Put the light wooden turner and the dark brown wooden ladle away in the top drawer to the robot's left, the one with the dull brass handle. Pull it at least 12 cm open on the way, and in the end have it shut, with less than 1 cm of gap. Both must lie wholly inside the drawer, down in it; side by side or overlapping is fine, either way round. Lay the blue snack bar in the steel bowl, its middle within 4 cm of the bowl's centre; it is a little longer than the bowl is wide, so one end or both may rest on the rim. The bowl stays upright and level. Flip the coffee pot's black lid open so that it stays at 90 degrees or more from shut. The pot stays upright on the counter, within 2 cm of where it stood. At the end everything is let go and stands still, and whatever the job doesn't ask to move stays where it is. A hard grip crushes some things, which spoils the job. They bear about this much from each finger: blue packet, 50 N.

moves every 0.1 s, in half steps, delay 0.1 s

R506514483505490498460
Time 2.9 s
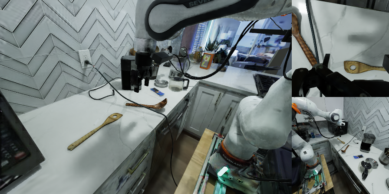C531 R500568374498600495451495413088e611487330

R512528464511482496460
R520544445516470494460
R527554435520462494460
R533556431525458494464
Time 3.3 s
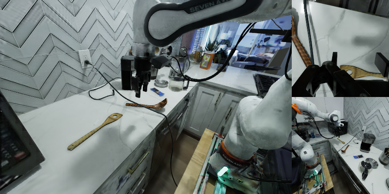C531 R500572368501600498458498409062e611487330

R539554432527458494473
R540552435526456496482
R540552435526456496491
R540550439524456495500
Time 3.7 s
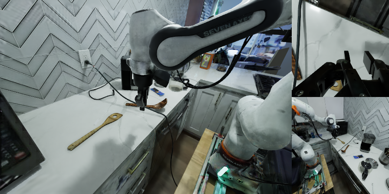C531 R503580358505600507474508404030e614488327

R539550438524456495500
R538550440524456495500
R535550441524456495500
R532552442526456496500
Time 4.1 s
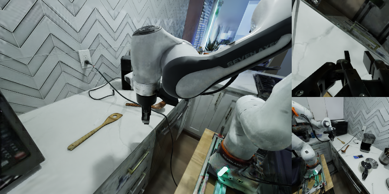C531 R508590345506598520497520402030e617488324

R532554444526454496500
R527558449527454494500
R525564454527454494500
R518572464526456496500
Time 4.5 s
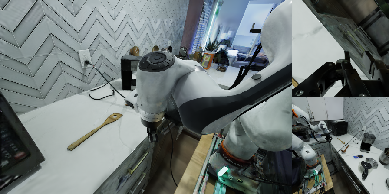C531 R512599336504594533520531407030e618489322

R511580470524458495500
R505590480523460497500
R498596484521464498500
R493600497521466498500
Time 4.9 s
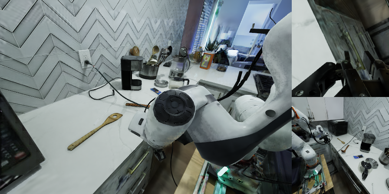C531 R514609331499590544539541417030e616489321

R489602506518470499500
R484602512516472498500
R482604516514472498500
R483576508507482499500
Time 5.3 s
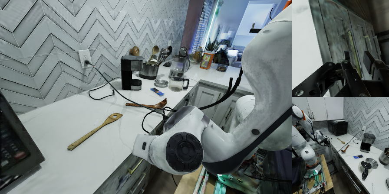C531 R513624332490583555554551433030e603489323

R485572504505484498500
R481562503504484500500
R479556504506484501500
R482542501506490501500
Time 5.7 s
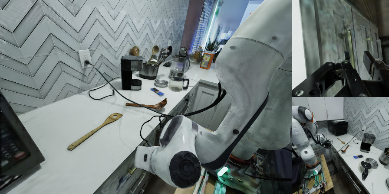C531 R513635334486581557561553441030e590490329

R483536503506492501500
R482530507506494501500
R483526510508494501500
R484524511505494502500
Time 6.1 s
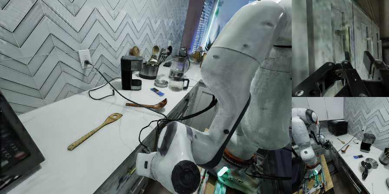C531 R512640334483580558565553446030e581493334

R485522509505496502500
R485520509505496502500
R485518509507496503500
R485518509507496503500
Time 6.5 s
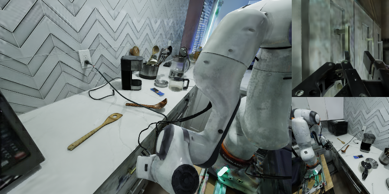C531 R512644335482579558567554448030e577494336

R486512507505498502500
R488506503
R488500503
R488496503505498504500
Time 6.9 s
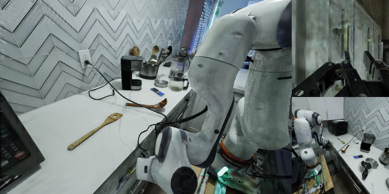C531 R511646335481579559568554450030e574496338

R488496503505498504500
R489496504505500504500
R492496503
R495498502
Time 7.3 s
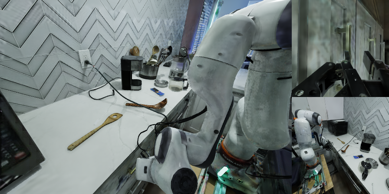C531 R510646336480578560568555451030e573496338

hold
hold
hold
hold
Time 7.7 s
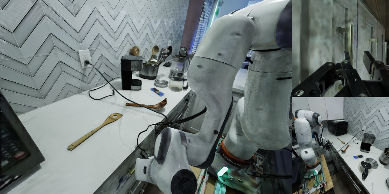C531 R510646336480577560567556451030e573497338

hold
R496516514
R492530527
R491544540
R491554544
R490560546
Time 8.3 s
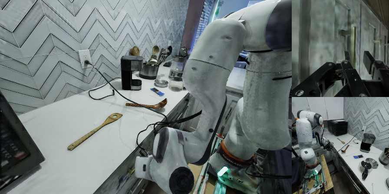C531 R509649340478576561567557452030e570498340

R489560543
R491544529
R495528515
R502516501497500497500
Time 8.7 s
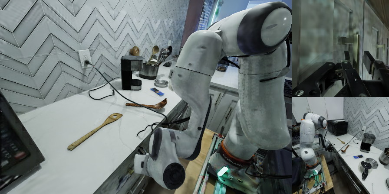C531 R507656346479576561567557452030e564503344

R510512493497500497500
R528506482496500494500
R542504470494500493500
R561500457494500493500
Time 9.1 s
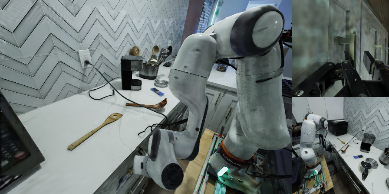C531 R508658346480577560568555451030e562504346

R577498445493500492500
R596496431491500491500
R610496420489500491500
R616496416486500492500
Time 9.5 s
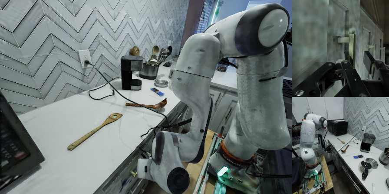C531 R513658342481578560569554452030e563503344

R617496414486500492500
R614494417485500493500
R611494418485500493500
R608494421485498493500
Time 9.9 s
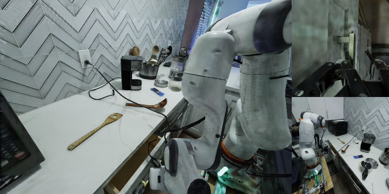C531 R526658332483580558571551450030e566501339

R607492423487498494500
R581492442489500495500
R576492447488500497500
R567492453488500497500
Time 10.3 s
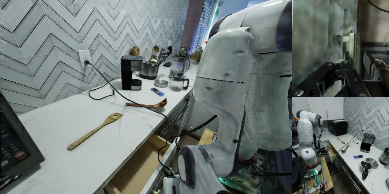C531 R538658323484582555572547450030e569499335

R563492458490502498500
R552492466492502499500
R549492469493502497500
R545492472493500497500
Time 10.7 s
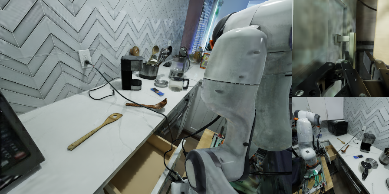C531 R544658319485583553573546449030e570498333

R543492473493500497500
R542492475492500499500
R539492476494502499500
R539492476494502499500
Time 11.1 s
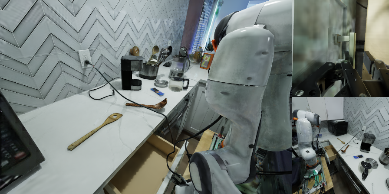C531 R547658316485584552574544449030e571497332

R538492478494502499500
R538492478494502499500
R532492482494502499500
R526492485494502499500
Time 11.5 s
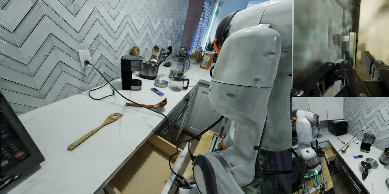C531 R550658314486584552573544448030e572497331

R522492490
R519492491
R519492491
R519492491
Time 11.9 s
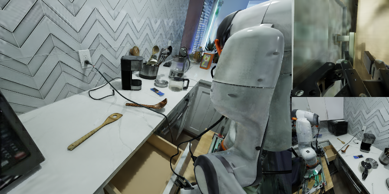C531 R551658314486585551573544448030e573497330

R518492495
R515494496
R512496499
R508498501
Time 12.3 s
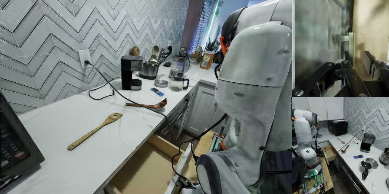C531 R552658312486586550573543446030e575496329

R503498503
hold
hold
hold
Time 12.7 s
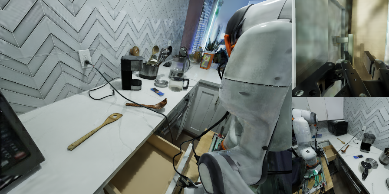C531 R553657312486586549572543446030e577495328

hold
R500476496
R501448492
R495422482499498497500
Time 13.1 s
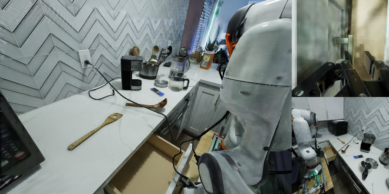C531 R554656312488586550573541446030e580494327

R486404476497496501500
R473392477497494503500e745480447
R454382480497494503500
R444378479496496500500
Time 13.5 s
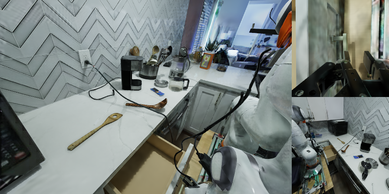C531 R556648308497588548574534442030e601489320

R447380485495500491500
R442388498493500486500
R432396509488498482500
R429412525488498482500
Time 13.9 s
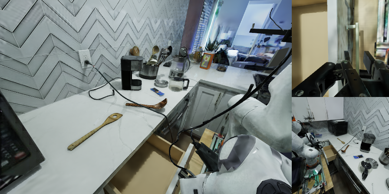C531 R548631304496590543575531442030e623489321

R431428537488498482500
R435438543490498483500
R435444548490498483500
R434446549490498483500
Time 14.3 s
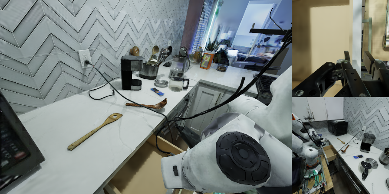C531 R537620307500594535578522441030e625489325

R433448551490498483500
R431450550488498482500
R431454550489500480500
R429460551488500477500
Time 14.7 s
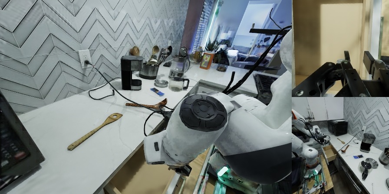C531 R525611314503596527580514442030e623489326

R426466552488500477500
R422474553489500480500
R421478554491500481500
R420484556492500483500
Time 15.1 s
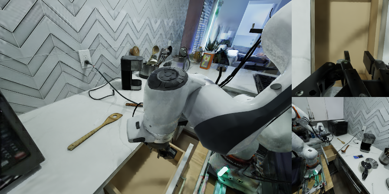C531 R515605320506598521582507443030e617488328

R419486558496502485500
R418492562497502488500
R416494565499502488500
R416500570500500489500
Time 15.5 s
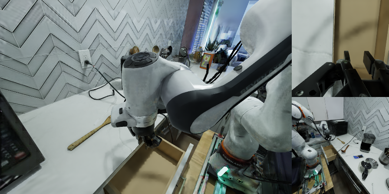C531 R505601325507598516582504443030e609487330

R416502576500500489500
R415504578502500490500
R414506580502502490500
R414508580502502490500
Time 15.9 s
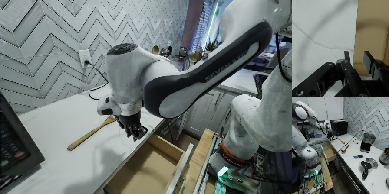C531 R491599332505599513582503443030e599488332

R415510582502500490500
R415510582503500488500
R415512582505500489500
R415512582505502489500
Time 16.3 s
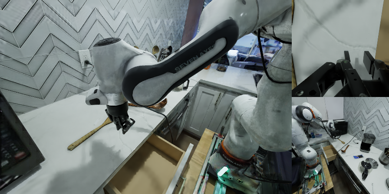C531 R479598340504599510582503443030e589490335

R415514582502502490500
R416514585502502490500
R417516588502500490500
R441518572503500488500
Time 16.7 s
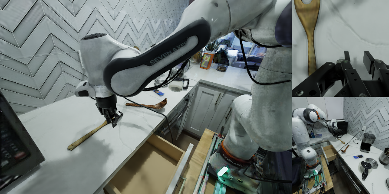C531 R467596347502600509582503443030e580493339

R446522568503502488500
R452524564503502488500
R453524562502502490500
R466526557505502489500
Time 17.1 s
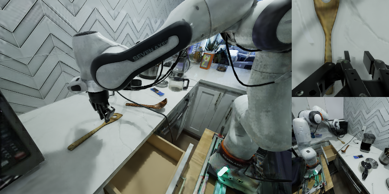C531 R458596352501600507583503444030e573497341

R474530554505502489500
R479534552505502489500
R482534551505502489500
R486534551505502489500
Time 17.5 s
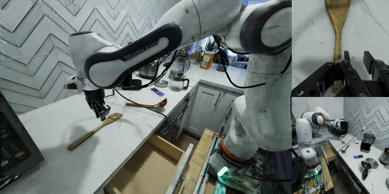C531 R453597355501600506583503444030e569499343

R488534552506502487500
R489534550506502487500
R489534550506502487500
R490532548506502487500
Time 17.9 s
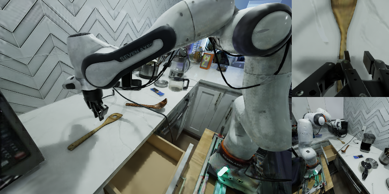C531 R450598356501600506583503444030e566501344

R497530547508502488500
R500528544508502488500
R505528542508502488500
R508526541508502488500
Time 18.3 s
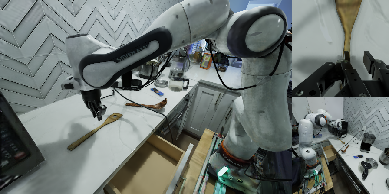C531 R449599357501600505583503444030e564502345

R509526539508502488500
R509526539508502488500
R505524533504502491500
R501518522502502495500
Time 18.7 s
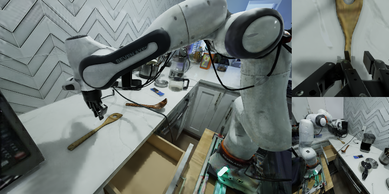C531 R450600360504600507583501444030e563503345

R500508511
hold
R502494496
R502492495
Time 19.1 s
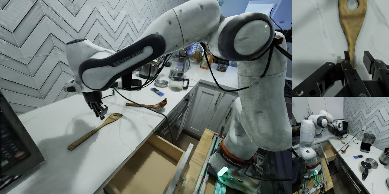C531 R449603363506600508582500443030e561505346

R502494495
R504496495
R504498495
R506498496
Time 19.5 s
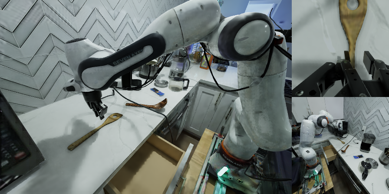C531 R449602363506600508583500444030e561505346

R505498498
R505498498
R505498498
R507498499
R507500499
R506500501
R504502500
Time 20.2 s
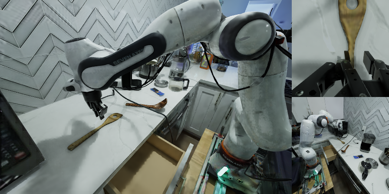C531 R449602362505600508583500444030e562504346

hold
hold
hold
hold
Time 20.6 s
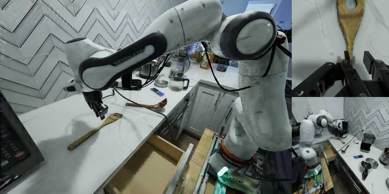C531 R450602362506599508583500444030e562504346

hold
R491522496500502500522
R484542491500502500522
R483544490500502500519
R476554489501500503510
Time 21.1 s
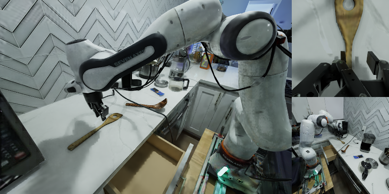C531 R451604362507599508582499443046e562504346

R473558492
R474556495
R476548496
R478542499
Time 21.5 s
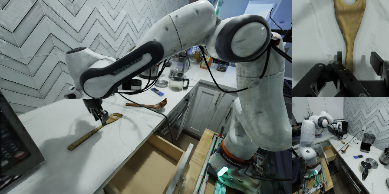C531 R450610360507599508582499443052e560506346

R480536500
R482532501
R481532503
R483532503
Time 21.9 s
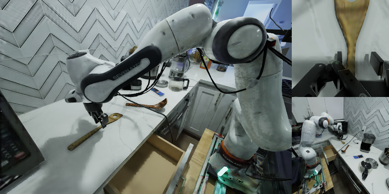C531 R449613360507599508582499443052e558507347

R483534503
R483530503
R483526503
R483520503
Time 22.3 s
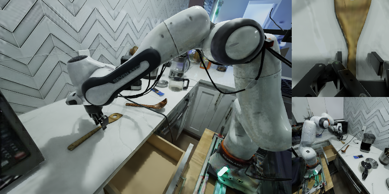C531 R449616360507599508582499443052e557508347

R482516505
R482514505
R482514505
R485512504
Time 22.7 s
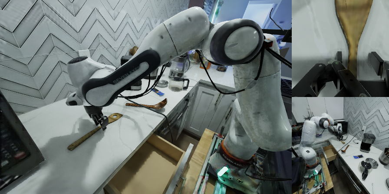C531 R449617360506599508582500443052e557508347

R488510503
R490504502
R491498500
R494500499
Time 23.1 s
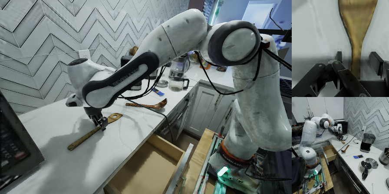C531 R448618361505599509582501443052e556509347

R497500501
R500500500
hold
hold
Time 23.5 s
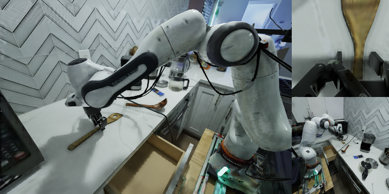C531 R447618361505600509582501443052e556510347

hold
R503500497499500497460
R505500498499500497460
R505502498499500497460
R508504497499500497460
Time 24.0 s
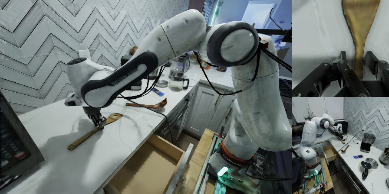C531 R447618361505600509582501443035e556510347

R508506497498500499470
R508508497498500499479
R510508498498500499484
R510508498498500499484
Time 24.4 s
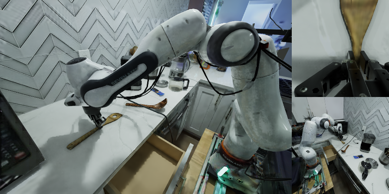C531 R447618360505599509582501443015e556509347

R511494496498500499484
R511482496
R514454493
R519428491
R524394486
R526368481
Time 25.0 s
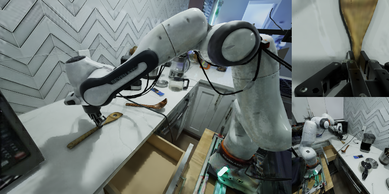C531 R447615361506599509582500443015e557509347

R523390482
R521422483
R518458488
R516482489
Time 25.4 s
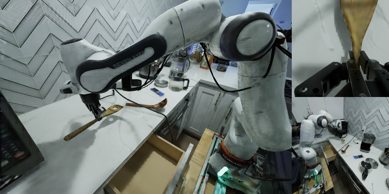C531 R449602360505599510582501443015e561505345

R513488490
R512488492
R511488496
R510488498
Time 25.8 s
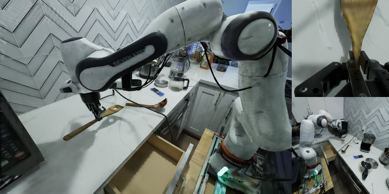C531 R449601358506599508581500442015e562504345

R509492500
R506496501
hold
hold
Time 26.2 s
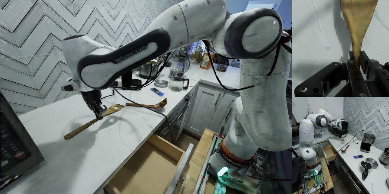C531 R451599358506600508582500443015e563503345

R496504500
R496502500
R494502499
R494502499
R494502499
R494502499
R493502501
R495502502
R495502502
R495502502
R495502502
R493502501
R493502501
R518502488502502501490
R543502478503502499490
R570500466505502498490
R592496456505502498490
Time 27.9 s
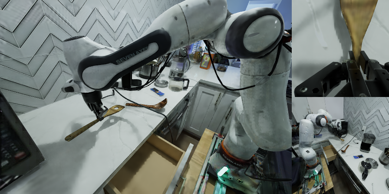C531 R452601357506600508583499444015e564502345

R606490453507504499490
R615486453509506500490
R619486455509506500490
R621488455509506500490
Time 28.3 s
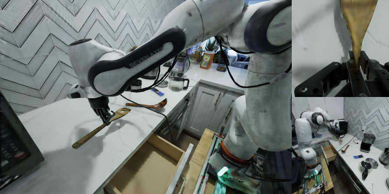C531 R463601351508599509583498444015e572497342

R618490456509506500490
R618492456509508500490
R615492457508508501490
R615492457506506501490
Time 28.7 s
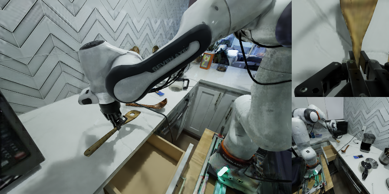C531 R476600344510599512583498444015e582492338

R614492457506506501490
R613492458508506501490
R613492458508506501490
R613492458508506501490
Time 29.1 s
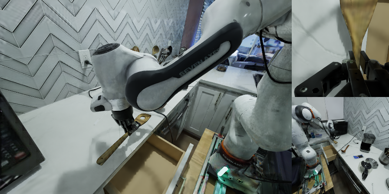C531 R490600337512598514583497444015e593489334

R612494460508508501490
R612496460508508501490
R609508463513508501490
R607518467514508502490
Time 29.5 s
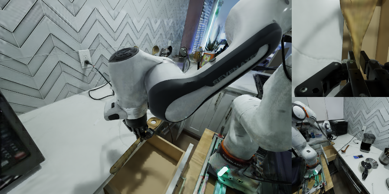C531 R503601331514598516582498443015e603488330

R591542477523508504490
R574560487527506508490
R548578502531506509490
R530586511533504510490
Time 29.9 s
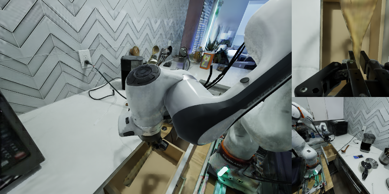C531 R514607326514596524581503442015e609488327

R515592515530504511490
R503598517527506514490
R496600518521506516490
R494602517518504519490
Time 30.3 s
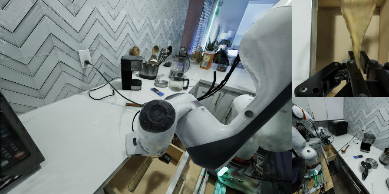C531 R517620327509592537581515443015e604488327

R493602516515504520490
R493602515515504520490
R492602512512504518490
R491602509506502516490
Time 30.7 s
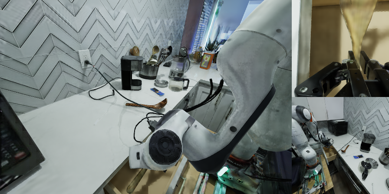C531 R515634330501589545579527445015e591490330

R488602508499502513490
R485600509495502511490
R483574508494502508490
R481568509489500510490
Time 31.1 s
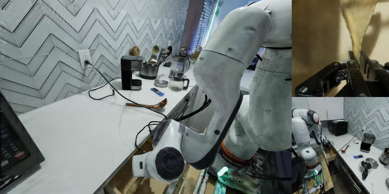C531 R515648331496589546578532446015e578494335

R480560506485498513490
R482552507486496516490
R487546510485496515490
R490540507485496513490
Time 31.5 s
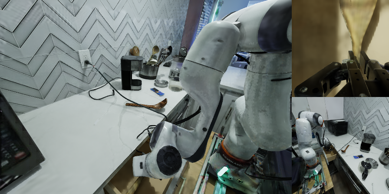C531 R513657332490591539577532445015e570498340

R491534505485498513490
R491528505488498512490
R492524503491498511490
R492522503491498509490
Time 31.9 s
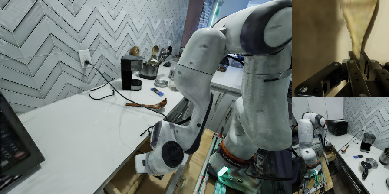C531 R512661333485593533577532445015e566501343

R493522501491500509490
R493522501490500509490
R495516502492500507490
R497510503495500506490
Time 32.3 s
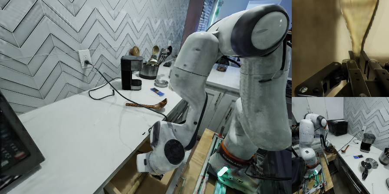C531 R511664333481594529577532445015e564503345

R497506503
R497502501
hold
hold
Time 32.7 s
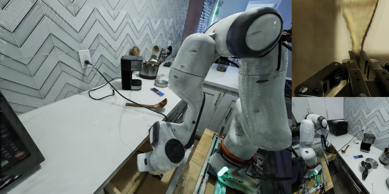C531 R511665333480594528577532445015e563503346

hold
hold
hold
hold
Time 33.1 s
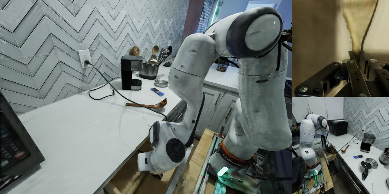C531 R511665333479594527576533444015e563503346

hold
hold
R500498500500500500528
R500498500500500500528
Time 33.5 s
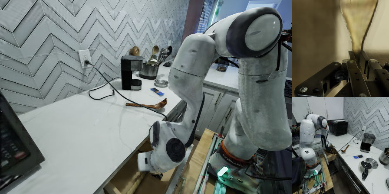C531 R511665333479594527576533444016e563503346

R500498500500500500528
R500496500500500500520
R500496500500500500511
R500496500
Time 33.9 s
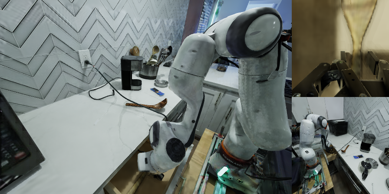C531 R511665333479594527576533444043e563503346

R505468498503502497500
R510442493507504494500
R516412489513504490500
R525388489518504488500
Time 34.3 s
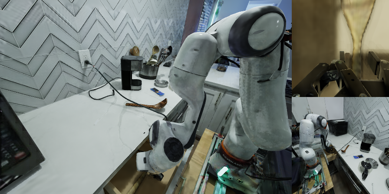C531 R510663332482594527575531442044e565502344

R533360491525504483500
R541342496531504479500
R543328497521504472500
R542322495510502467500
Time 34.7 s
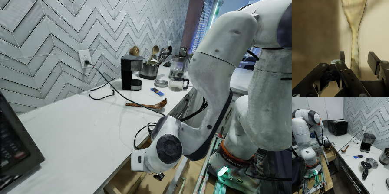C531 R511646327491594534575529440044e580494336

R537330497497506468500
R528340495490512469500
R518364493482522477500
R511384490476530480500
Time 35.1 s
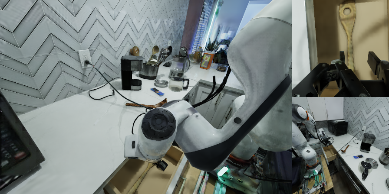C531 R513622325505594533573519435044e600488327

R507408503472536483500
R506422516470538484500
R508442541474536489500
R511454560482534492500
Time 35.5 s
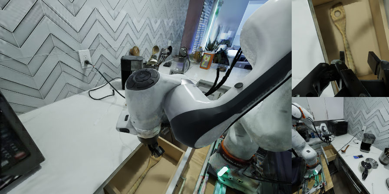C531 R511608326513597521561509422044e608488327

R516470577487528494500
R520478583491526496500
R522486584491522496500
R524490583494520495500
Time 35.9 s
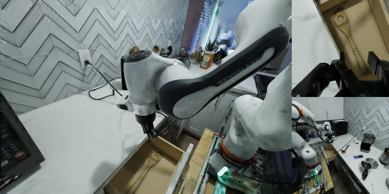C531 R510603339515598512545505411044e609487328

R524494583494518495500
R524496583493516497500
R521496586493516497500
R519496590494514499500
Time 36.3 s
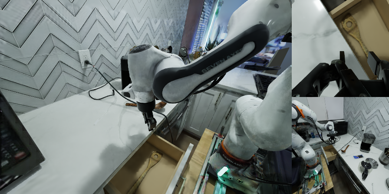C531 R510602350515598510535504406044e609487330

R515494590496514500500
R510496590496514500500
R508498589496514500500
R507500593496514500500
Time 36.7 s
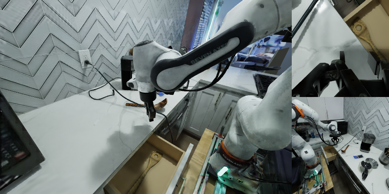C531 R512600366514599506523503403044e609487331

R504504594496514500500
R502508597496514498500
R501510597496514498500
R501510597496514498500
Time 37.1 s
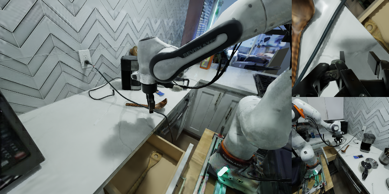C531 R513599378512599504514502401044e608487333

R498510598496514498500
R498510598496514498500
R499510591496512500500
R498510582496510498500
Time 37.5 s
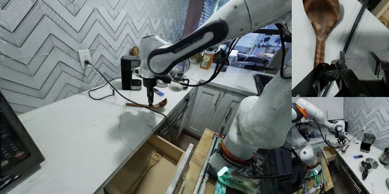C531 R513598394510599502502502400044e604488337

R499510570496508498500
R497512545
R499512537495500498500
R500512530495500498500
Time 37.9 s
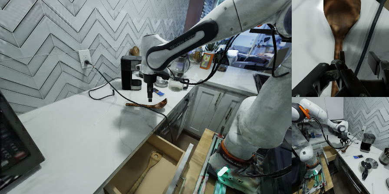C531 R513598403509600502495502400044e601488340

R500510530
R501510527495500498500
R502512525
R501512522495500498500
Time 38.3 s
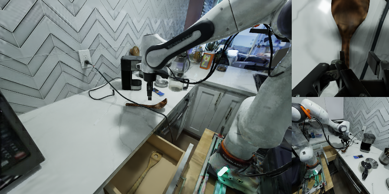C531 R513598408508600502492502400044e599488342

R502512521495498498500
R502512521495498498500
R502512514495498498500
R502512510495496498500
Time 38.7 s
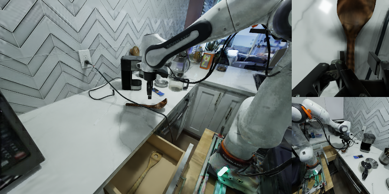C531 R513598411508600502490502400044e598489343

R503512503495496498500
R502512501495496498500
R502512501495496498500
R502512501495496498500
R500512500495496498500
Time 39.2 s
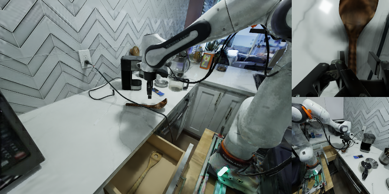C531 R513598411508600501490502400044e598489344

R499508497495496498500
R498504495
R499500493
R501496494
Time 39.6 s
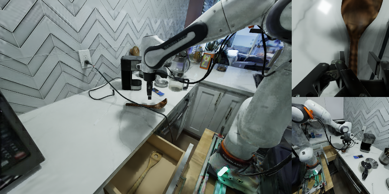C531 R513600412509600500492501400044e596489345

R504496495
R503496497
R503498497
R503498497
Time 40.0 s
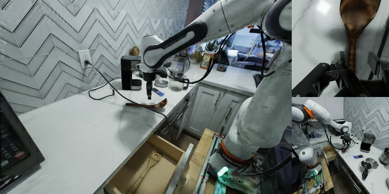C531 R513599412509600499492500400044e596489345

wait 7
R495524498500502500492
R488546497502502501492
R486548498502502501494
R482562501
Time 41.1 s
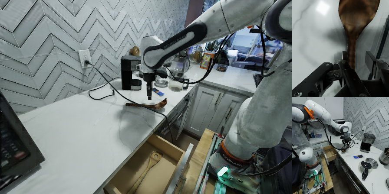C531 R513601411510599498493499400036e595489345

R480564504
R480566504
R482556505504506502500
R485548504504506502500
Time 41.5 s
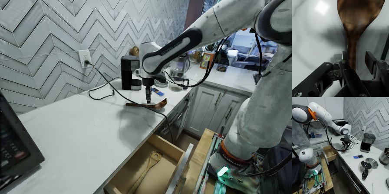C531 R512608410510599498493499400035e593490347

R487542505504506502500
R489538506504504502500
R489536506505504502500
R491536505505504502500
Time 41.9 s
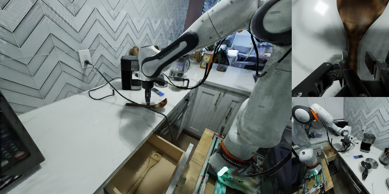C531 R512612410511599497493498400035e591491349

R491538505505504502500
R493536506505504502500
R491530505504504502500
R491524505504504502500
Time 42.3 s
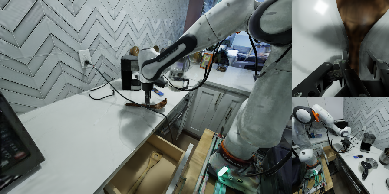C531 R512615410510599497493498400035e590491350

R490518507505504502500
R490516507505504502500
R490516507505504502500
R492516507505504502500
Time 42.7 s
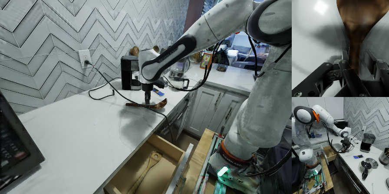C531 R511615410510599498493498400035e589492350

R493514506
R497512503
R499506502
hold
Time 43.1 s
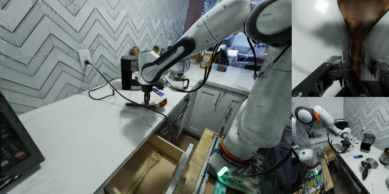C531 R510617411509600499491499400035e588492351

hold
hold
hold
hold
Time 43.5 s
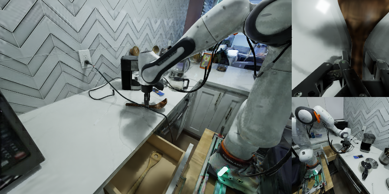C531 R510618411509600500491500400035e588492351

hold
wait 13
R503500499498500499464
R503502499498500499464
R503502499498500499468
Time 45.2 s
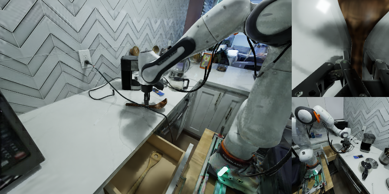C531 R510617411509600500491501400032e588492351

R501502498498500499477
R501502498498500499477
R501504498498500499478
R501504498
R501504498
R504492502
R507480508
R515458520
R521438531
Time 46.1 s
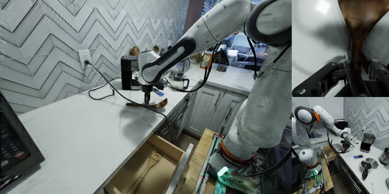C531 R511617411510600499491500400022e589492350

R515402531
R509374524
R502396514
R498430505
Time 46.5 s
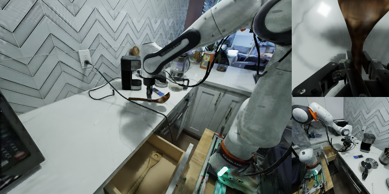C531 R514605415511599499490500401022e593490348

R497468503
R497492503
R494498504
R494500504
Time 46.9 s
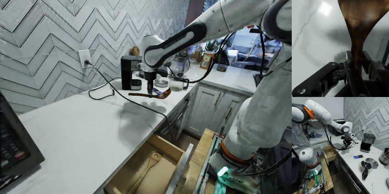C531 R515599415510599500490501401022e596489346

R494500504
R494498504
R494498504
R494500504
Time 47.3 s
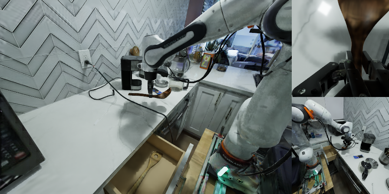C531 R515599415510600499491500400022e596489346

R495500502
R495502502
hold
hold
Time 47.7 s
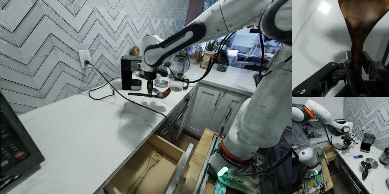C531 R514599415509600499492500400022e595489346

hold
hold
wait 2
R502484475501494498490
R505470450502486496490
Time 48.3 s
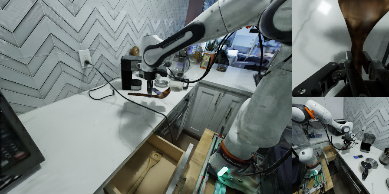C531 R514599415509600499492500400022e595489346

R507456426503478497490
R511446413503472497490
R518444405506470496490
R526450402506470496490
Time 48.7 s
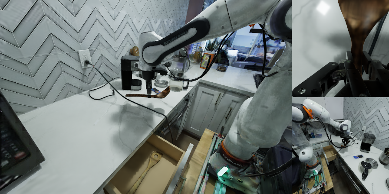C531 R512596408511599499499499400022e597489344

R529462401506470496490
R531470402506468496490
R533480403508468497490
R531488402508468497490
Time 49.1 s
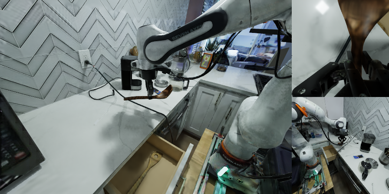C531 R512589392513599501516499401022e604488336

R531496402508470497490
R530500404508470497490
R530504404506470496490
R529506406506470496490
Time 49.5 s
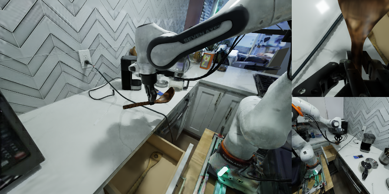C531 R513588377515599505530500405022e610487331

R529506406505470498490
R527506405505470498490
R527506405504470500490
R525504404504470500490
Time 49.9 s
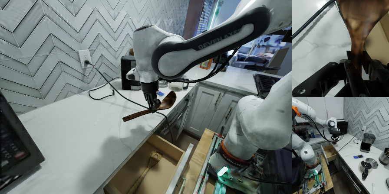C531 R514589363517598509544500410022e614488328

R525504404504472500490
R525506406503472499490
R524508408503472499490
R526508408503470499490
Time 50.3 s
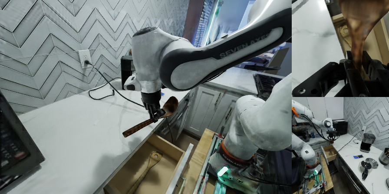C531 R515590348517598512557500418022e617488325

R524518412503468497490
R524528417503466497490
R524548432511470500490
R520568445517474501490
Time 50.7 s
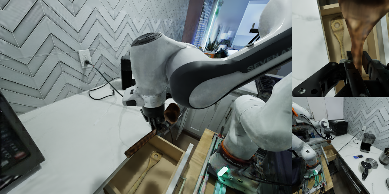C531 R517593333518597516569499428022e619488324

R511586470522480505490
R507598490525484507490
R502606505525486507490
R500608511525488509490
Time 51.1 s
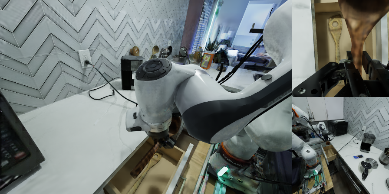C531 R520603327516595526577504436022e616488323

R494608513522492510490
R492608514518494513490
R490606513515496515490
R490608513512498516490
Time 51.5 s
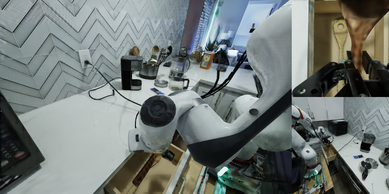C531 R520618329513592537580513441022e607488324

R489608510510500517490
R490608509508500517490
R489610504504500515490
R491610500502500516490
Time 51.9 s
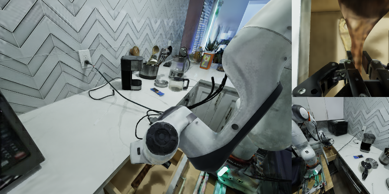C531 R518632332507590544579522443022e594489328

R490612498496500514490
R489610495490500513490
R489584491490500509490
R489576491484498512490
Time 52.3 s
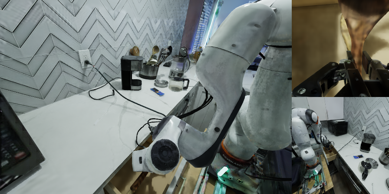C531 R517646334502589545579526444022e580493336

R487568490480496515490
R491560491480496515490
R497554492478496514490
R500546489479496513490
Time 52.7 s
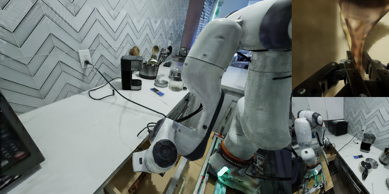C531 R515655334496592538578527444022e572497341

R502540486481494513490
R505534485482496512490
R506530483484496511490
R506528483483496510490
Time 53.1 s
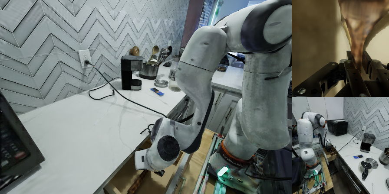C531 R514660335490594532578527444022e568500345

R506526483483496508490
R507526484483496508490
R510520483487498505490
R513514482489498504490
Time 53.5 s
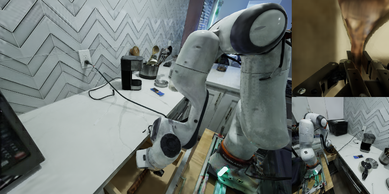C531 R513663336486595528578528444022e566502348

R513508480490498502490
R513504480492498503490
R513502482493498501490
R514502482493500501490
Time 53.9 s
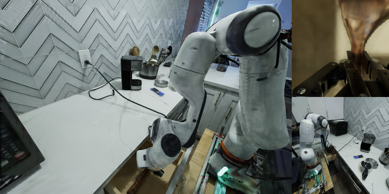C531 R513664335485595527578528444022e565503349

R515502485493500501490
R515502491
R511500494
R506498496
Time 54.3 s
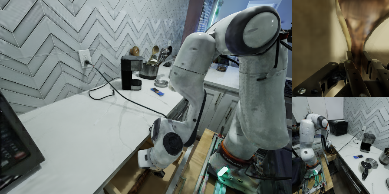C531 R514665333485596523578526443022e565503349

R501498498
hold
R499496502
R498496504
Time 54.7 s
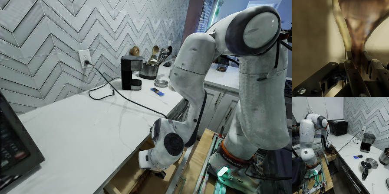C531 R515665333485596523578526443022e565503349

R498496504
R498496504
R498496504
R499496502
R499496502
R499496502
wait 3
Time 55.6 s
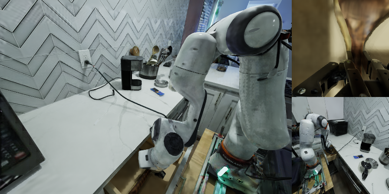C531 R514665333485596523578526443022e565502348

hold
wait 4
R498500499500500500520
R498498499500500500520
R498498499500500500520
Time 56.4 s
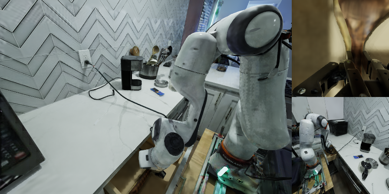C531 R515665333485596523578526443022e565502348

R500498500501500498512
hold
R501498498
R504476495504500495500
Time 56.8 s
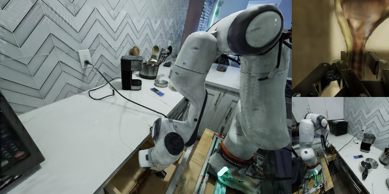C531 R514664333484596523577527443041e566502348

R509452495508500493500
R511426496513500490500
R513410499517500490500
R516388498525502487500
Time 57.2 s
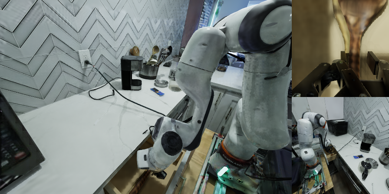C531 R515661331488596524577524441041e568500346

R522372495529504484500
R520362480530502487500
R517358468526500492500
R512360457523498497500
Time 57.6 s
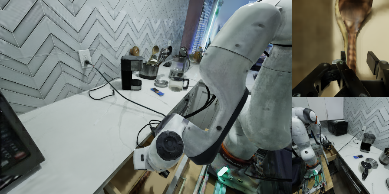C531 R517642327497593536577525441041e586491333

R510362452519500497500
R505402469513498499500
R498440484507498499500
R496474498
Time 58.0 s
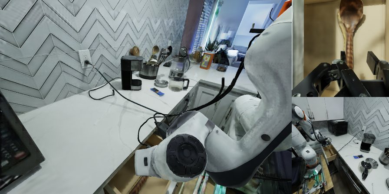C531 R519625320497589545577531444041e604488323

R497496503499500493500
R499502502499500493500
R497504501499500493500
R496502500498500495500
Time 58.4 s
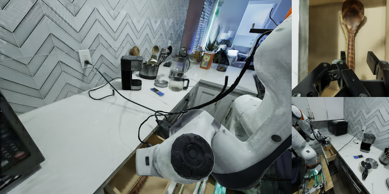C531 R519622320496589546577532444041e607488322

R492502499
R493502497
R494502495
R497504497
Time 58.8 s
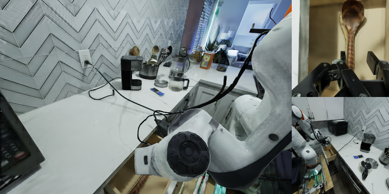C531 R518622321498589545577530444041e606488323

hold
hold
hold
hold
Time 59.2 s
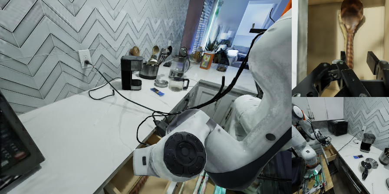C531 R518623320499589545577529444041e605488323

hold
R509496475502500505500
R519494452505498509500
R529492425507498514500
R537488412508500517500
R542486407509502519500
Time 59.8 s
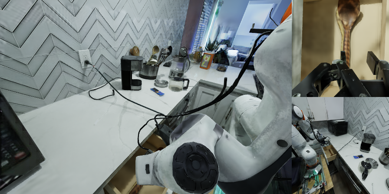C531 R520623314496589546578531446041e606488322

R540482411510502522500
R538482414510502522500
R536482415510502522500
R534492419509502524500
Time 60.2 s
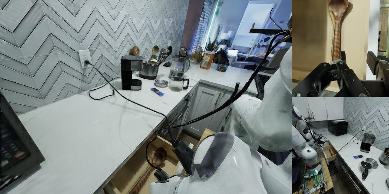C531 R526622300489587549576539448041e608489320

R532500418510502526500
R526524426511500529500
R524548432513498530500
R518574445510500526500
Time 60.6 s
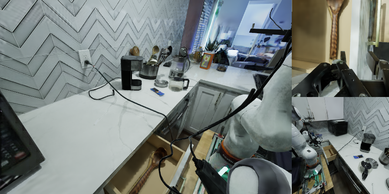C531 R531622289478581554571552452041e606489318

R512596453506502525500
R506612461501504518500
R509622465501504513500
R509626471500502511500
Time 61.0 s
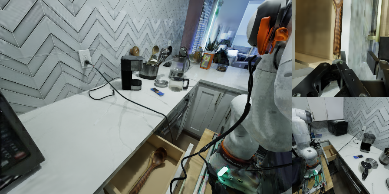C531 R532629285466573559563565458041e586492321

R508622477501500512500
R500612485503500512500
R493602492502500514500
R478572501501500512500
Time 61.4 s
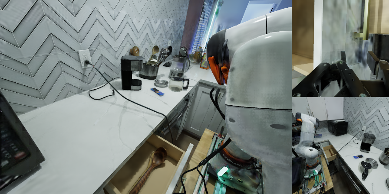C531 R532647285463570561560569459041e562506318

R465546510499498508500
R452524520499498508500
R439508529498498510500
R424502543500498511500
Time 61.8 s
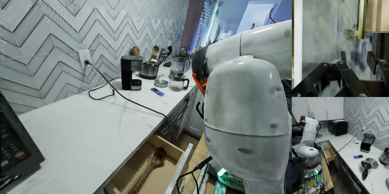C531 R528654287462568563559570459041e555512316

R412498550501496512500
R405496556501496512500
R403494560501494512500
R404494558502494510500
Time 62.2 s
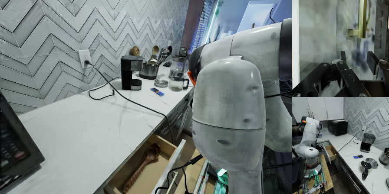C531 R518655294460566564555573460041e553513318

R407494557503494508500
R409494556501494507500
R411494552501492507500
R413494553501492507500
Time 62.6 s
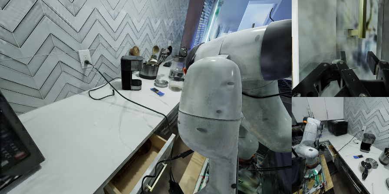C531 R506655303458562566552576461041e552514322

R413496553501492507500
R416496550501492507500
R421496544502492505500
R440496530500494504500
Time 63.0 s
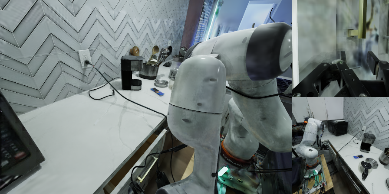C531 R496655310456560567550578463041e550514325

R447496525499494502500
R455496517499494502500
R459496514499492502500
R467496509499492502500
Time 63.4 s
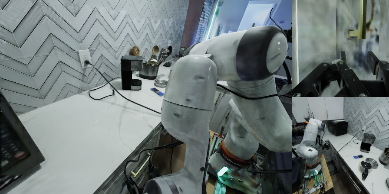C531 R489655316456559568549579463041e549515327

R468496508497492501500
R471496507497492501500
R469496506497492501500
R468496508497492501500
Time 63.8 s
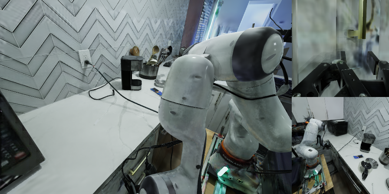C531 R486655318456559568549579463041e549516328

R468496508497492501500
R468496508497492501500
R472496505499492502500
R472496503499492502500
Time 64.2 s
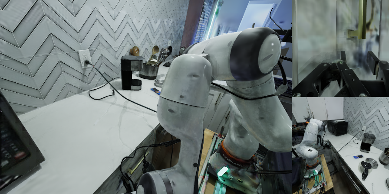C531 R484655319456559568549579463041e549516329

R472496503499492502500
R472496503499492502500
R472496503499492502500
R472496503499492502500
R472496503499492502500
R472494503499492502500
R472496503499492502500
R496492489499492502500
R520488476499492502500
R542478464499492502500
R567468453499492502500
R585434461489502495500
R592400475480510491500
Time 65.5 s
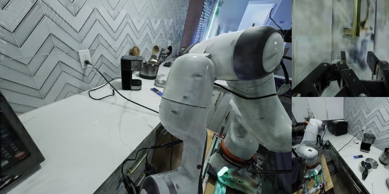C531 R488654316456560567551578463041e551514328

R585362496472516485500
R577340515464518482500
R556372523474510489500
R555370529474510490500
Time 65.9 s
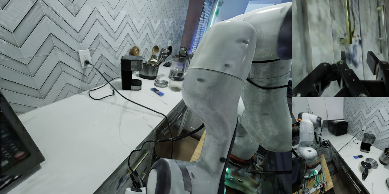C531 R498639313470573562552567447041e566501329

R567374528473512486500
R562370537466516483500
R547356552467518485500
R524366574474522499500
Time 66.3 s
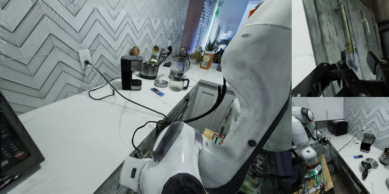C531 R505622316487584553553551432041e591490327

R506382588480526511500
R497416591487526514500
R494442587490524513500
R488458585491524511500
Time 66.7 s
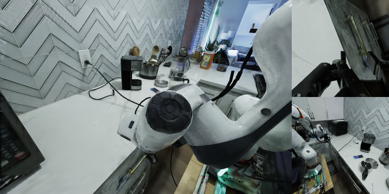C531 R504605328492589545541544420041e610488324

R484466580491522509500
R479466581491522509500
R474464578491522509500
R477464580491524511500
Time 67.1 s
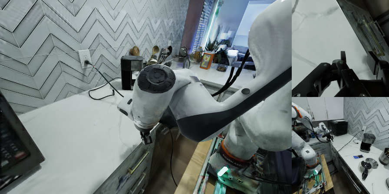C531 R502600342495591542528542414041e612488325

R481466581491524511500
R489470583491524511500
R495474585492524512500
R502478584492524512500
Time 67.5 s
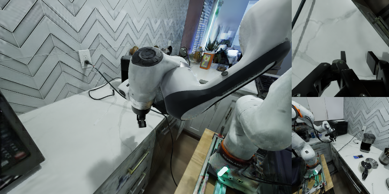C531 R499595355497592539514539409041e611488326

R508482585492524512500
R513486583492522512500
R520488583492522512500
R524492583492522514500
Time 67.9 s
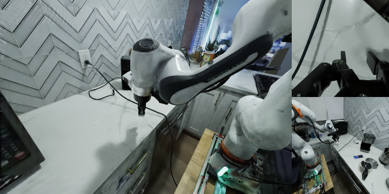C531 R501593369499593536500536407041e611488327

R529494581492522514500
R534496581492522514500
R537498580494522513500
R539500579494520513500
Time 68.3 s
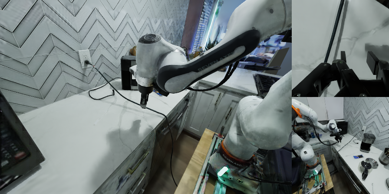C531 R505592382500595532486531406041e612487329

R537502578494520513500
R538502576493520515500
R537502578493522515500
R537502578493522515500
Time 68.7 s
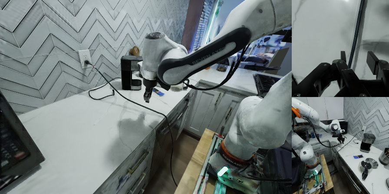C531 R511592396500596529473528408041e612487330

R537504578494522513500
R533504578494522513500
R530506579494522513500
R527506582492522512500
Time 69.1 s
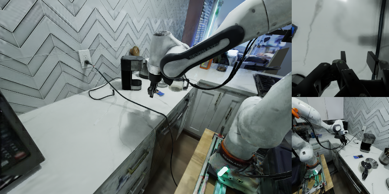C531 R517591407500597526461524411041e612487331

R523508585492522512500
R521506590492522512500
R518508591493522510500
R518508591493522510500
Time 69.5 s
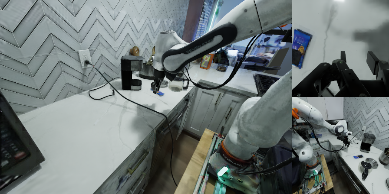C531 R524591420498598521448517416041e611487334

R517508593495522511500
R517508593495522511500
R519508594495522511500
R519512594493524510500
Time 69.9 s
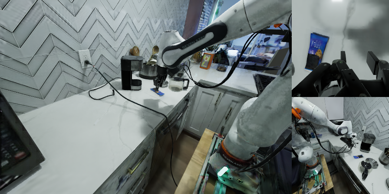C531 R529592433497598518437512423041e608487339

R520518597493524510500
R510518570497516507500
R508524565498514505500
R503526556498514505500
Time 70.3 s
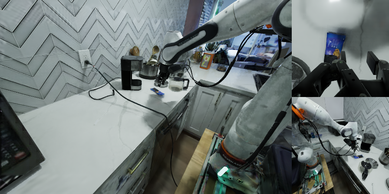C531 R534593445495599515428507431041e604488345

R504528554497514507500
R502522545499510506500
R502524540500508504500
R498524534500508504500
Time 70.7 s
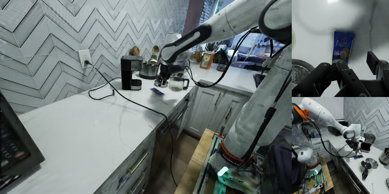C531 R536596450494599512423503436041e601489349

R498522530500506504500
R498522530502506505500
R499520528503506503500
R499520526503504503500
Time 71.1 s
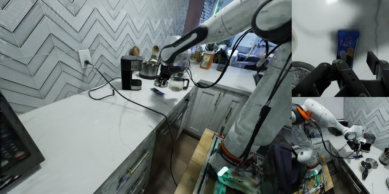C531 R536598453493599512421502438041e599490351

R498518525503504503500
R498518523502506505500
R497514521
R497510516
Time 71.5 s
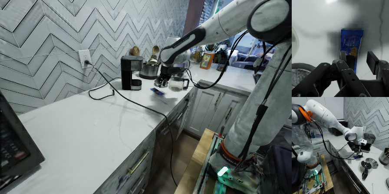C531 R537600455493599511420501441041e598490353

R496508514
R495506511
R493506510
R493506510
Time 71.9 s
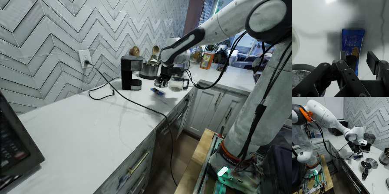C531 R537601456492599511419501441041e598490354

R496506509
R498504505
hold
hold
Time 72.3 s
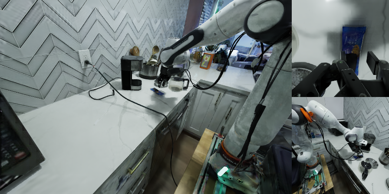C531 R537602457492599512419500441041e597491354

hold
hold
R494520508498500499530
R488542517498498499530
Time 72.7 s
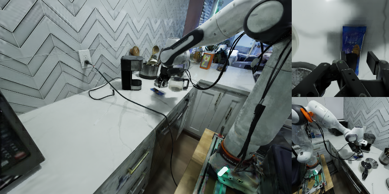C531 R537602457491599513419500441043e597491355

R488542517498498499527
R487550520499500497519
R487548520501500498510
R487544518
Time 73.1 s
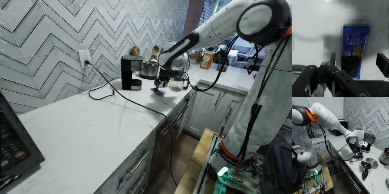C531 R535608459492599512419500441071e594492358

R488534512
R490530509
R490524507
R491522505
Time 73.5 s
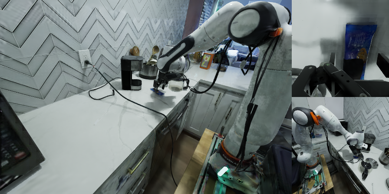C531 R535613461492599512419501441072e591494361

R492520503
R490520502
R491520500
R491518500
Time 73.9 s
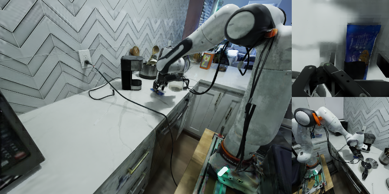C531 R534616462492599513419501441072e589495363

R493512501
R494506499
R494502499
R494500499
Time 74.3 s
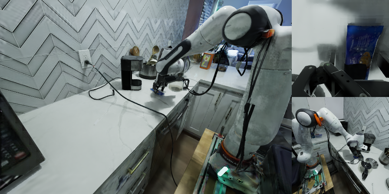C531 R534618462492599513419501441072e588496364

R495500498
R495500498
hold
hold
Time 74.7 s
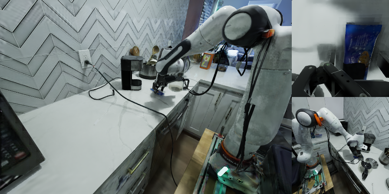C531 R533618462492599512419501441072e588496364

hold
hold
hold
R500502500498500499460
R500502500498500499460
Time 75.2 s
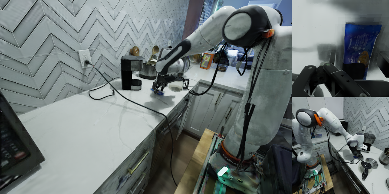C531 R533618462492599512419501441072e588496364

R500502500498500499460
R501502498498500499460
R501502498498500499460
R503504497498500499460
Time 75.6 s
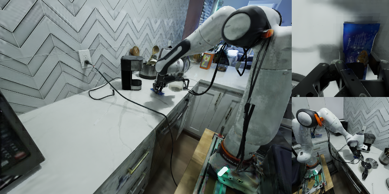C531 R533618462492599512419501441044e588496364

R503504497498500499460
R503504497498500499460
R504492495
R504478495
R508452493
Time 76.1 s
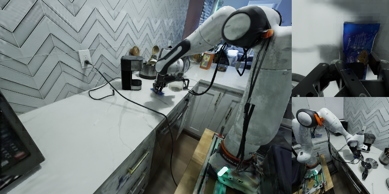C531 R533618462492599512419500441044e588496364

R510426491
R515394487
R521372483
R521394483
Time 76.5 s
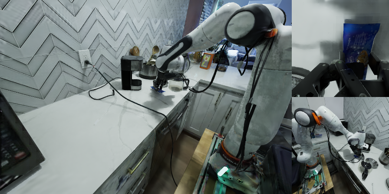C531 R533611462492599510419499441044e590495362

R520428485
R518462488
R517486492
R517494492
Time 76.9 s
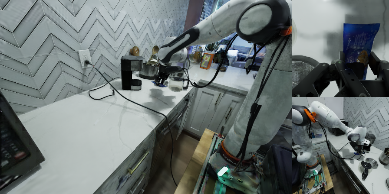C531 R534600461490599510419498441044e594492358

R512494492
R510492493
R505490494
R502492495
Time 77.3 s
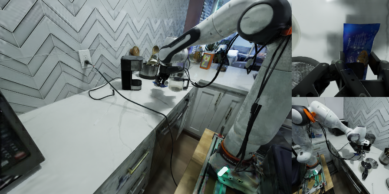C531 R536601461492599511420500440044e595492357

R500496496
hold
R496502500
R495502502
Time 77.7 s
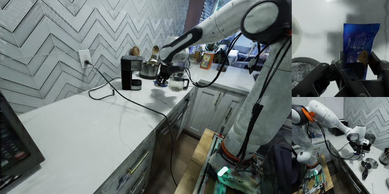C531 R536599460492599511419500441044e596491356

R495502502
R496502505
R498502505
R498502505
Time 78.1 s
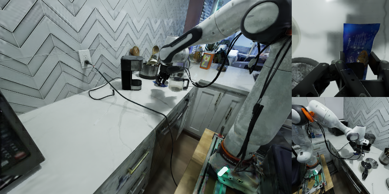C531 R536600460492599511419500441044e596491356

R498502505
R498502505
R498502505
R498502505
R498502505
R498502505
R498502505
R498502504
R498502504
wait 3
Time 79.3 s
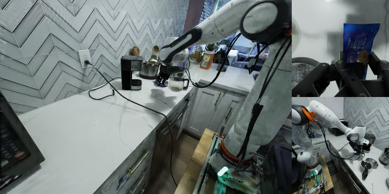C531 R536600460492599512419500441044e596491356

hold
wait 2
R504496526500508500490
R508490552500518500490
R510490577500528500490
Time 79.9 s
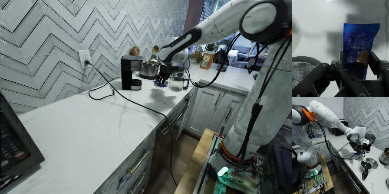C531 R536599462492599512418501442044e595492357

R511494588498534499490
R513498593496538498490
R512502595494538499490
R512504595494542499490
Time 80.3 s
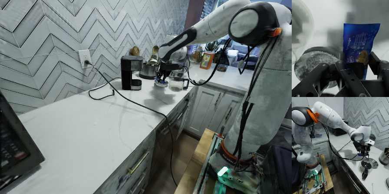C531 R538598474494599516410501456044e592495363

R510506596494542499490
R507508593493540501490
R504510589493536501490
R500510564492526503490
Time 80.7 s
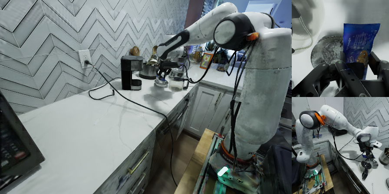C531 R540598488498599517404502474044e586500371

R498520549492522503490
R496528538494520504490
R500532530494518504490
R499526522494514504490
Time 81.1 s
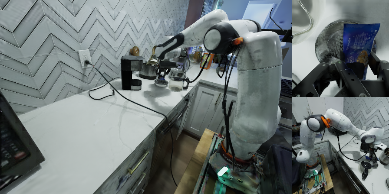C531 R541601497500599517401503484044e583505378

R499524513494510504490
R498522505494508504490
R497520501494506504490
R498520499495504506490
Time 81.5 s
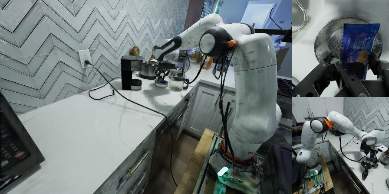C531 R541605499501599517401503487044e581508381

R498520499495504506490
R497520501495504506490
R497520501498502505490
R495516502498502505490
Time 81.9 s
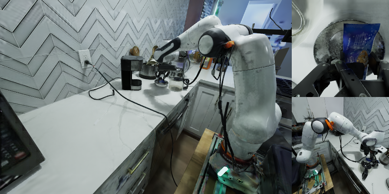C531 R541608499501599515401503488044e581509382

R495510502498502505490
R494504499498502505490
R494502499498502505490
R494500499497502507490
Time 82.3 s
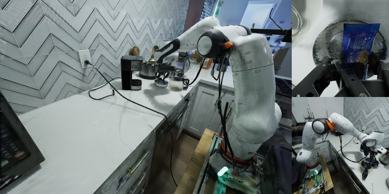C531 R541609499502599515401503488044e580510382

R495500498497502507490
R496502498498502505490
hold
hold
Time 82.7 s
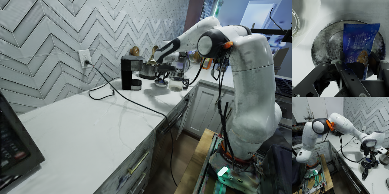C531 R541609499500599515401501490044e580510383

hold
hold
hold
hold
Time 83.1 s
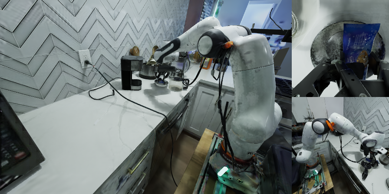C531 R541609499499599514401500490044e581510383

hold
R502500501500498500540
R502500501500498500540
R502500501500498500540
R500500500500500500537
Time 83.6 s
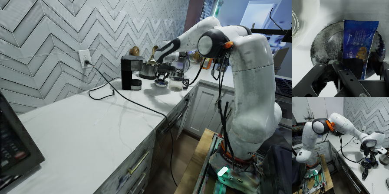C531 R541609499499599514401500489055e581510383

R500500500500500500528
R500502500500500500520
R501474498500500500511
R503446499
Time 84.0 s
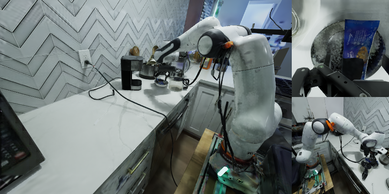C531 R541609499499599514401500489085e581510383

R512414492499502493500
R525392483496504485500
R553378465493508471500
R576374453491514461500
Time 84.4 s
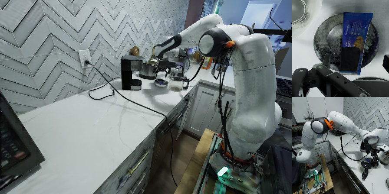C531 R541600500501599514401502488088e582508382

R586396444491518457500
R587418443493518457500
R590442442495518458500
R592456442496518461500
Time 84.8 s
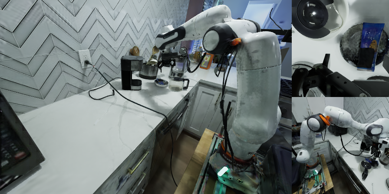C531 R552585494518598509402519492088e583505378

R569470454498514471500
R568478456498514471500
R568486456498514471500
R568490456498514471500
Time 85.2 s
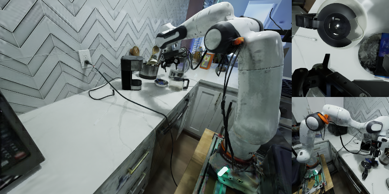C531 R561581490532595505405532495088e583504376

R552490462501512478500
R545498468502510481500
R542502470501510483500
R539504471501510483500
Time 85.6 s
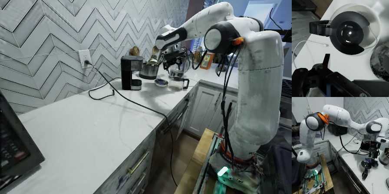C531 R566582488539592502408539496088e583504376

R536504472501510483500
R535502476503508484500
R531502479503508484500
R531502479503508484500
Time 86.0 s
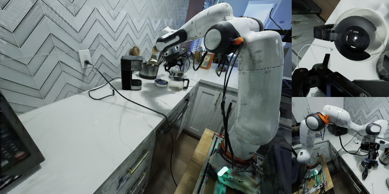C531 R569584486543590500410543497088e583504376

R531502481503508484500
R527500484502508486500
R522496486503508488500
R518494488505508489500
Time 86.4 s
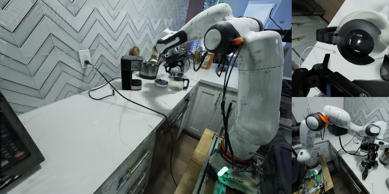C531 R571585485546589499411546497088e583504376

R518492488505506489500
R516492488505506489500
R516494488505506489500
R512494488503506493500
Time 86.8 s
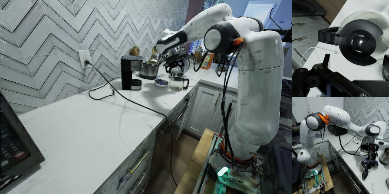C531 R572585485548588500412548499088e583504376

R509494491502504496500
R505494494
R504494495
R502496496
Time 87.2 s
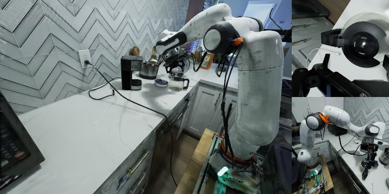C531 R573585484550587500413550501088e582504375

R500496496
hold
hold
hold
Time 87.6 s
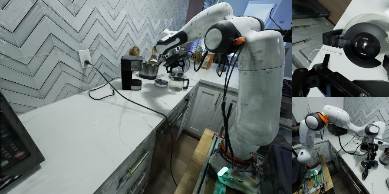C531 R574584483550587500413550502088e583503374

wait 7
R506512501
R512524497501500498500
R514532498
R513536501
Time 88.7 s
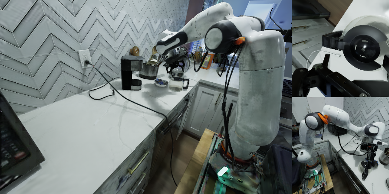C531 R574586482550586499414550501088e583503374

R510536507
R509536509
R513534510
R517534512
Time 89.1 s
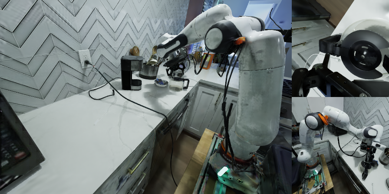C531 R575590481551586498414551501088e583503374

R520524513
R523518512
R519498511
R516482509
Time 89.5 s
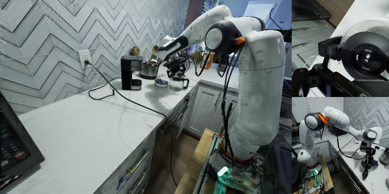C531 R578594481551586498414551501088e583503374

R514468508
R517458506
R525448502
R532442497
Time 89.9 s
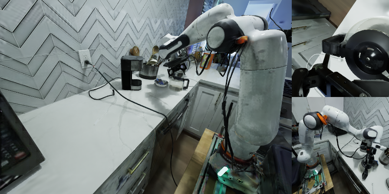C531 R578591482551586499414551501088e584502374

R541440496
R547440497
R555446499
R560452498
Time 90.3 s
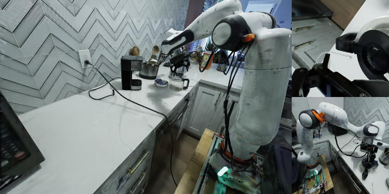C531 R583582481550586500414550503088e587499371

R564460500
R566466499496496500500
R569472498496496500500
R570474496496496500500
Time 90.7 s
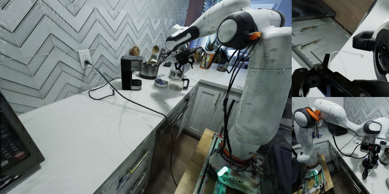C531 R591576482550586500414550504088e591497369

R563478497
R554480498
R538472497
R529466500
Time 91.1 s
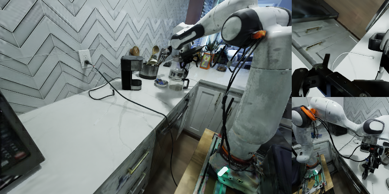C531 R599573481550586499414550504088e594496367

R504446500498494504500
R487430501498494505500
R463408503498496510500
R443392505498496514500
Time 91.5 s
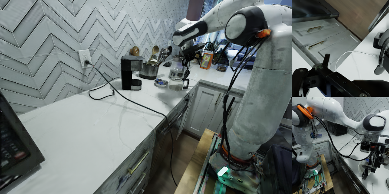C531 R600566481549587500413549503088e596495366

R447420505498496514500
R464450508498496510500
R482482507496496505500
R490498507494498504500
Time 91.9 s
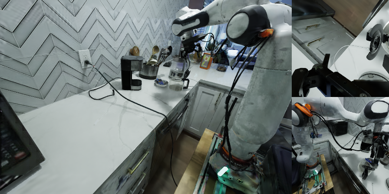C531 R595554480545589501411545503088e596494365

R492502507494498504500
R491502509497498503500
R495502511
R498502510
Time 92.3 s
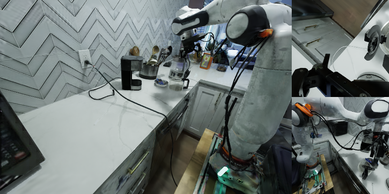C531 R594554480544590501410544502088e595494365

R500502509
R502500505
hold
hold
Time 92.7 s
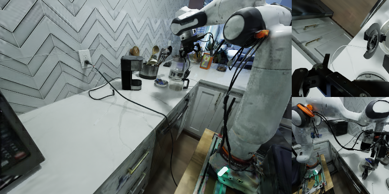C531 R593555481544590500410544501088e594495366

hold
hold
hold
hold
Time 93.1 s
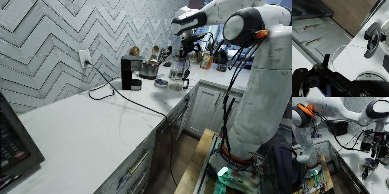C531 R594554482545590500410545501088e594495367

hold
hold
hold
hold
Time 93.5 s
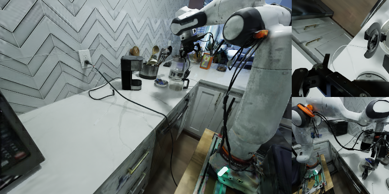C531 R594554482545590500410545501088e594495367

hold
hold
hold
hold
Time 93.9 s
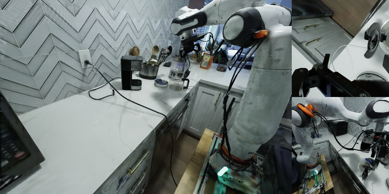C531 R594554482545590500410545501088e594495367

done
